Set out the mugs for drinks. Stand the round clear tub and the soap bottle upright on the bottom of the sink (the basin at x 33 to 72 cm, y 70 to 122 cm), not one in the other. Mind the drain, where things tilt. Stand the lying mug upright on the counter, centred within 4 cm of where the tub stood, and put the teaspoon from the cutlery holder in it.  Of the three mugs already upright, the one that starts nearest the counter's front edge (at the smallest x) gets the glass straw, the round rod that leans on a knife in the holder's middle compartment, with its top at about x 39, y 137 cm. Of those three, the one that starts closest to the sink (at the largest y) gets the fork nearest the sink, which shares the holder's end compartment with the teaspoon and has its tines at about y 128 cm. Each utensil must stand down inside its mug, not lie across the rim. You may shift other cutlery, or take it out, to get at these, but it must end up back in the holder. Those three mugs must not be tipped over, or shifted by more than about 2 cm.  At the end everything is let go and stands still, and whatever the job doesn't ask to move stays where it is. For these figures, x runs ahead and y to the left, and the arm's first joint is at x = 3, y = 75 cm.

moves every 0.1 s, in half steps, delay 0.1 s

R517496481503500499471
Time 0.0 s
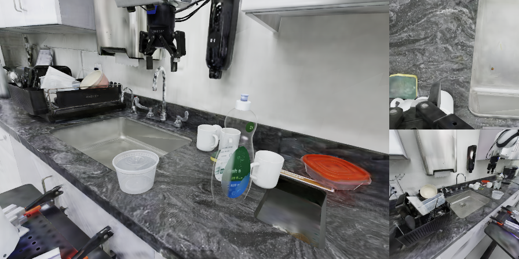C520 R474518396503600502414501551083e394438304

R534494463506502496471
R567488427510502491474
R592480396514502489483
R608476373517502486492
R612474366518500484500
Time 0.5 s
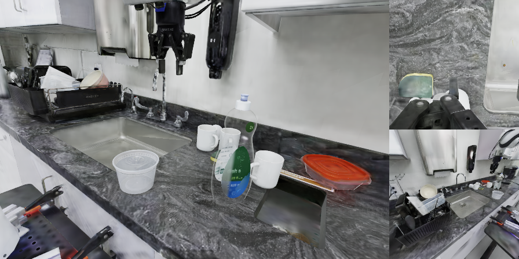C520 R486516385505600507416501554054e394439301

R611474372518500484500
R609476382517498486500
R609478395514498489500
R614480404510498491500
R612478420508498492500
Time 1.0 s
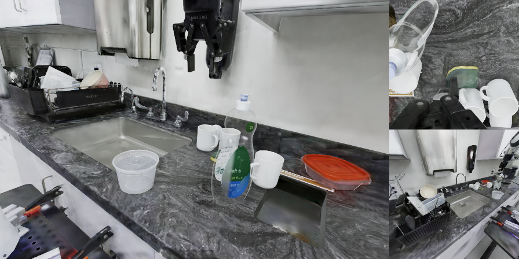C520 R506513362512598517417500556054e393440296

R612478434507498494500
R596490455506498496500
R584500469505498498500
R560512487
R542518499
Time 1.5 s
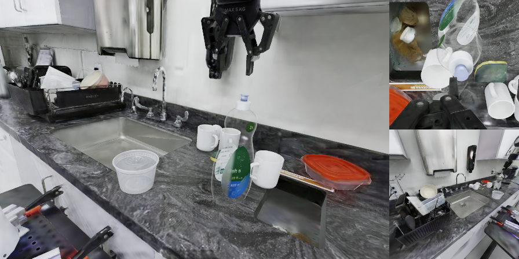C520 R521512352514597520418500557054e398439298

R528512506
R519504506
R515496505
R514492502
R514490504
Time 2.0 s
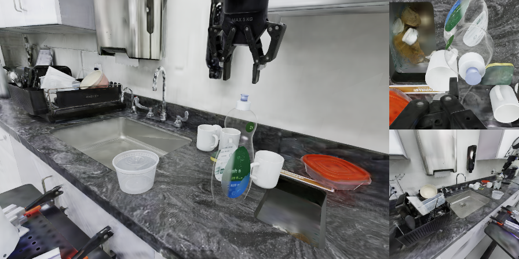C520 R522515352514597519418500557054e401439300

R514490504
R513492501
R509496500
R506500501
hold
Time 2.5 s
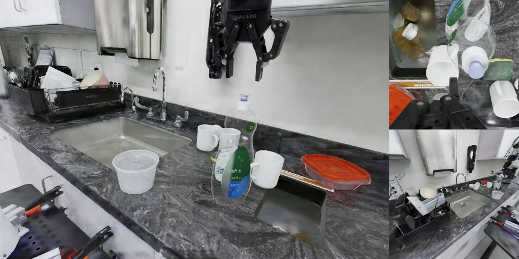C520 R524514352515597521417500556054e401439301

hold
hold
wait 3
R502516501
R504534500
R506552501
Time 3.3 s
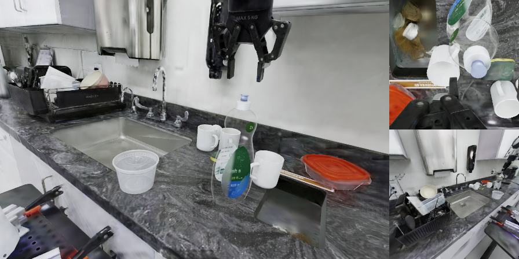C520 R525514352515597521417500556054e402439302

R504564502
R500568504
R499566506
R497554507
R495544507
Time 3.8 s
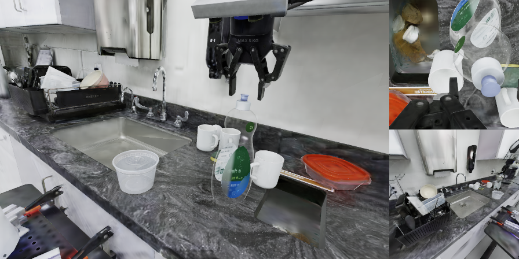C520 R527525353515597521417501556054e405439304

R493530506
R492518503
R490512502
R490508502
R488508501
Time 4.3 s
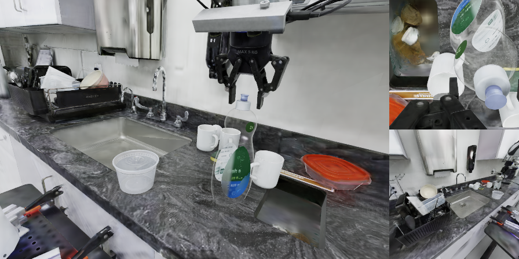C520 R527528353515597520417501556054e406438306

R488508501
R488506501
R491502500
R493498501
R494496499
R496496500
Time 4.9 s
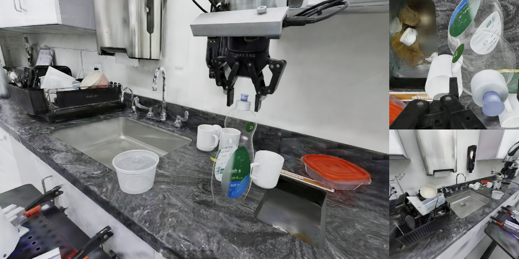C520 R526529353514597521417500556054e406438305

hold
hold
hold
hold
hold
R503502499500500500460
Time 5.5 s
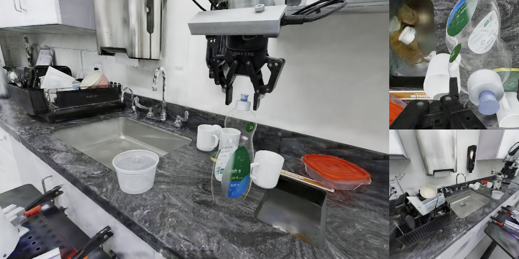C520 R526528353515597522417500556054e405439304

R503500499500500500460
R503500499500500500460
R503500499500500500460
R502500501500500500466
R502502501500500500469
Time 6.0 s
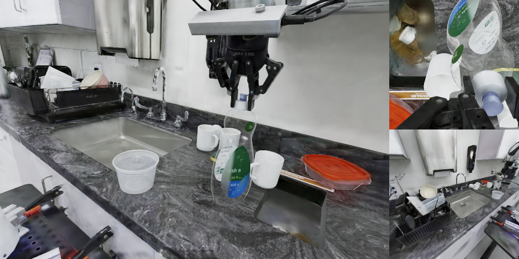C520 R526528353515597522417500556030e405439304

R502502501500500500469
R502502501500500500469
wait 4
R502488501
R500474500
R500456500
R500438500
R498434499
R495436498
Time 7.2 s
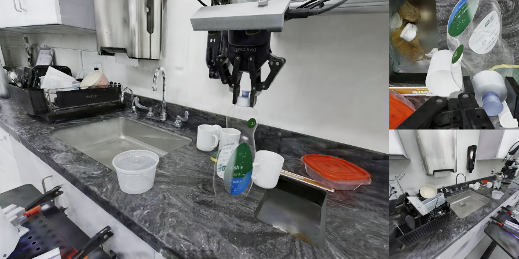C520 R527525354516596523417500556030e405439304

R493452497
R490466498
R490476498
R490480498
R490480498
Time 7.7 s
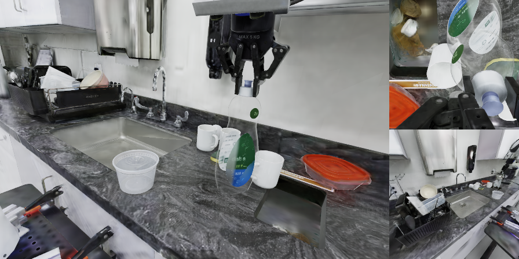C520 R527521354516596523417500555030e404439303

R491480496
R493482495
R496486494
R499492493
R499498493
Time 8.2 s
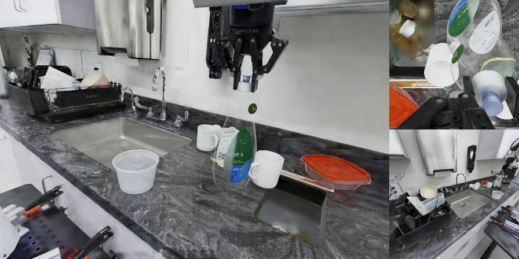C520 R526518354515596523417500555030e404439303

R501502494
R502504496
R501504498
R500504500
R500504500
R500504500
R500504500
R500504500
R500504500
R500504500
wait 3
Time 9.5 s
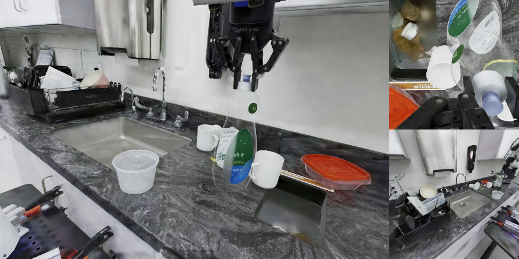C520 R526518353515597522417500556030e403439303

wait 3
R481500513
R460498526
R422496553
R390492572
R374490587503496499490
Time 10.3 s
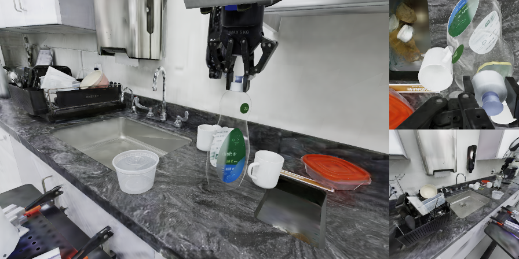C520 R521519358514597520417500556030e401439302

R369488593505496498490
R380490598505494498490
R393492604505492498490
R406494609503492497490
R416496612503492497490
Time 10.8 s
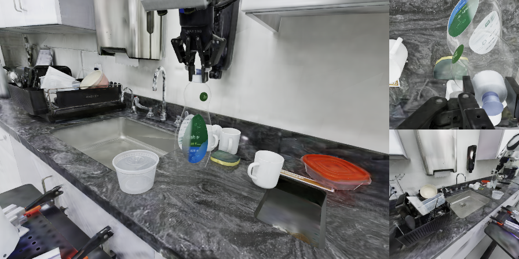C520 R498518379513597520414500552030e393440298

R415498620505490498490
R410498624504490500490
R406502634506490501490
R403504641505490502490
R408514645507490503490
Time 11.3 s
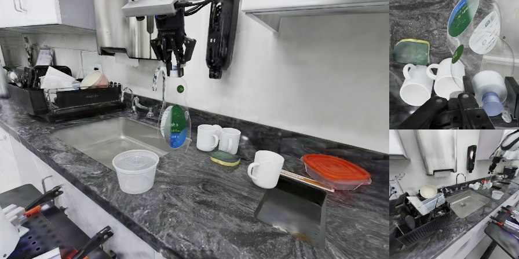C520 R483518399514597520411503546030e392439299

R414518646507490505490
R430532640507490505490
R443542634505492504490
R464566622505492504490
R478586610504492506490
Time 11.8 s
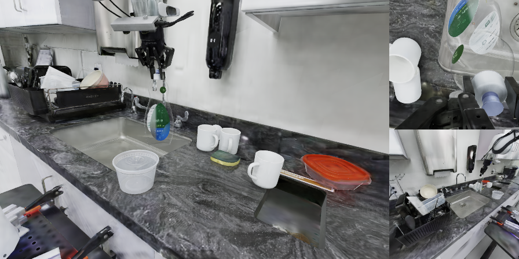C520 R466526423513597522408503538030e397438310

R492608593504494506490
R501622577504494506490
R506620562505494504490
R506614546505492504490
R502596531505492504490
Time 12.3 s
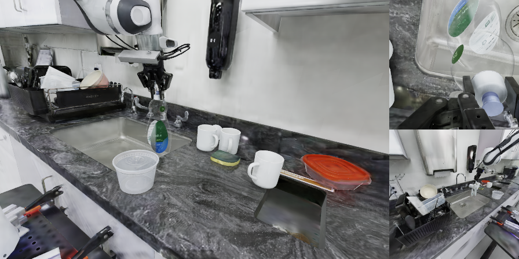C520 R466548435510597523406502535030e405439325

R499580522503492503490
R498564514504494502490
R497554512505496502490
R495542511505496502490
R496534509505496502490
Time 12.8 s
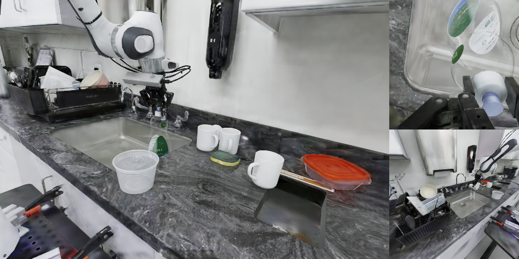C520 R466562437509597522406501534030e410441334

R496518509
R496506509
R493504506
R494504504
R496504505
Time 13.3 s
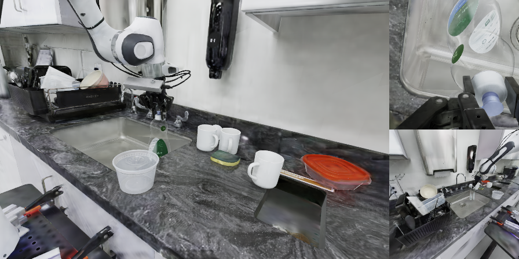C520 R466564437509597524406500533030e410441336

R497504501
hold
hold
hold
R501502498498502499519
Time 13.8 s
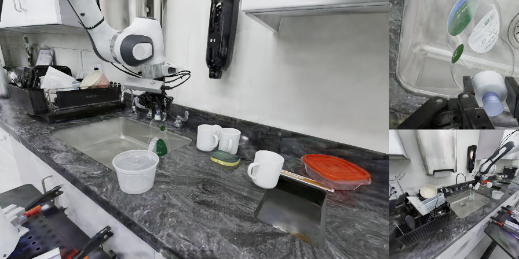C520 R465564438508596525405500532030e410441336

R499500497498502499519
R499500497498502499519
R501498498500502500513
R502474495501502498505
R502454490
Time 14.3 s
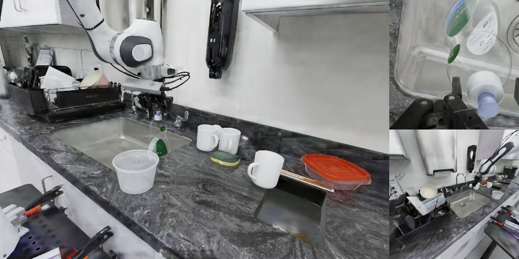C520 R465565437508597524405500532049e410441336

R499440482498508499500
R496432474494514499500
R491442446487526499500
R489452425483534499500
R488464394480542500500
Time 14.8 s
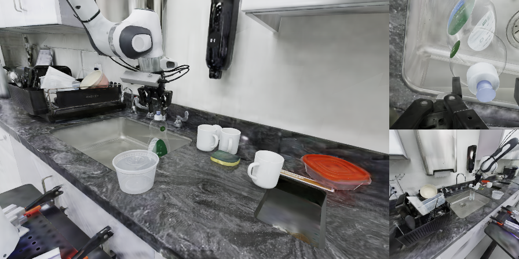C520 R464558434509597521408500540049e407440330

R487474370478546499500
R488478344477548498500
R484480327477550497500
R482480317477552497500
R480482312476554494500
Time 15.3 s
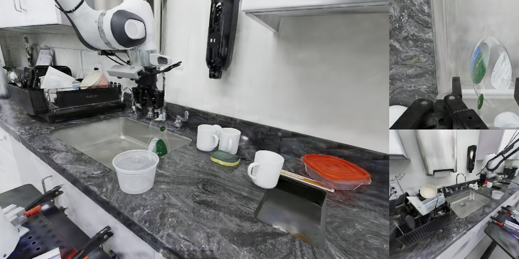C520 R462558414510599507421504561049e402438319

R481484319476554494500
R482486328477552492500
R488488355477550492500
R491490376478548490500
R499498412480540491500
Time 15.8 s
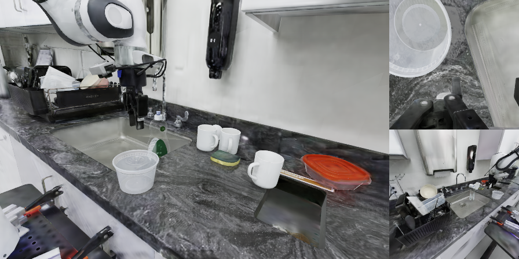C520 R457558384507599490445513582049e393439304

R505504439483532490500
R509512460486522492500
R511514470489514491500
R515510476491508492500
R517502481492506492500
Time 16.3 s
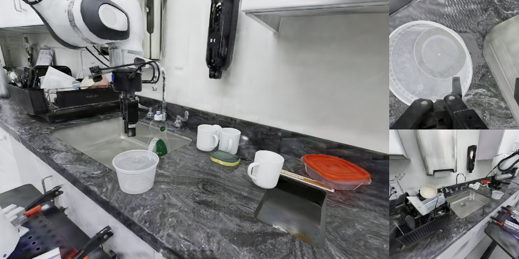C520 R455562378506599484454517587049e390439303

R519498487493506490500
R520494489495506491500
R520494489495504491500
R520494489495504491500
R517494492495504491500
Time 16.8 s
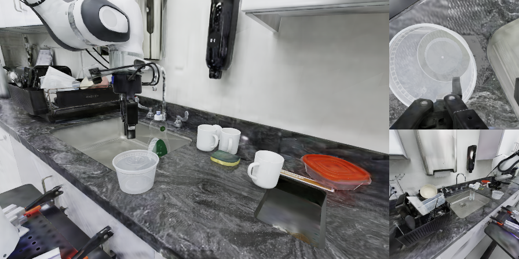C520 R456562377507598483455518587049e390439304

R511494496498504495500
R504496500
R502496501
R502496501
R502496501
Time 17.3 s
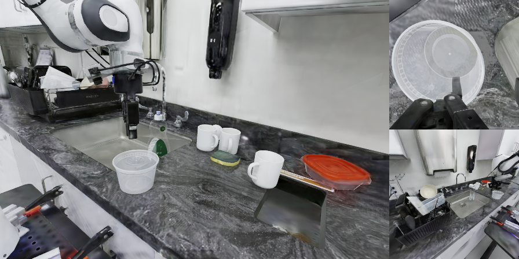C520 R458562376509598481458521588049e390439304

R501496503
hold
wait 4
R500518496500498500494
R503536493499498502494
R504554491499498502495
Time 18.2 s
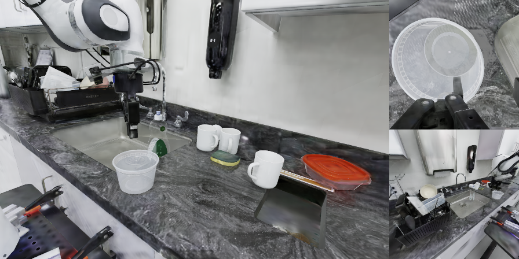C520 R458562376510598482457521588043e390439305

R503566488
R503572488
R503570488
R502560490
R502550490
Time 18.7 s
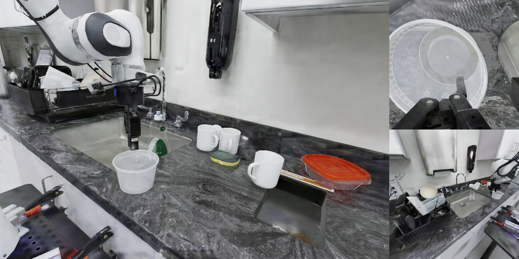C520 R459571375509598481456521587043e394438309

R501536494
R499524493
R498516495
R499512493
R499510493
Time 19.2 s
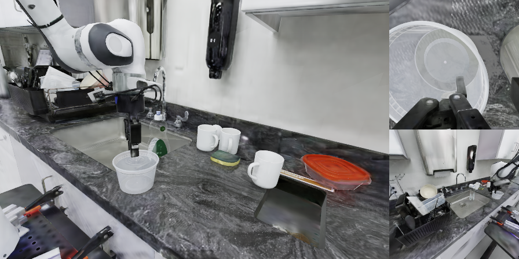C520 R459575375509598481456521587043e396438313

R499510493
R498510495
R500508496
R501504498
hold
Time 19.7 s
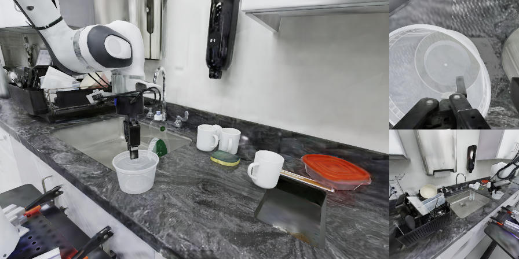C520 R459576374509598481457521588043e397438313

hold
hold
hold
R499500502500500500460
R499500502500500500460
R499500502500500500460
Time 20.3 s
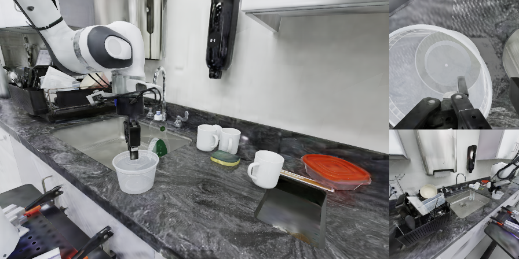C520 R459576374509598481457521588031e397438313

R499500502500500500469
R499500502500500500478
R499500502500500500486
R499500502500500500494
R499500502500500500494
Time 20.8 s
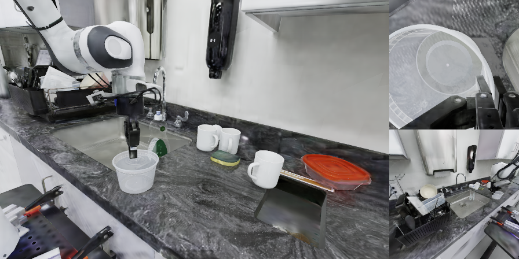C520 R459576374509598481457521588006e396438312

R499500502500500500494
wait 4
R499484502
R499468502
R500444500
R499424497
R496422494
R492428494
R488450493
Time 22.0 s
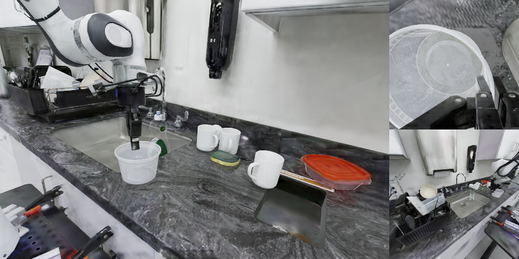C520 R460569375511598481458522588006e394438309

R488468493
R488480493499498506494
R487488494499498506494
R487490494499498506494
R487488494499498506494
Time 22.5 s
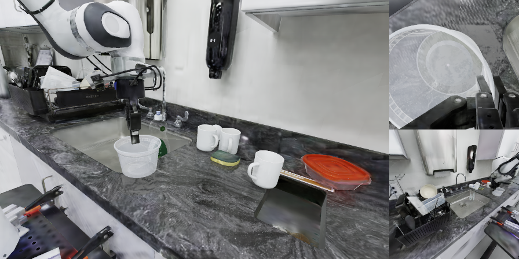C520 R460565375512597481458522588006e391438306

R491488496499498506494
R495490498
R498492499
hold
hold
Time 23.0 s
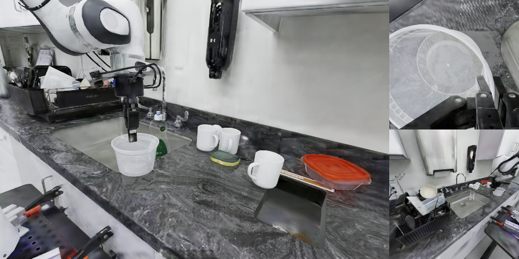C520 R459563374509598481457521588005e390439305

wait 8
R488506521
R477508542
R455512583
R438518617
R428530639
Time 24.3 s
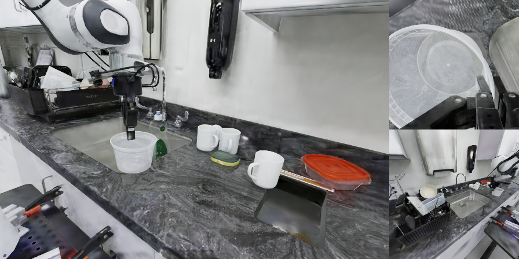C520 R454563382509598482455520587005e392438309

R425542646499502497494
R435562638
R445578629
R456602614
R466620607
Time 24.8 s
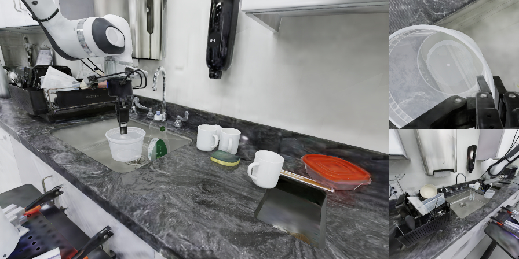C520 R441572404509598481455521587005e401439326

R474634594
R480642585
R485636570
R488626558
R492606542502504496494
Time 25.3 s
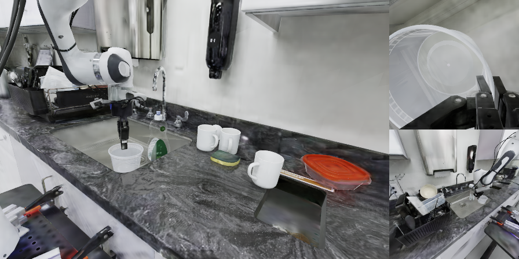C520 R437592415508598480455521587005e412445346

R497590531502504495494
R498576523504504495494
R498566519504502495494
R497554516504502495494
R498544514504500495494
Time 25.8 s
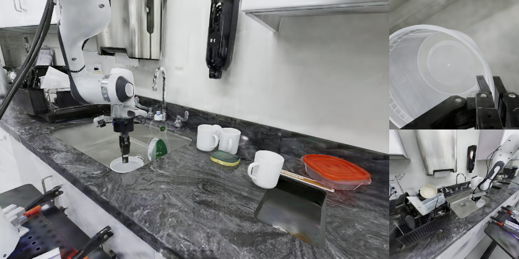C520 R437609418507598479457522587005e419453358

R496528514504500495494
R496516514504500495494
R496508514504500495494
R497504512504500495494
R496506509504500495494
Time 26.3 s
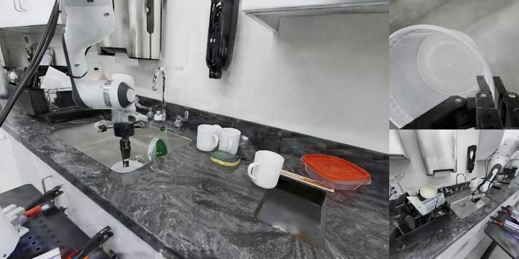C520 R437611419507598479457522587005e420456361

R496506509504500495494
R495506507
R496504505
R497504503
hold
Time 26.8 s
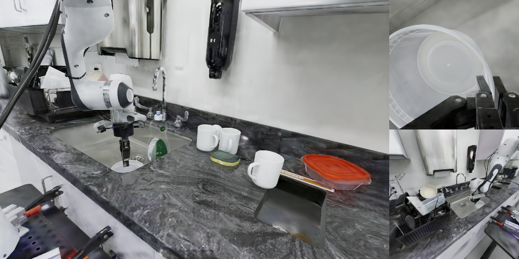C520 R437612420510598480457522588005e419456362

hold
hold
R498502499502500501540
R499500497500500500540
R497500497500500500540
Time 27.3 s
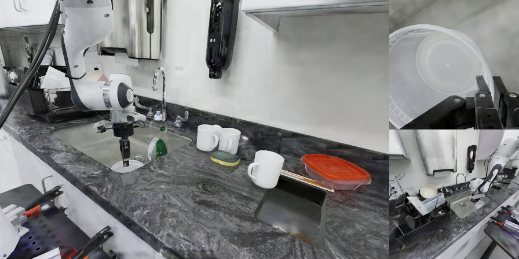C520 R437612421509598481457521588011e419456362

R501496494498500499540
R501470498498500499540
R499448502498500499540
R501408507502494496540
R502374510502490495534
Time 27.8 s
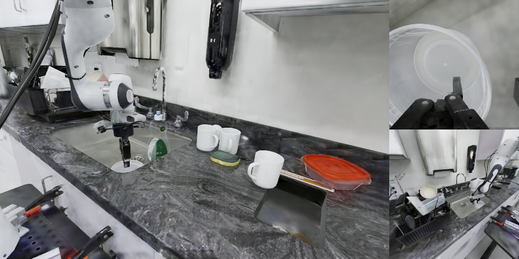C520 R437611421510598482457520588052e419455361

R517342512506482492526
R528320510507476490518
R546316509507472488510
R558318508507472488500
R568330508507472490500
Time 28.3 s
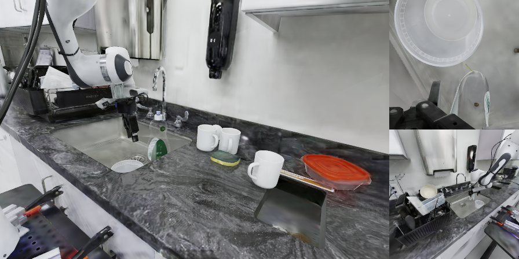C520 R445582430521597492448518583083e411445346

R578342512507470490500
R586362518507470490500
R592376525504470491500
R601400529503470488500
R612416534501468487500
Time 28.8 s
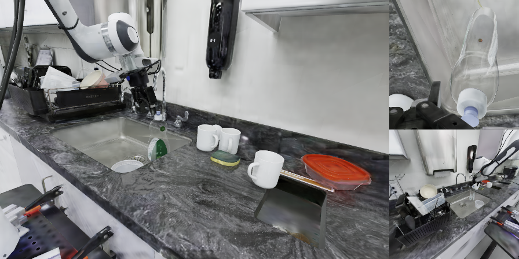C520 R461558435530595504436517575083e407441335

R625442533501466483500
R635462535504464482500
R649494533503460479500
R661516532502458477500
R664538529502458475500
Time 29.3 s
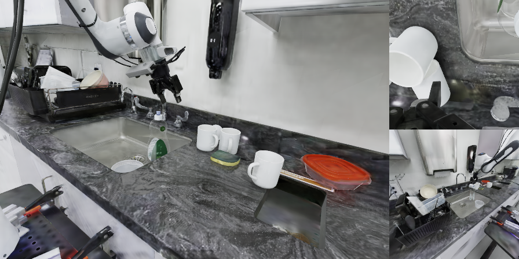C520 R485551440540590515424523561083e412442336

R664548530501458474500
R643556532500460476500
R628558537502462477500
R599556539500470480500
R578554541500476485500
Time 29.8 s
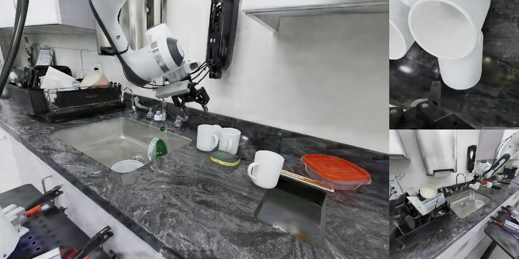C520 R509562443548583528417534544083e424448345

R557542538500486491500
R545530537501492494500
R533512530
R525498522
R520490515
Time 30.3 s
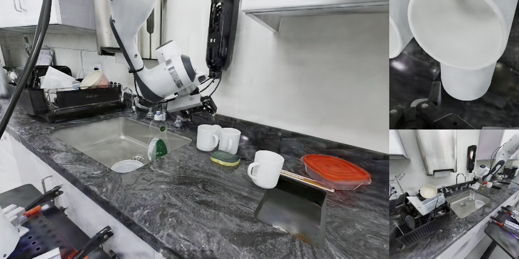C520 R515569446548582531415536538083e431454352

R517488512
R515488511
R514488508
R512492507
R509496504
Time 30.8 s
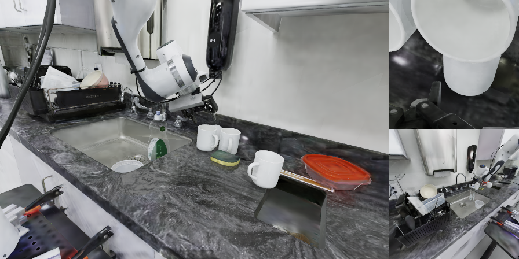C520 R516568447549581531415537538083e431454352

R505500502
hold
hold
hold
hold
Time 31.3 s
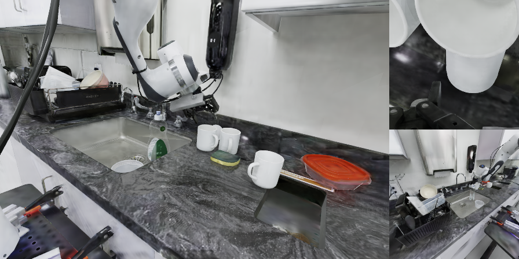C520 R517568448550581531415537538083e432456353

hold
R510512502
R521524507498504499500
R528536510
R533544515
R531544518
R531542520
R528538521
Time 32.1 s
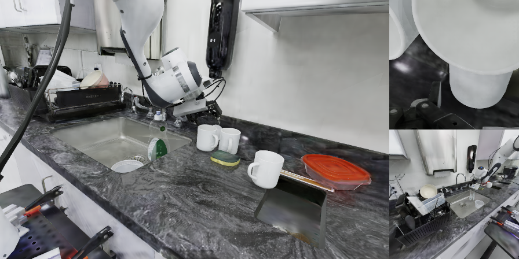C520 R521574449550581529416538539083e435459357

R527536523
R525536522
R525536522
R523532521
R522528520
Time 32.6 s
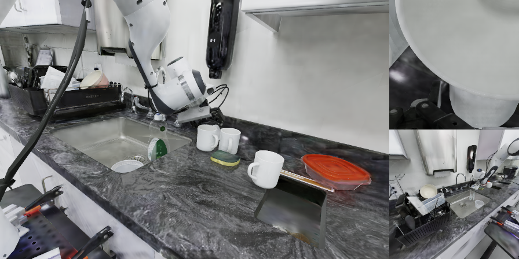C520 R526581451551582528417539539083e438465361

R514518517
R510510513
R505504509
R504500506
R502498505
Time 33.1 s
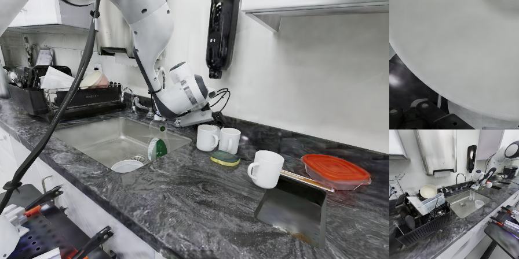C520 R528584453551581528416539539083e440468363

hold
hold
hold
hold
hold
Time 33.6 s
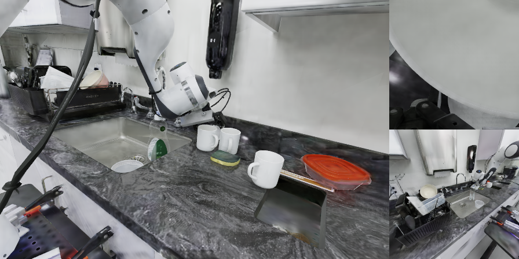C520 R528584453551581530416538539083e440468363

hold
hold
hold
hold
R497500501499500502460
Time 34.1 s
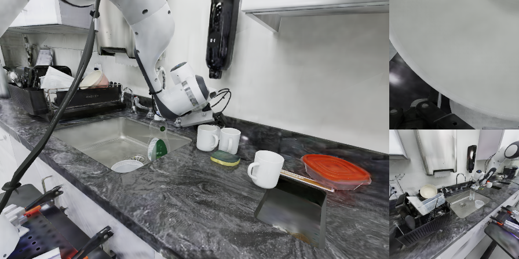C520 R528584453551581530416538540083e440468363

R497502501499500502460
R497502501500500500460
R498502499498500499460
R498502499498500499460
R498502499498500499460
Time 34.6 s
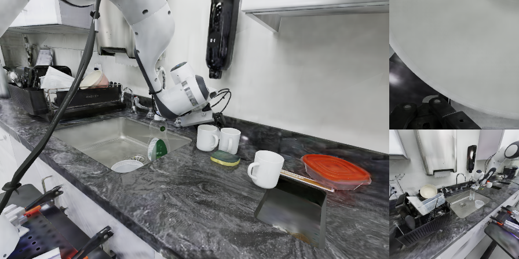C520 R528584454550581530416537540069e440468363

R498502499498500499460
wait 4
R495488502500498496490
R492474508502496490490
R487454514505494483490
R482432521510492478490
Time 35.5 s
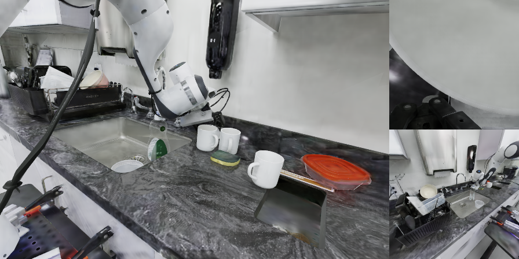C520 R527583454552580530417540538069e438468365

R481428518513494480490
R483432514512496483490
R488452503510498491490
R493472495507500499490
R499486488505500502490
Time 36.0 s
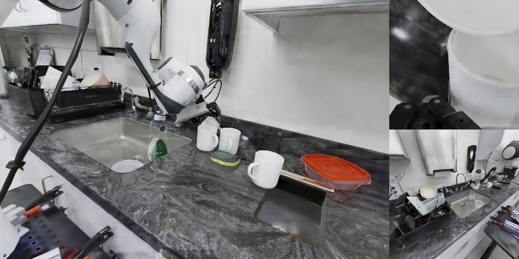C520 R524574459560572535421549536069e428467370

R502490486505500502490
R502490486505500502490
R501488487505500502490
R500488491
R495490496
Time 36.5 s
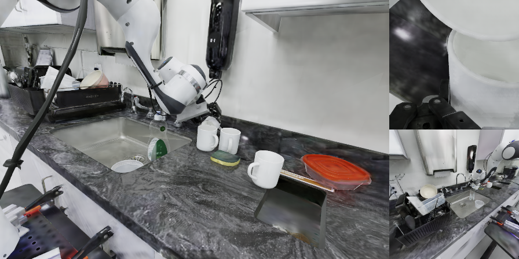C520 R525573458560572536420548537069e427467370

R495492498
R495492498
R497492497
R497494497
R497496497
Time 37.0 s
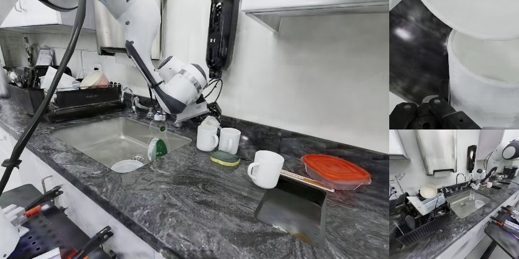C520 R524572458559571537420547537069e427466370

hold
hold
hold
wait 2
R497480507505498498490
R494460513512496499490
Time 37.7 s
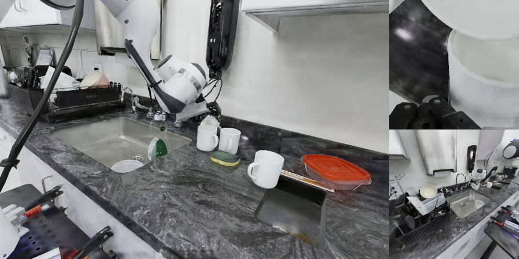C520 R524572457559571537420547537069e425465370

R484430512517494496490
R475412511519492497490
R455410493511492496490e431464489
R437418479503494497490
R417446446488498501490
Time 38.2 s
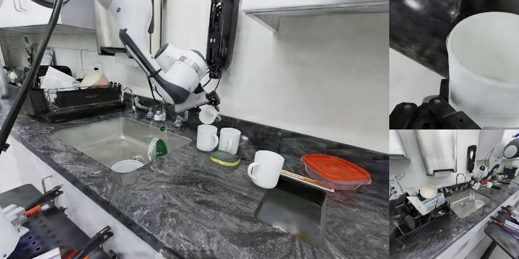C520 R519557459559566546420546537069e418461367

R405466419475500502490
R402484389459498504490
R399490372448494508490
R406500360442490514490
R414510353436488516490
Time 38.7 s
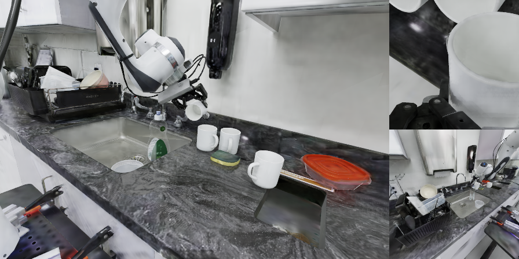C520 R504556443559576529419552527069e414447349

R423520348433486519490
R429524349430486520490
R430528347430486520490
R427530348428486519490
R423532348428488521490
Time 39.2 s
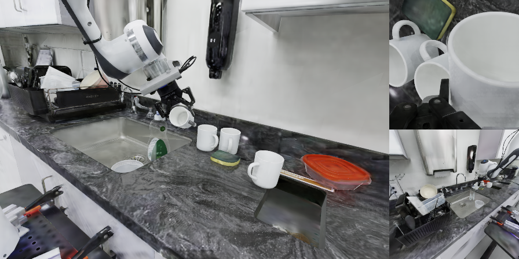C520 R492561417551586498414551501069e411441334

R419534351428490521490
R422532354428490521490
R425532358428490521490
R429532359428490521490
R430532362428492521490
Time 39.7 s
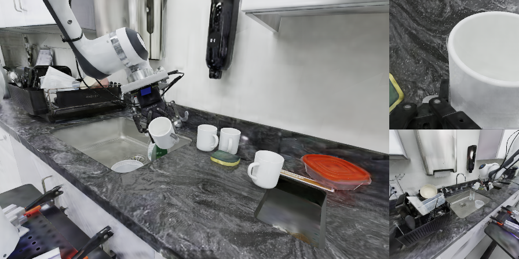C520 R479568387545581461411537474069e409440331

R436534373428492519490
R442536385431494518490
R454534412436496516490
R465532436441498515490
R479530464450500513490
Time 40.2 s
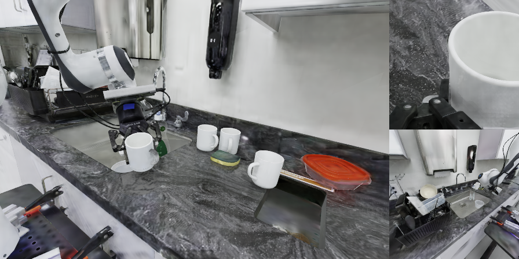C520 R467575362541560431410512457069e408442339

R489530484458500510490
R497538503471502507490
R500546511481504505490e511544588
R501544513488504503490e513540574
R501544513492506503490
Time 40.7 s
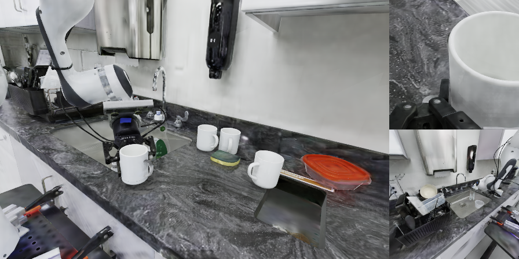C520 R465581358542549423412502453069e407447351

R503532512497508503490
R502524514499508502490
R501518513499508502490
R499514513501508503490
R497514512501508503490
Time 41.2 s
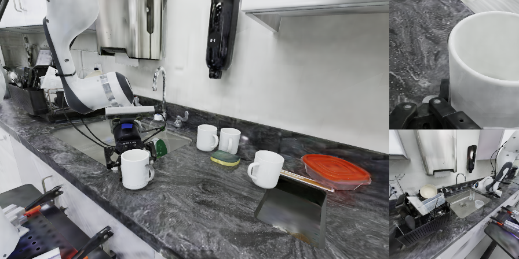C520 R466583358542548423412501453069e408449356

R497512512501508503490
R500512511499506502490
R501508507
R501506503
hold
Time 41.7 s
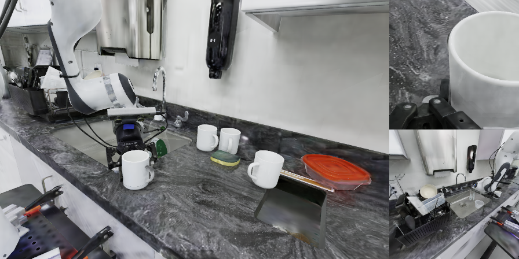C520 R466585360539548421410501456069e408450358

hold
hold
hold
R498498499499500502515
R498498499499500502515
R498498499500500500515
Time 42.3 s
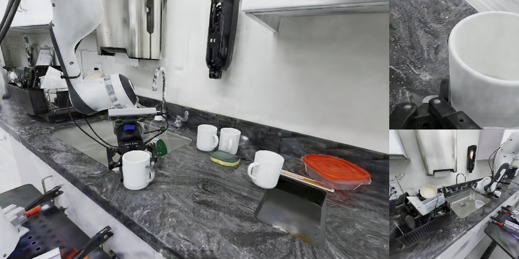C520 R466585360539548421410500456074e409451358

R497496501500500500509
R493482512
R487466525
R480452535504500502500
R474444543509498504500
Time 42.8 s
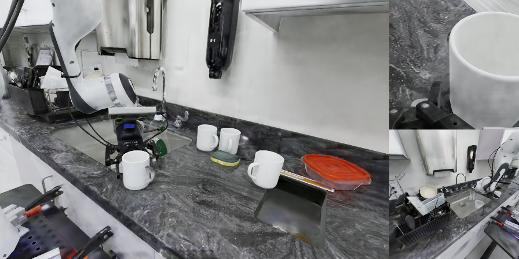C520 R465584362538548421410499456083e408450358

R466440546514496508500
R460438546517494512500
R445438550521492516500
R433438553522492519500
R407436566527490523500
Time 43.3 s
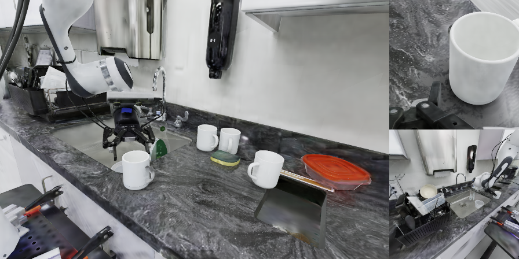C520 R458575373536558427411496454083e406445348

R390436576531490524500
R376436583534488528500
R371436585534488528500
R368436586534488528500
R370440587534488528500
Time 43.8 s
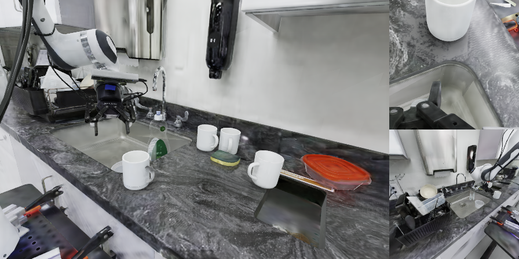C520 R435565390528577442416491447083e402441336

R372442588534488528500
R374446589534488528500
R374450593535488529500
R373452595535488529500
R373452595536488527500
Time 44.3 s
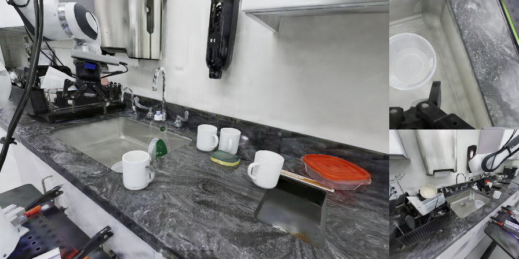C520 R412556406516590459421487440083e400439328

R373452595536488527500
R373452595534488526500
R372454597534488528500
R372454597534488528500
R373454599534488528500
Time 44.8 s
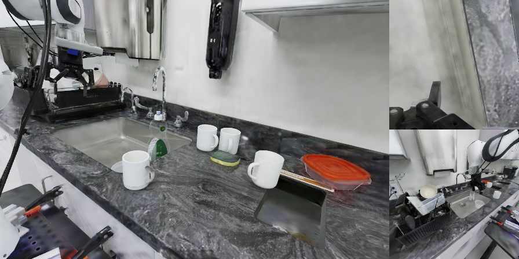C520 R384546425499598482429487431083e398438326

R373456599534490528500
R372458601534490528500
R372462603534490528500
R371464605534488528500
R375468605534488528500
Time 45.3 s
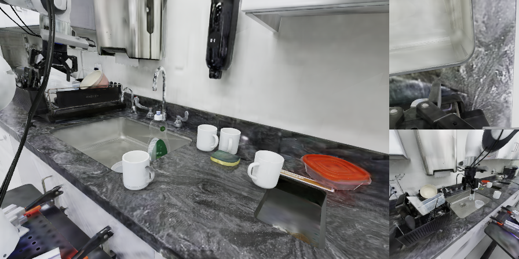C520 R361537441482598501436489424083e396439328

R379470602532488527500
R394478593532490527500
R404486584533490525500
R430504565530492522500
R450516550525492518500
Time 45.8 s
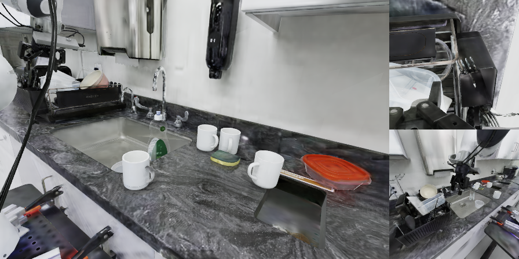C520 R339531457463591519443493418083e393440334

R470526533517496512500
R481532522511498505500
R490526513506500501500
R495518507
R498510504
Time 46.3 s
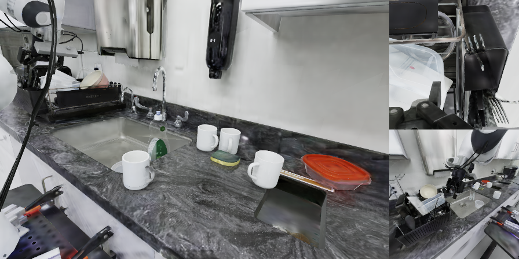C520 R334535462456587524446495416083e391441338

R498504504
R500504504
R500504504
R499504502
R503506499
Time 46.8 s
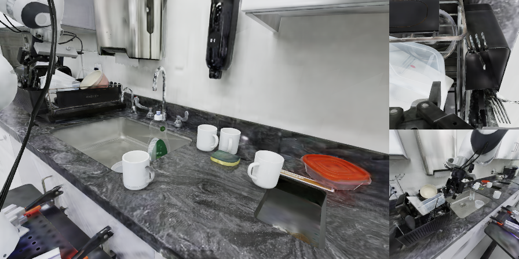C520 R333534463456586525445497416083e391442338

R503506497
R505504498
R505502498
hold
hold
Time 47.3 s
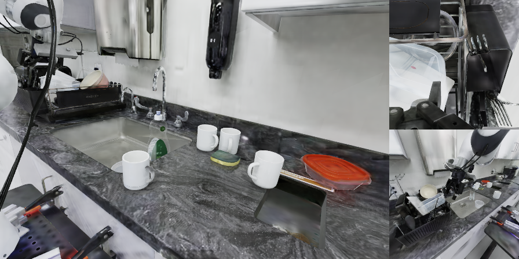C520 R333535463456586526445497416083e390442338

hold
hold
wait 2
R489508500499500497460
R479520504497500497460
R473528506496500494460
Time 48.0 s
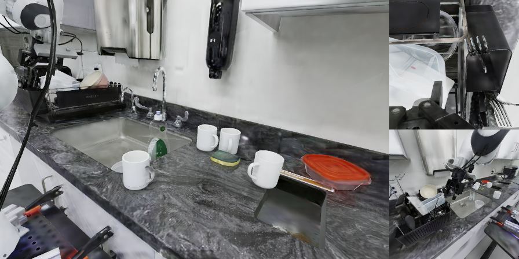C520 R332536462456586525446497416071e390442339

R474536510496502494460
R478536516496502494463
R480534520497504497472
R481532522497504497481
R481530524499504497489
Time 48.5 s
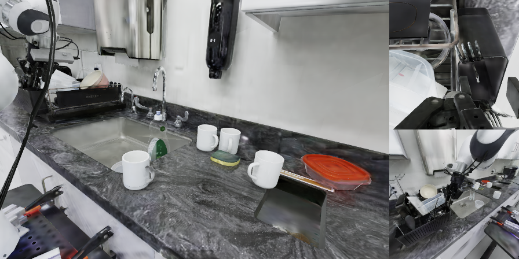C520 R329542462458587524447497416027e388443342

R478526525
R478524525
R481516522
R485508520
R486502518
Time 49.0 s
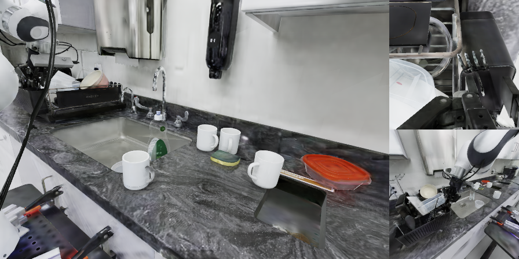C520 R328546463459588524446498416025e387444344

R486498516
R486498516
R487498514
R490500513
R496502509
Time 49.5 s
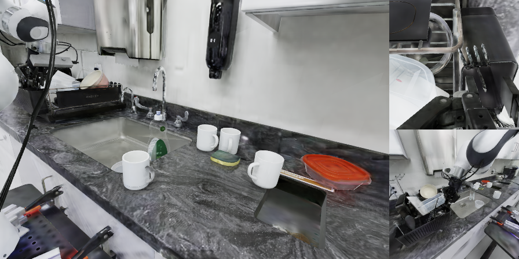C520 R326546464458587525446498416025e386445345

R501504507
R505502504
R506500501
R503498497
R502498495
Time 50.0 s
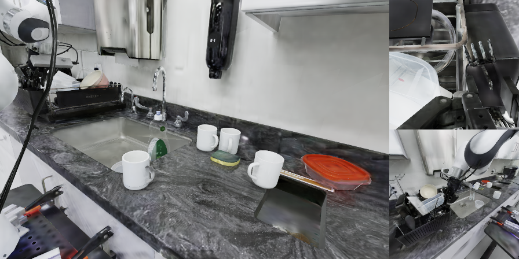C520 R326546466459588525445497417025e386445347

R501498494
R501498494
R502498495
R502498495
R502498495
R502498495
R502498495
R502498495
R502498495
R502498496
R502500496
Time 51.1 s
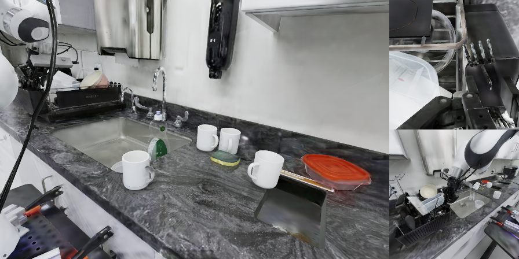C520 R326546466459588524445497416025e386445347

hold
R502502496500500500475
R502502496500500500475
R501502498500500500478
R501500498500500500487
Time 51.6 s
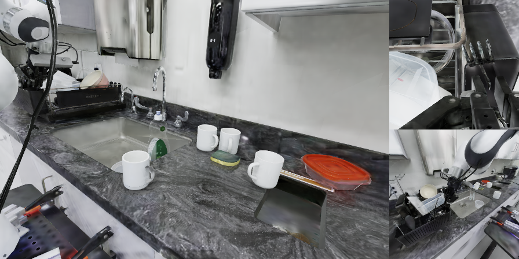C520 R326546465459588524445497416004e386445346

hold
hold
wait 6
R505486498
R511470496
R519440491
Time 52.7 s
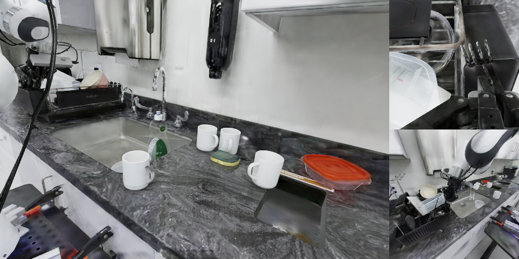C520 R326545465458588524445497416002e387444345

R528416486
R534394482
R537380479
R537374479
R537374481
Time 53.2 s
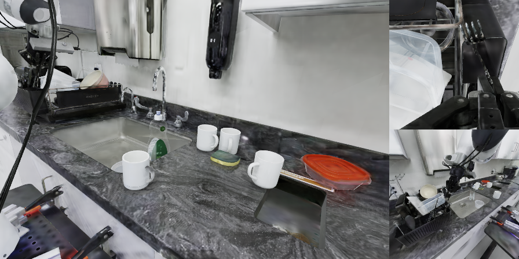C520 R332527462458588524446498416002e391441336

R532386486
R528400491
R519428497
R512450503
R505474509
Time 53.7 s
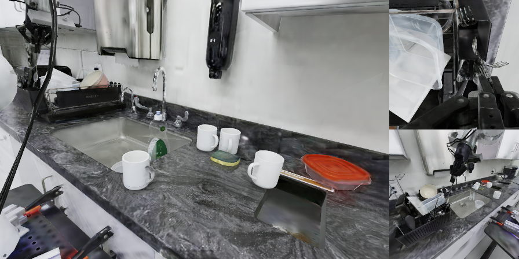C520 R337510458458587525445498416002e395439327

R501488513
R498496514
R498496514
R498496514
R497496516
R497496516
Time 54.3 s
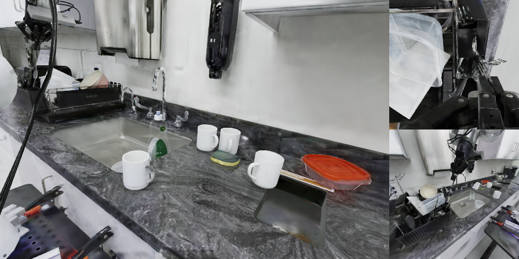C520 R338508457458588525445497416002e395439327

R496498514
R495502511
R497504507
R497502503
hold
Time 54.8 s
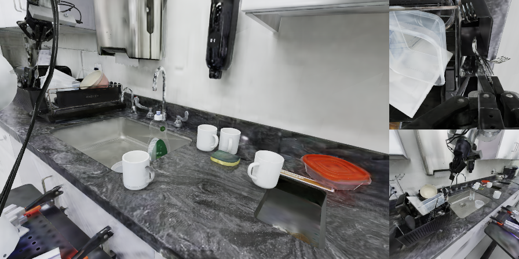C520 R338508459459588524445497416002e395439328

hold
R500498496
hold
R500500496
R500500496
R500500496
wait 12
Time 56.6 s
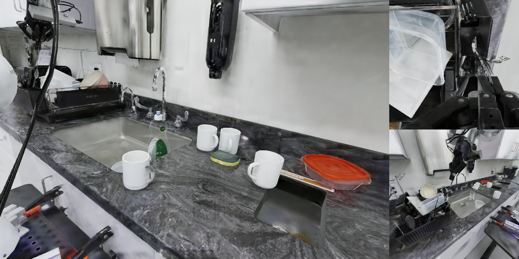C520 R338508459459588524445497416002e395439328

hold
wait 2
R517498486
R536498472
R568498445
R590500424499500502498
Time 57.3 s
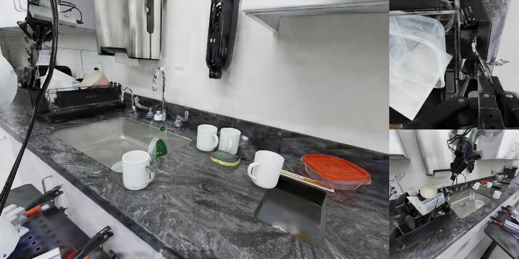C520 R341508457459588524444497417002e397438324

R615502402
R630506389
R637510381
R638512380
R638516380504496500498
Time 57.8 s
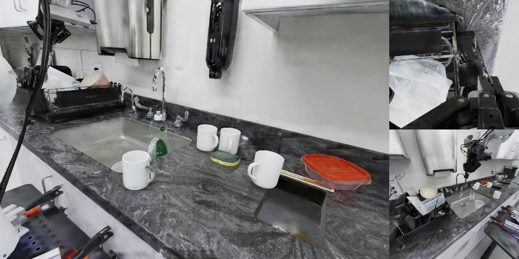C520 R364509440458588523443495418002e404439306

R637516381
R634516384504498500498
R633516386505498498498
R634514389507498499498e492544385
R633514390507496499498e484546392
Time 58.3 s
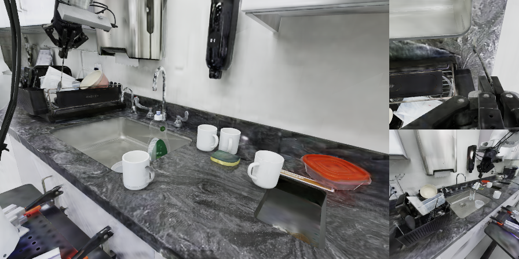C520 R391513419459588524441494419002e408444285

R635514391507496499498
R636514394505498498498
R635512396505498498498
R635512398505498498498
R637512398505498498498
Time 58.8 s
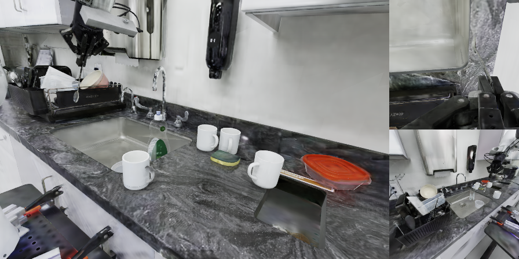C520 R417517399459588524440495420002e406451270

R637512398505498498498
R638512399505498498498
R640510400
R642508401
R646502401
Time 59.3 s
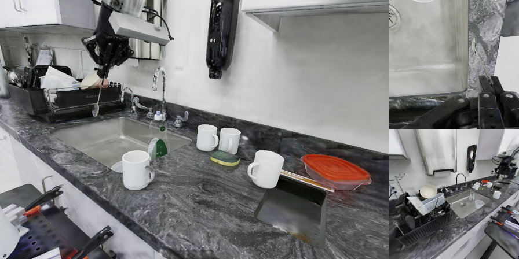C520 R439522382459588526440495420002e403456263

R647500405503498497498
R646500407
R636504415
R626506422499498497498
R606512437
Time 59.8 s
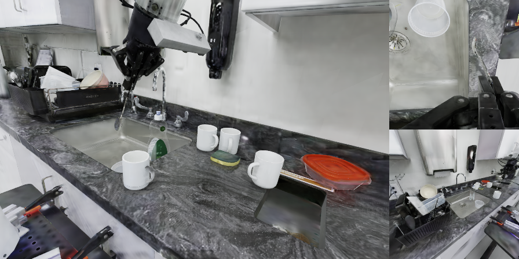C520 R463526363459586529439498421002e403457262

R588516449495498496498
R562518468495498496498
R543518482495496496499
R534510493498496495498
R532500497501496494499
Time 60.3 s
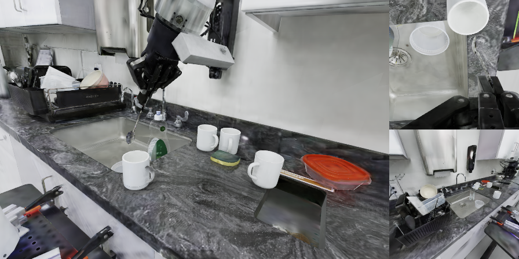C520 R471531357458587528438495422002e405455265

R530494500501498494499
R530492500501498494499
R530490502502498495499
R530490502502498495499
R526490501
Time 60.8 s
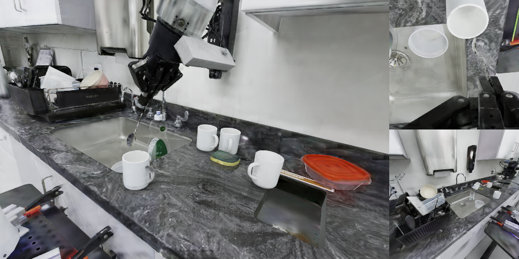C520 R472531357459587527439496421002e406454266

R517492501
R510496502
R501498503
R497498503
R494498504
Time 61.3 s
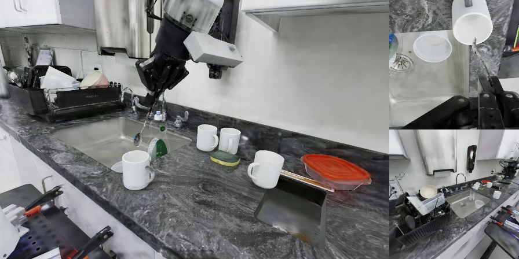C520 R475530356461588526439497421002e406453268

R494498504
R494498504
R497498503
hold
hold
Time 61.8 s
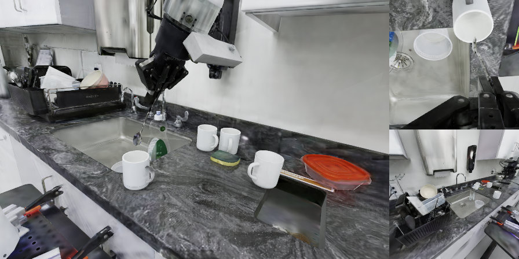C520 R475530357460587527439497421002e406453268

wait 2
R496520500
R496540500
R492562503
R490580502
R490588502
R490592502
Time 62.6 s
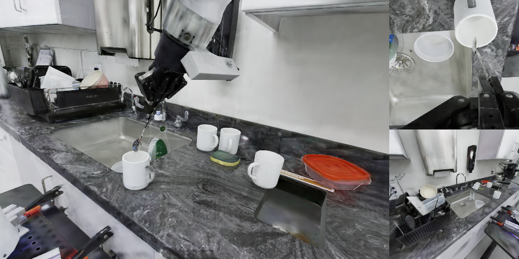C520 R474538358459586530438498421001e407453269

R494586499495498496499
R495578498495498496499
R495568496494498493499
R496560494494496493499
R496552494495496496499
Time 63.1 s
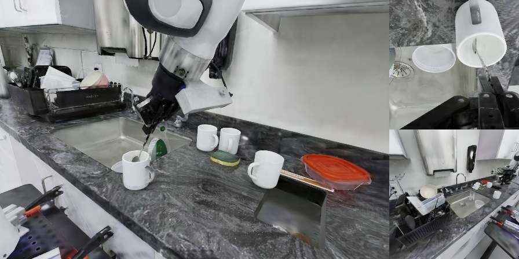C520 R473550359459586530438498422001e410452270

R498546495495496496499
R499534493495496496499
R501524494495496496499
R501518494495496496499
R501514494495496496499
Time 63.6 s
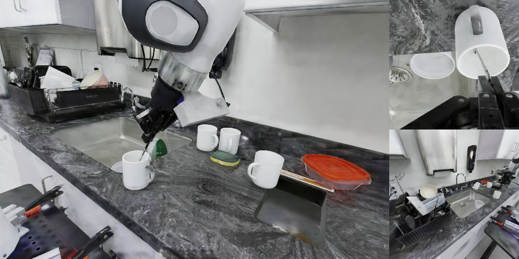C520 R472555359459586530438498422001e411451272

R501514494495498496499
R501512494495498496499
R498510495
R497508497
R499504497
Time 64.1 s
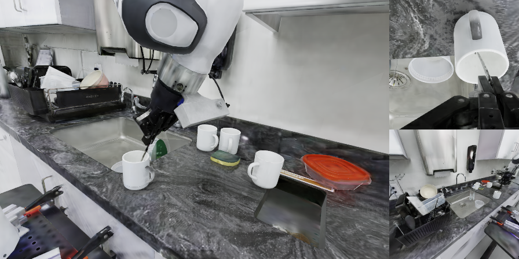C520 R472556358460587528439497421001e411451272

hold
hold
hold
hold
R500498500500500500540
R500498500500500500540
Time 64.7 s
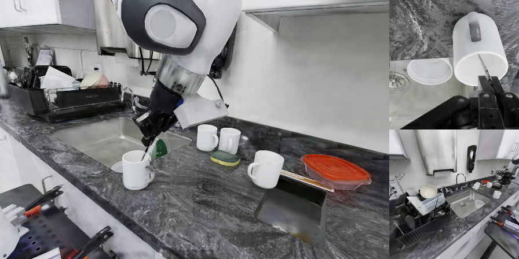C520 R472557358460588527439497421004e411451272

R500496500500500500537
R501496498500500500529
R510478493500500500521
R516460488500502500512
R516448489498504505500
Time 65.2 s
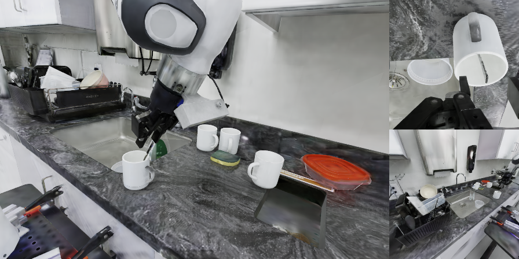C520 R473556358461588528439498421042e411451272

R510442491493506512500
R482450512488512521500
R456456535483516530500
R419466565479520537500
R396476583476520540500
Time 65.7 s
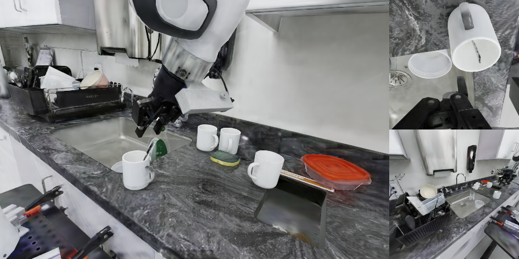C520 R471549359455586526434488426041e412450273

R378482597476522540500
R366488601475524542500
R357492601475526542500
R355494600477526542500
R356494603478528540500
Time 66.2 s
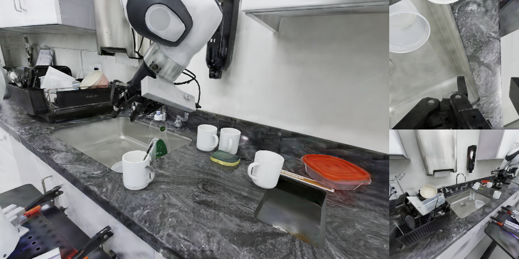C520 R449547376439576523430462440041e415447281

R357494605480530539500
R359496606481532538500
R359496606482532536500
R361498607482532536500
R361498607482530536500
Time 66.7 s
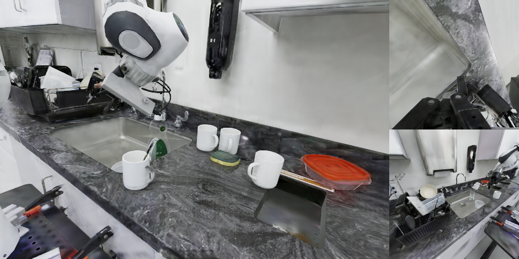C520 R420545398426562527433437461041e418444290

R361498607480530535500
R362500605480530535500
R362502605480530535500
R364504606480530535500
R366506607480528535500
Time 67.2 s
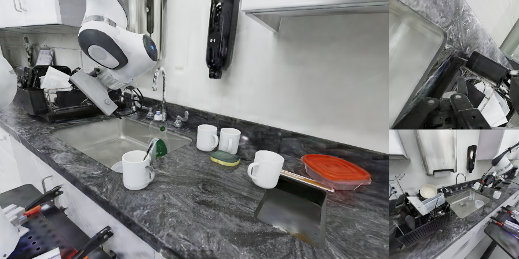C520 R396544415420548535443421478041e419442301

R365506609480528535500
R368508612479528532500
R370506617482526531500
R373508619483524530500
R376510618484524532500
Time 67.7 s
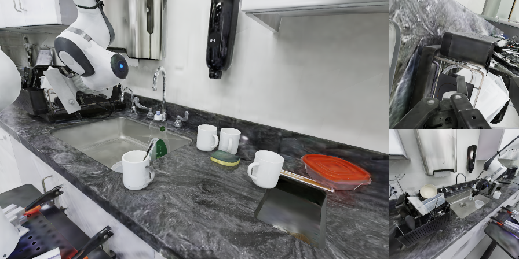C520 R368544435417532546463407499041e412439321

R386512609484520530500
R397516601487518529500
R414516587490514524500
R427516577493512521500
R444512563496508514500
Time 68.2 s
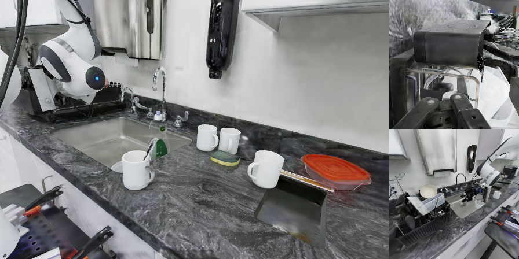C520 R350546448418523552479403509041e398441336

R457506553500506511500
R473500541501504507500
R484496530502504505500
R490492524502502505500
R492490518502502505500
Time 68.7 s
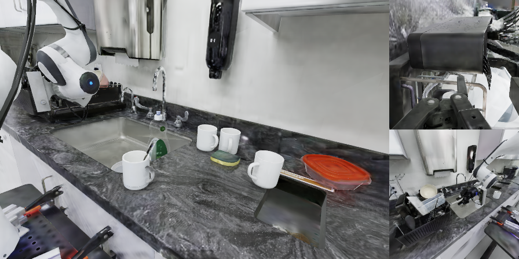C520 R344548453418522554482402512041e391443342

R492490518502502505500
R491490516502502505500
R492494514
R493498510
R498500505
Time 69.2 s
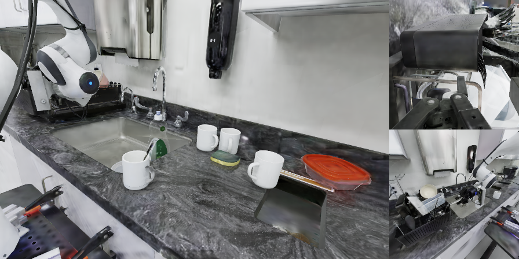C520 R343547455418520554484402511041e390443343

hold
hold
hold
hold
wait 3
R491496505496500494488
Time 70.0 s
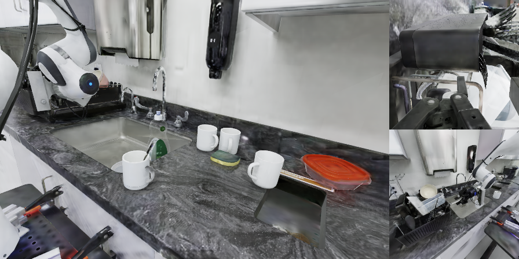C520 R343547455418520555484402511041e389443343

R482496512491500485488
R473496517487500479491
R467494516486498476500
R464496513488498482500
R469500510493498486500
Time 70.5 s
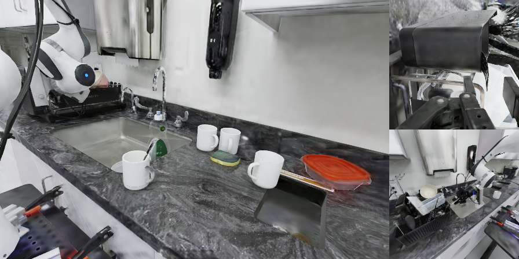C520 R339547459421529554477404517029e389443343

R472508509495498491500
R475514511497498492500
R476520514497498492500
R475522517497500492500
R480520515497500492500
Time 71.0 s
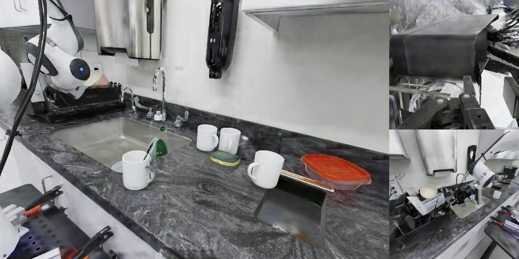C520 R335546461421530553476405518029e387444343

R486518511499500493500
R494514508499502493500
R498510505
R498508504
R498508504
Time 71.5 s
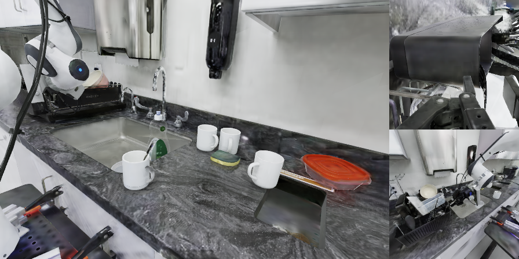C520 R333548462421531552474405518029e385445345

R497506503
R497504501
hold
hold
R504500502
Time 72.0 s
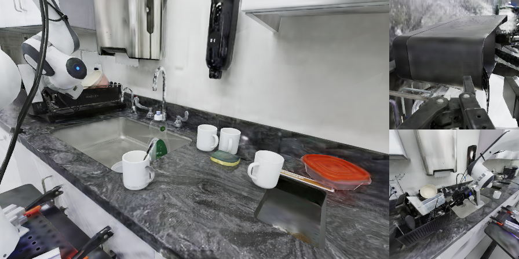C520 R332549462422533553472406519029e384445345

R504500502
hold
hold
hold
hold
R498500499499498502471
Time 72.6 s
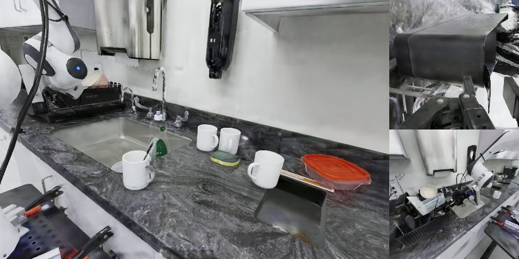C520 R333549462422533553472406519029e384445345

R498500499499498502471
R498500499499498502473
R498498499499498502482
R499498497499498502491
R500502496
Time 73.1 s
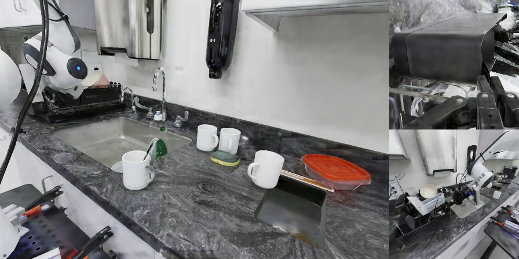C520 R333548463422533553473406518003e384445345

R500504496
R500504496
R500504496
R500504496
R500504496
R500504496
R507486490
R513468486
R525430478
R534396471
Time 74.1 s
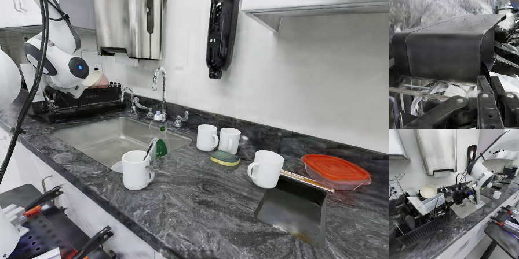C520 R333548463421534552472406519003e386444344

R545362463
R553340458505504504497
R544372460504506506497
R543380458504506506497
R541390457503504503497
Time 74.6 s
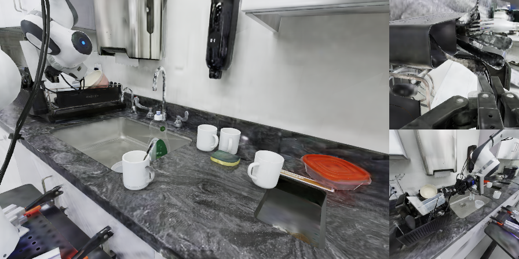C520 R340527459421534551471406519003e399439331

R536408463
R529420469
R519446476503504503497
R513468480
R509482484
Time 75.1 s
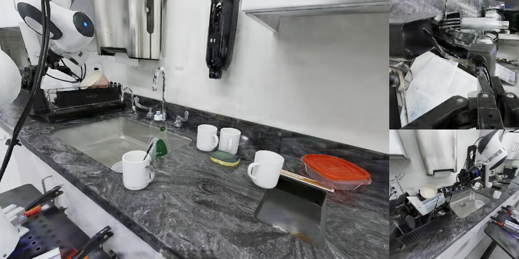C520 R344516456421533551472406519003e408438322

R507486488
R507486490
R508484492
R506484492
R505486493
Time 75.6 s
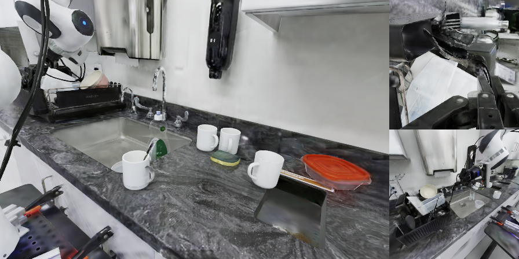C520 R344515455422534552472406519003e409438320

R504492495
hold
hold
R499504502
R497504503
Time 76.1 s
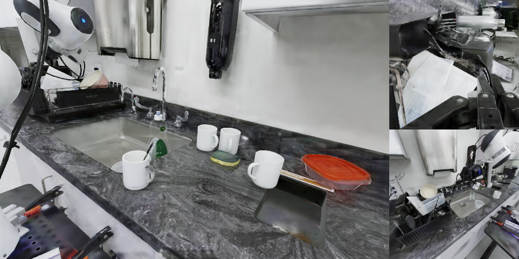C520 R345514454422533553473406519003e410439319

R498502504
R498502504
R498502504
R498502504
R498502504
R498502504
R498502504
R498502504
R498502504
R498500504
R498498504
R500496504
R500496504
R522498499500504500497
R545500492500508500497
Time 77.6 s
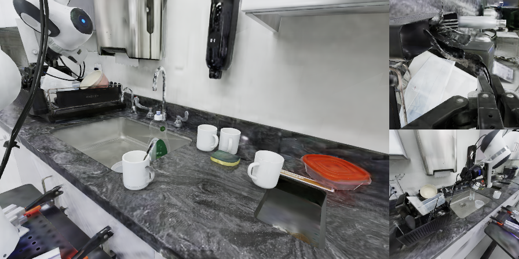C520 R345514454422533553473406519003e411439318

R588500480500514500497
R622500466500518500497
R650498448501522503497
R662494434500524504497
R666494425500524504497
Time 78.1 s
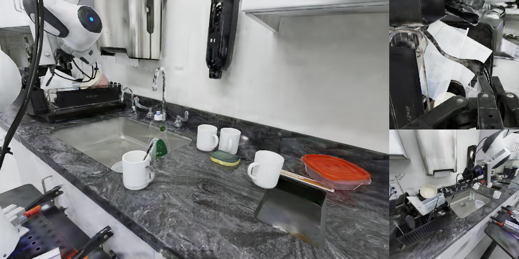C520 R366516454431536563472407523003e415440311

R662494420500524504497
R657496421502524505497
R654498424502524505497
R653502425500524504497
R651504429500524504497e500532400
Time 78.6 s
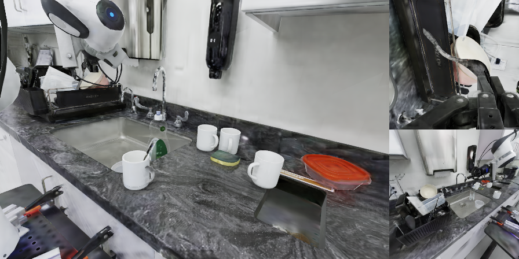C520 R400516445444537574476407528003e421444294

R651504431500524504497e489528412
R647504434500524504497
R645506435500522504497
R641506438500522504497
R640506439502522505497
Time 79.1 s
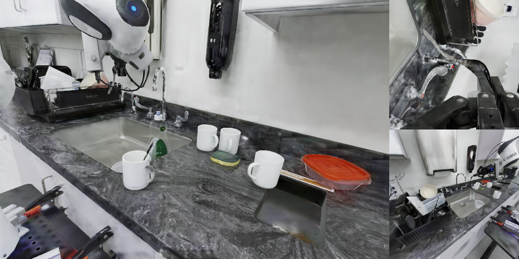C520 R429516437459538583480407532003e419447284

R641506442502520505497
R644504445502520505497
R649502450502522505497
R647506453500522504497
R643512458499520502497e499484532
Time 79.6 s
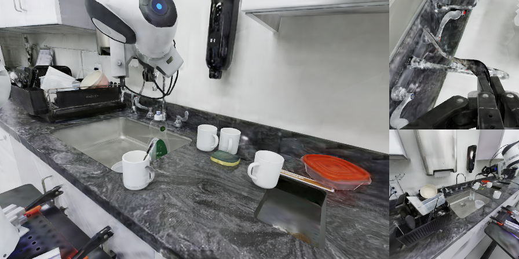C520 R459517426475537590487407535003e417448280

R634518463497518501497e502480545
R631522466496516498497
R638526465496516498497
R645528463497518497497
R649530465497520497497
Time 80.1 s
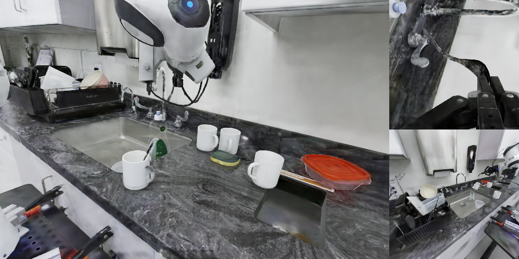C520 R487519418490538592494408538003e418446285

R647530469498520495497
R630530477498520495497
R620532481498520495497
R593536488498520495497
R571538492498520495497
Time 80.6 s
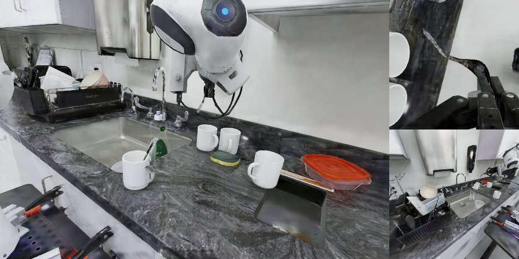C520 R515525411507540591500408540003e423443297

R540538498498512495497
R520540500498506495497e505494553
R509530500e503496538
R504518500
R502508501
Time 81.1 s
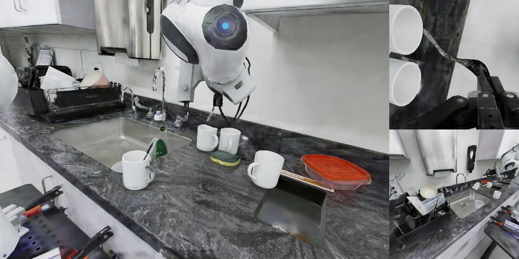C520 R520530410513542590501409542003e424442305

hold
hold
hold
hold
hold
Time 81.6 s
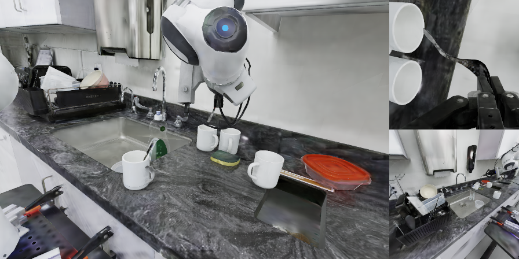C520 R520531410513541590500409542003e424442307

hold
R496502500
R497502501
R498502499
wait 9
R497522503
R496540509
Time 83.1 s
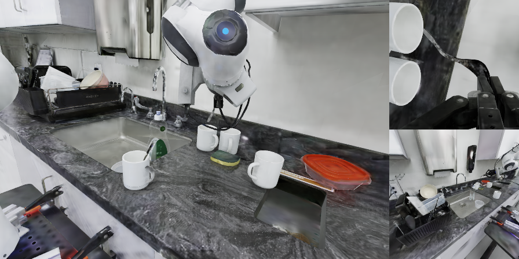C520 R520531410513541590499409541003e425442307

R494562513
R495574517
R495580517
R496584518
R497580516
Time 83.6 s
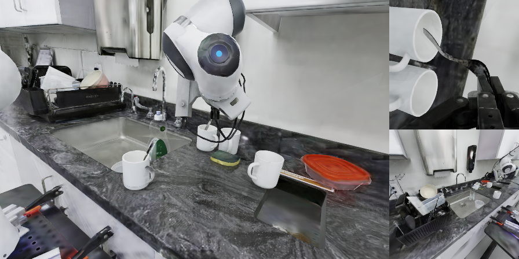C520 R518541412512542590499410543003e430445307

R500576515
R502566514
R504558515
R507548514
R511540516
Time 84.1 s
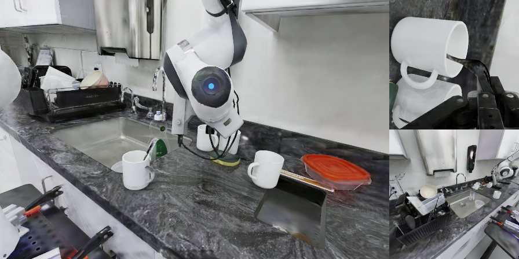C520 R516553413512541590499409542003e441451302

R514528513
R515518511
R516510509
R515508506
R515508506e520518489
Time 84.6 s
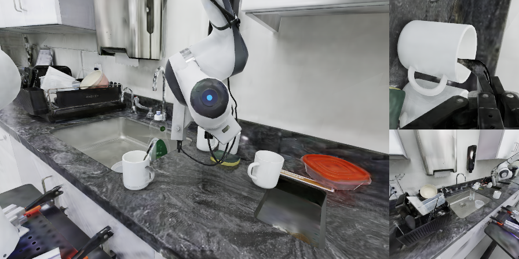C520 R516557414512541591499409541003e445454300

R510506507
R507504505
R504504502
hold
hold
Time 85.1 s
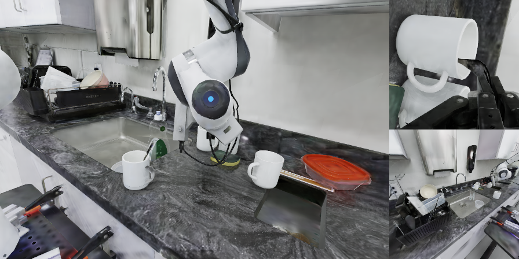C520 R518557415513540591500409541003e447456299

hold
R497502497
R497502497
R497502497
R497502497
R497502497
R497502497
R496500498
R496500498
R496500498
R496500498
R496500498
R497500497
R497502497
R497502497
R497502497
R496502498
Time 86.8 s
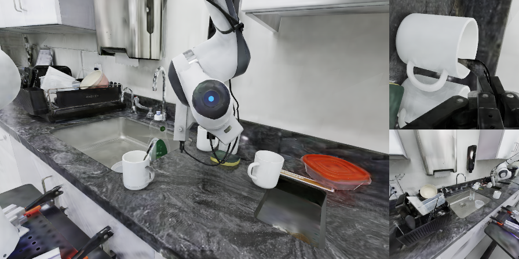C520 R518557415513541590499409541003e448456299

R496502498
R497502497501500503540
R497502497501500503540
R497500497501500503540
R502492501503502503531
R501480483504502502523
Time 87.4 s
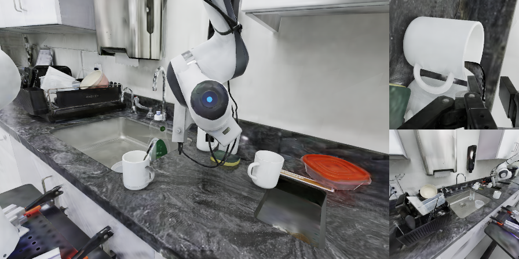C520 R517559414513542590499409542026e447455299

R499472467504500502515
R487462459499496497507
R476456461492492492500
R439448489489482486500
R408444516487472481500
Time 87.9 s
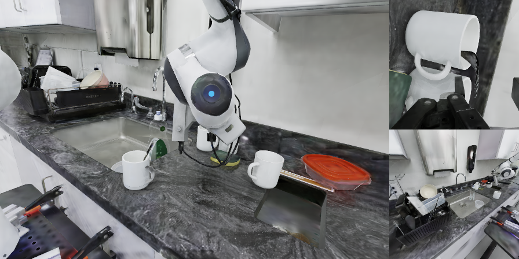C520 R516553408512542590495410543045e439451299

R379450541487464479500e389438565
R364462551490460478500e409454543
R355470561494458480500
R354466564500456480500
R353456566507456479500
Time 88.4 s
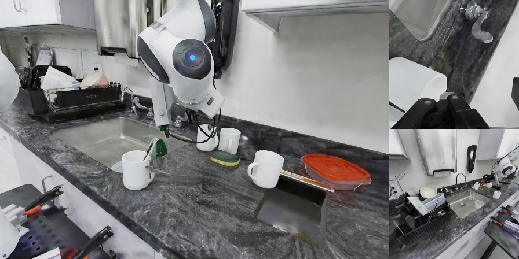C520 R494547417498548588475415546045e425443305

R354446564510456478500
R351440561513456475500
R351436557514456473500
R350434554514456473500
R348434551513456471500
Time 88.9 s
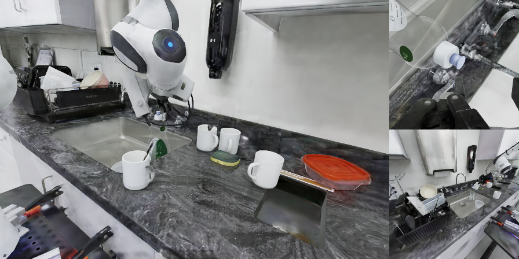C520 R461544430476552582451420536045e421442303

R348434551513456471500
R347434550513456471500
R346434552512456473500
R347434555511458474500e488498493
R346434557511458474500e485496504
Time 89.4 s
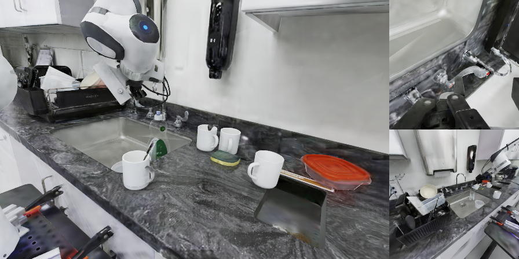C520 R430538439461556573432429518045e419441301

R347434559509460475500
R350436563508460477500
R351434570508460477500
R353434575508460477500
R352436579509460475500
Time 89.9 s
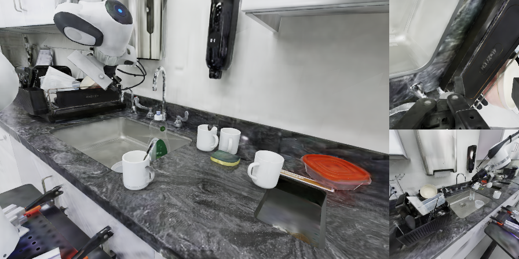C520 R403533445451561562421439498045e415440306

R349436580508460477500
R346438581506458476500
R344436582506458476500
R341436583507458479500
R339434582507458479500
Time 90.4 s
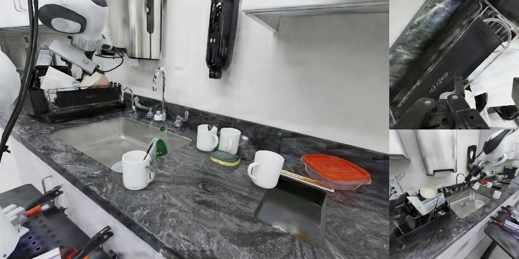C520 R371528456447570547416453474045e406438319

R339434582507458479500
R337432583507456479500
R337430583506456481500
R339432582506456481500
R342432581506456481500
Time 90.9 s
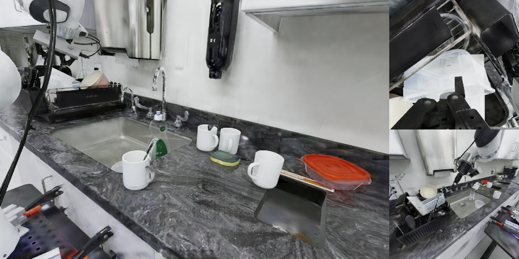C520 R342524465447578532420465451045e395440333

R360440574507456479500
R376446568507456479500
R406458555507462484500
R430464546507468488500
R452470534508476492500
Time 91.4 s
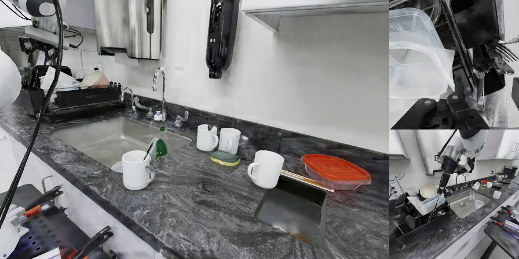C520 R323524472451585519429474435045e384445346

R465472524510482498500
R473462517510486502500
R477452512509488504500
R478442510511490505500
R478438510511490505500
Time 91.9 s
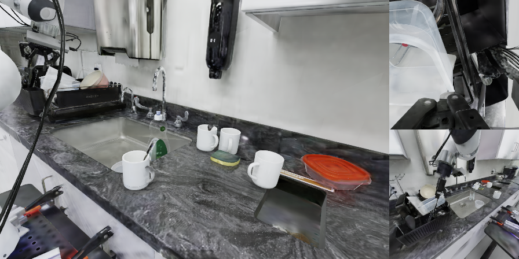C520 R321529475454587516431476432045e380449351

R478438510511490505500
R479438508511490505500
R482446505508492506500
R489464500505494504500
R495480496
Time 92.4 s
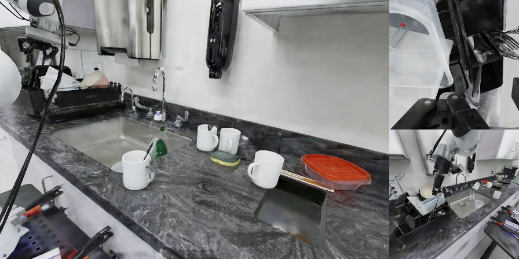C520 R318522477452586518434478428045e380448351

R498494495
R500500496
R500502496
R500502496
R499502497
R501504498
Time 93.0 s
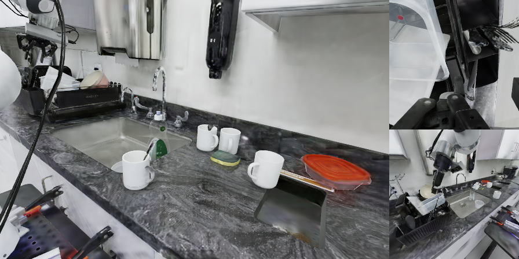C520 R318520476451585518434478428045e381448351

R502504496
R502504496
R503502499
hold
hold
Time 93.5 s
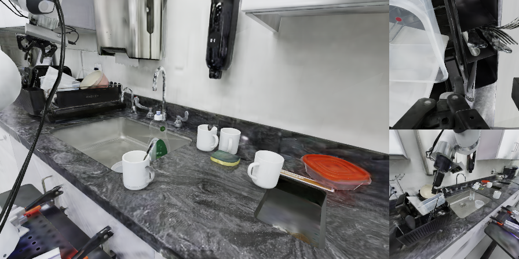C520 R318521476451585518434477428045e381448351

hold
R497518507500502500488
R492536514500502500488
R481552518500500500490
R472566525
R470568524
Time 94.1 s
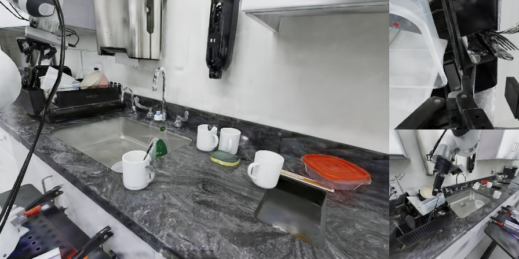C520 R317525476450585516435476428033e380449352

R472564523
R485550513
R496538505
R501522503
R500512504
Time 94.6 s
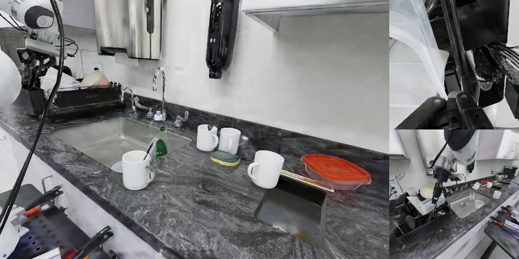C520 R315534477451585516435476428033e377451354

R498508504
R497506503
R497506503
R497506503
R497506503
R497504501
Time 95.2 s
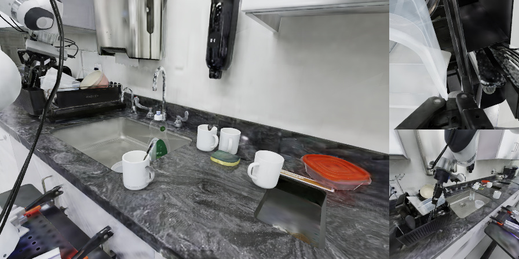C520 R315535477451585517435477428033e377451354

hold
hold
R499500502501500498467
R499500502501500498467
R501500503501500498469
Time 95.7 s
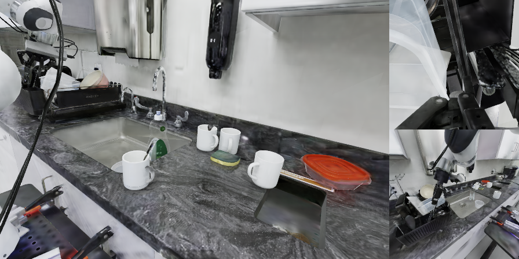C520 R314535477451585518435477428021e377451354

R501500503501502498479
R503500503501502498487
R502500501500500500490
R503500499500500500491
R503500499500500500491
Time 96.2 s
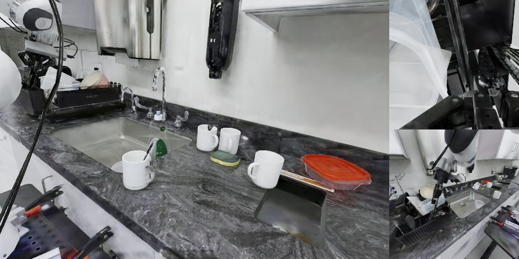C520 R314535477451585518434478428009e377451354

R501500498
R501500498
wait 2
R511484496
R518468493
R536434487
R553406480
R565382472
R572368466
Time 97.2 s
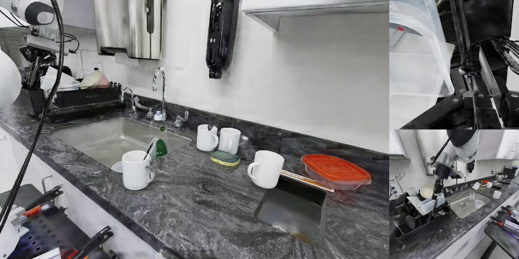C520 R319526477451585520435479427009e381448350

R574366465
R574368465494502499491
R572370466494504499491
R569370472494504499491
R562378477
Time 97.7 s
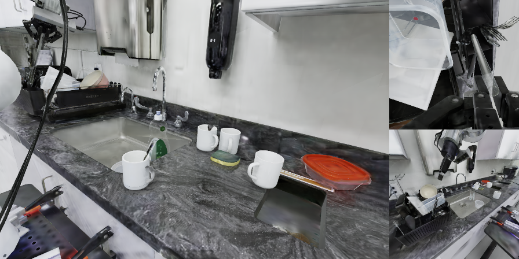C520 R332502471450585519435479427009e389443342

R558388482
R546414490
R533438495
R520464500495504496491
R512482503495504496491
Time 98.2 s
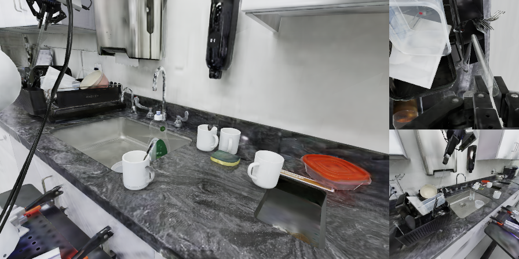C520 R340486468450584519435478427009e393441337

R507490505495502496491
R505492504
R507490505
R506490507
R505490509
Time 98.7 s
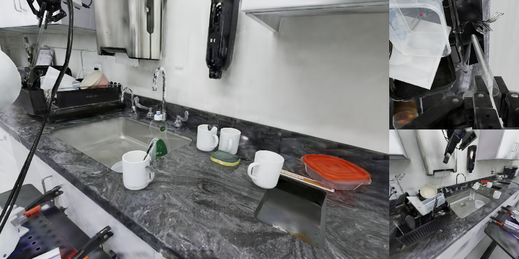C520 R340486467450585518435478427009e393441337

R505496509
R503500508
R499502506
hold
hold
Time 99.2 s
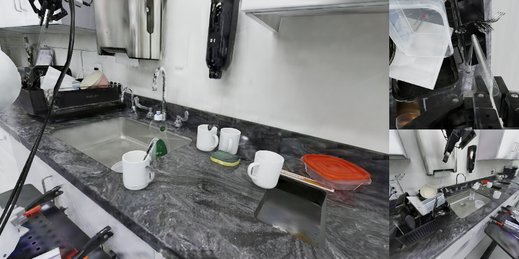C520 R341485469452586518434478428009e393442339

hold
hold
hold
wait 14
R518504488500504500491
R536506477500508500491
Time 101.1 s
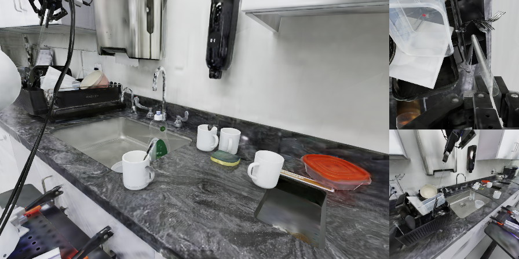C520 R341485468452586518434478428009e393441338

R564510463501512498491
R585510452503516497491
R609512436506522496491
R625514424506526496491
R637518412506528496491
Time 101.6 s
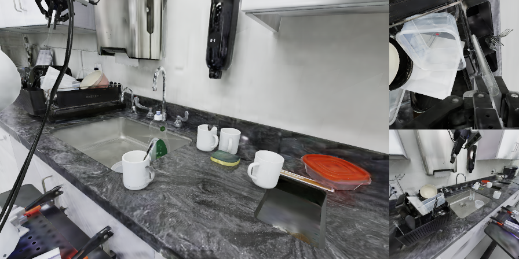C520 R357487461456587522427480435009e400439327

R645522404505530498491
R647524403507530499491
R647526403508532497491
R647526405509532495491
R646526407509532495491
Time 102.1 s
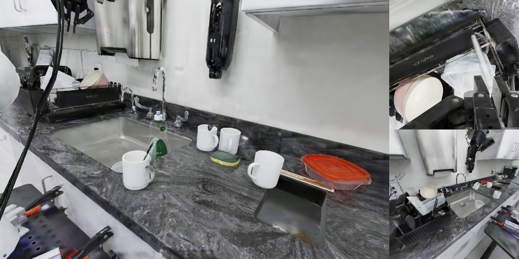C520 R386490445464588530415483450009e411440306

R645524409509532495491
R644524411509532495491e500532382
R645522413507532494491e489534390
R648522417508532492491
R647522418508532492491
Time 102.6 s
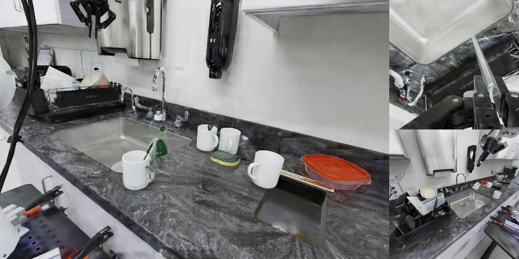C520 R415495428474589537406486468009e413445285

R647522418508532492491
R647520418508532492491
R649520419508530492491
R651520420508530492491
R653520421508530492491
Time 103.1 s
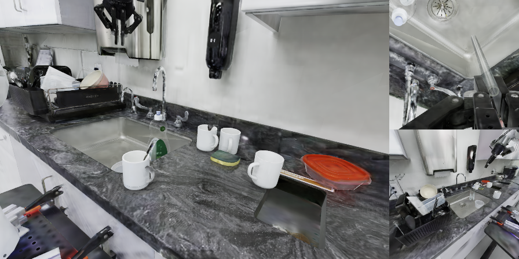C520 R441499412484589542402489485009e409450273

R654520424508528491491
R656520424507528490491
R658520425507528488491e466498498
R661520427506528487491
R664520426504526486491
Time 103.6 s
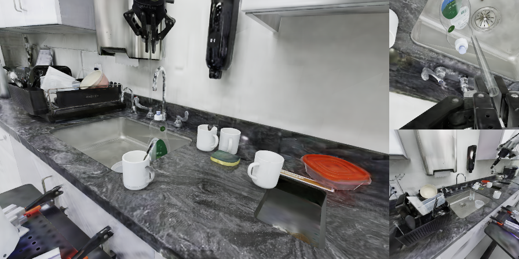C520 R469503396495588547401491506009e404453267

R667522427501526487491
R670522431499526487491
R677518431499528487491
R676514433497526488491
R673512434497524488491
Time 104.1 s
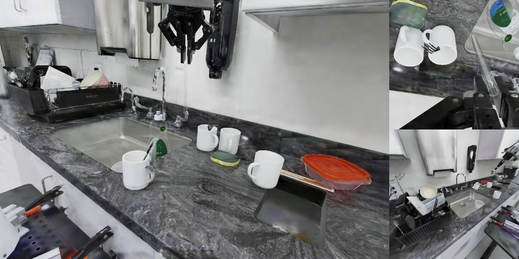C520 R498508380508587549404494526009e403451270

R671512435495524487491
R671510435495524487491
R667510438496524489491
R668508441498522490491
R658508449498522490491
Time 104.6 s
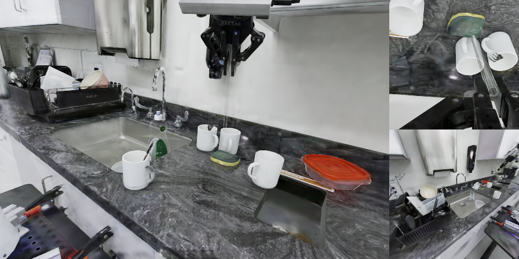C520 R524513365518586547409496542009e409448277

R650508452496524489491
R626512466493524490491
R609516476491524492491
R579518489491516492491e528474591
R556518496492510492491e519478576
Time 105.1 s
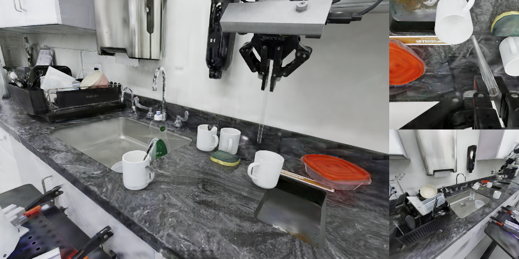C520 R541518358524586544416496554009e416445285

R542506499493504490491
R536494498495502491491
R531486498498500490491
R529482499498500490491
R527480499498498490491
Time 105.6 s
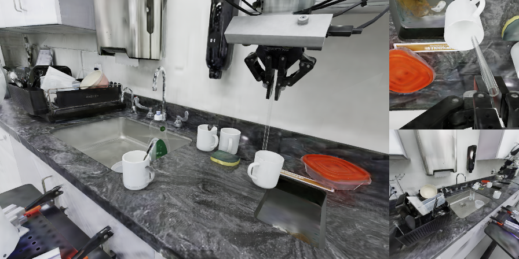C520 R544522358525588541418497557009e418443292

R526482501500498491491
R522484499499500493491
R515490500
R508496501
hold
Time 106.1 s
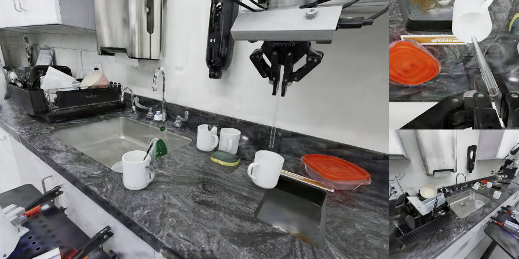C520 R547519358529587541418501557009e418443293

hold
hold
hold
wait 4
R498518504
R499538506
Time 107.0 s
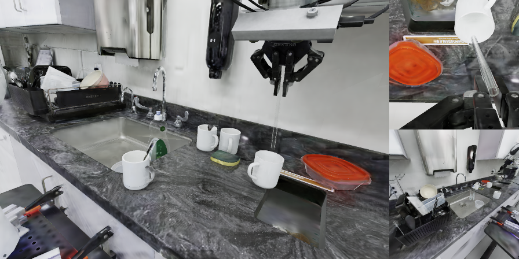C520 R548520358529587540418501557009e418443295

R503562508
R502580510
R502588510
R502588510
R503580508
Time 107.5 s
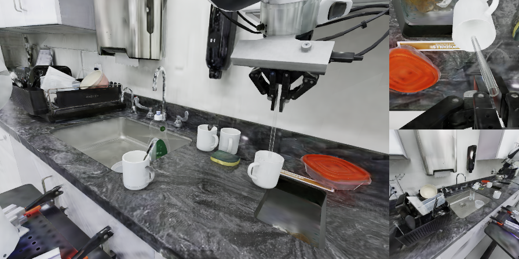C520 R548530360528586542418499557009e422444295

R503572508
R502562505
R502554505
R500544504
R500540504
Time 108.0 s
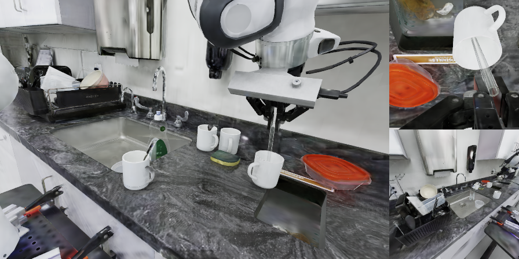C520 R549542361529587541418500557009e428445297

R498528504
R499520502
R497512501
R497510501
R497508501
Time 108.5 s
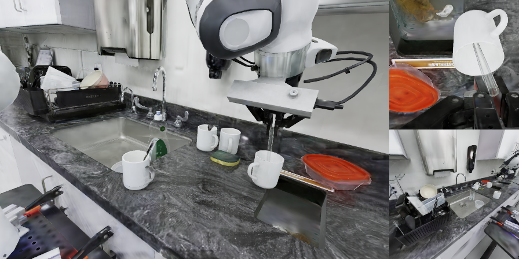C520 R550545361529587541418500558009e430446297

R497508501
R497508501
R497506501
R498504499
hold
hold
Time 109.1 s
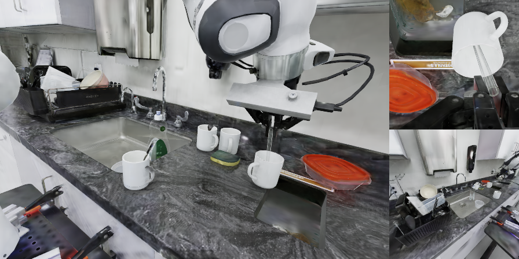C520 R549546361529587541417501556009e430446297

R501498498500500500540
R499498497500500500540
R499496497500500500539
R499496497499500502530
R495482491499500502522
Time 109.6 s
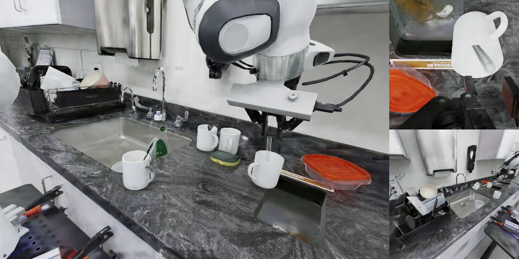C520 R549546361529587541417501556035e429446296

R489468484499500502513
R484448478499500502505
R477438472
R472430470
R469426471
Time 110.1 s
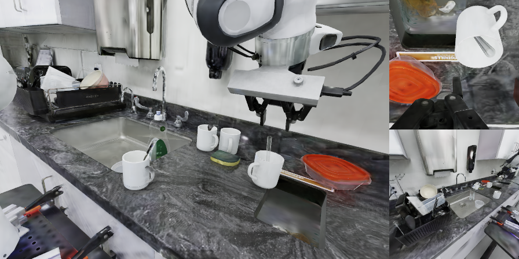C520 R549538358530586542418501557048e425445294

R471434476
R474444480
R477458488498500505500
R482468492498500505500
R484480497499500506500
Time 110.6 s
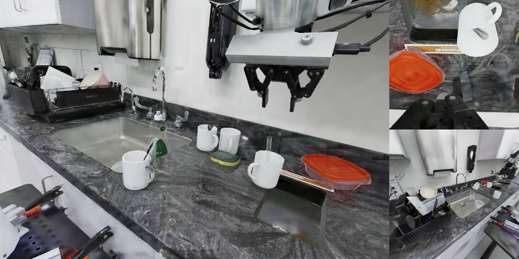C520 R546526354531586541418503557048e417443292

R485490500499500506500
R486496502499500506500
R488498503499500506500
R488500503499500506500
R488500503499500506500
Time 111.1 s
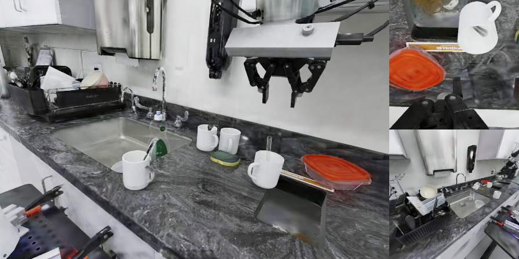C520 R545525353531586541418503557048e416443292

R490498502
R495498502
hold
hold
hold
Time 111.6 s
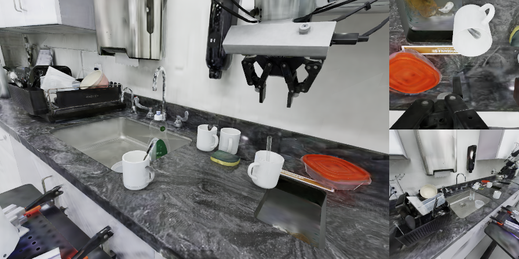C520 R544525354529587541418501557048e416443292

hold
hold
hold
hold
hold
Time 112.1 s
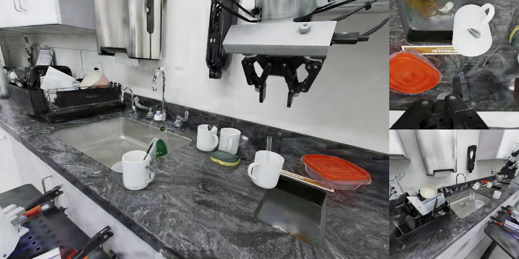C520 R544525354529587541418501557048e416443292

hold
hold
hold
hold
hold
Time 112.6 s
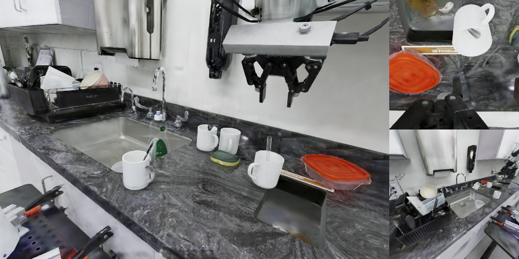C520 R544525354529587541418501557048e416443292

hold
hold
hold
hold
hold
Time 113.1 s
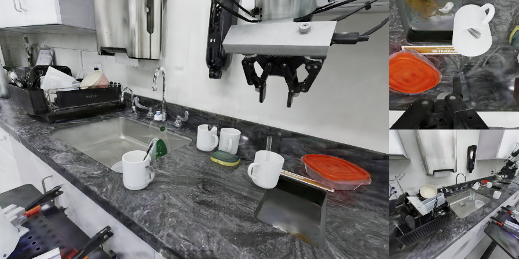C520 R544525354529587541418501557048e416443292

done
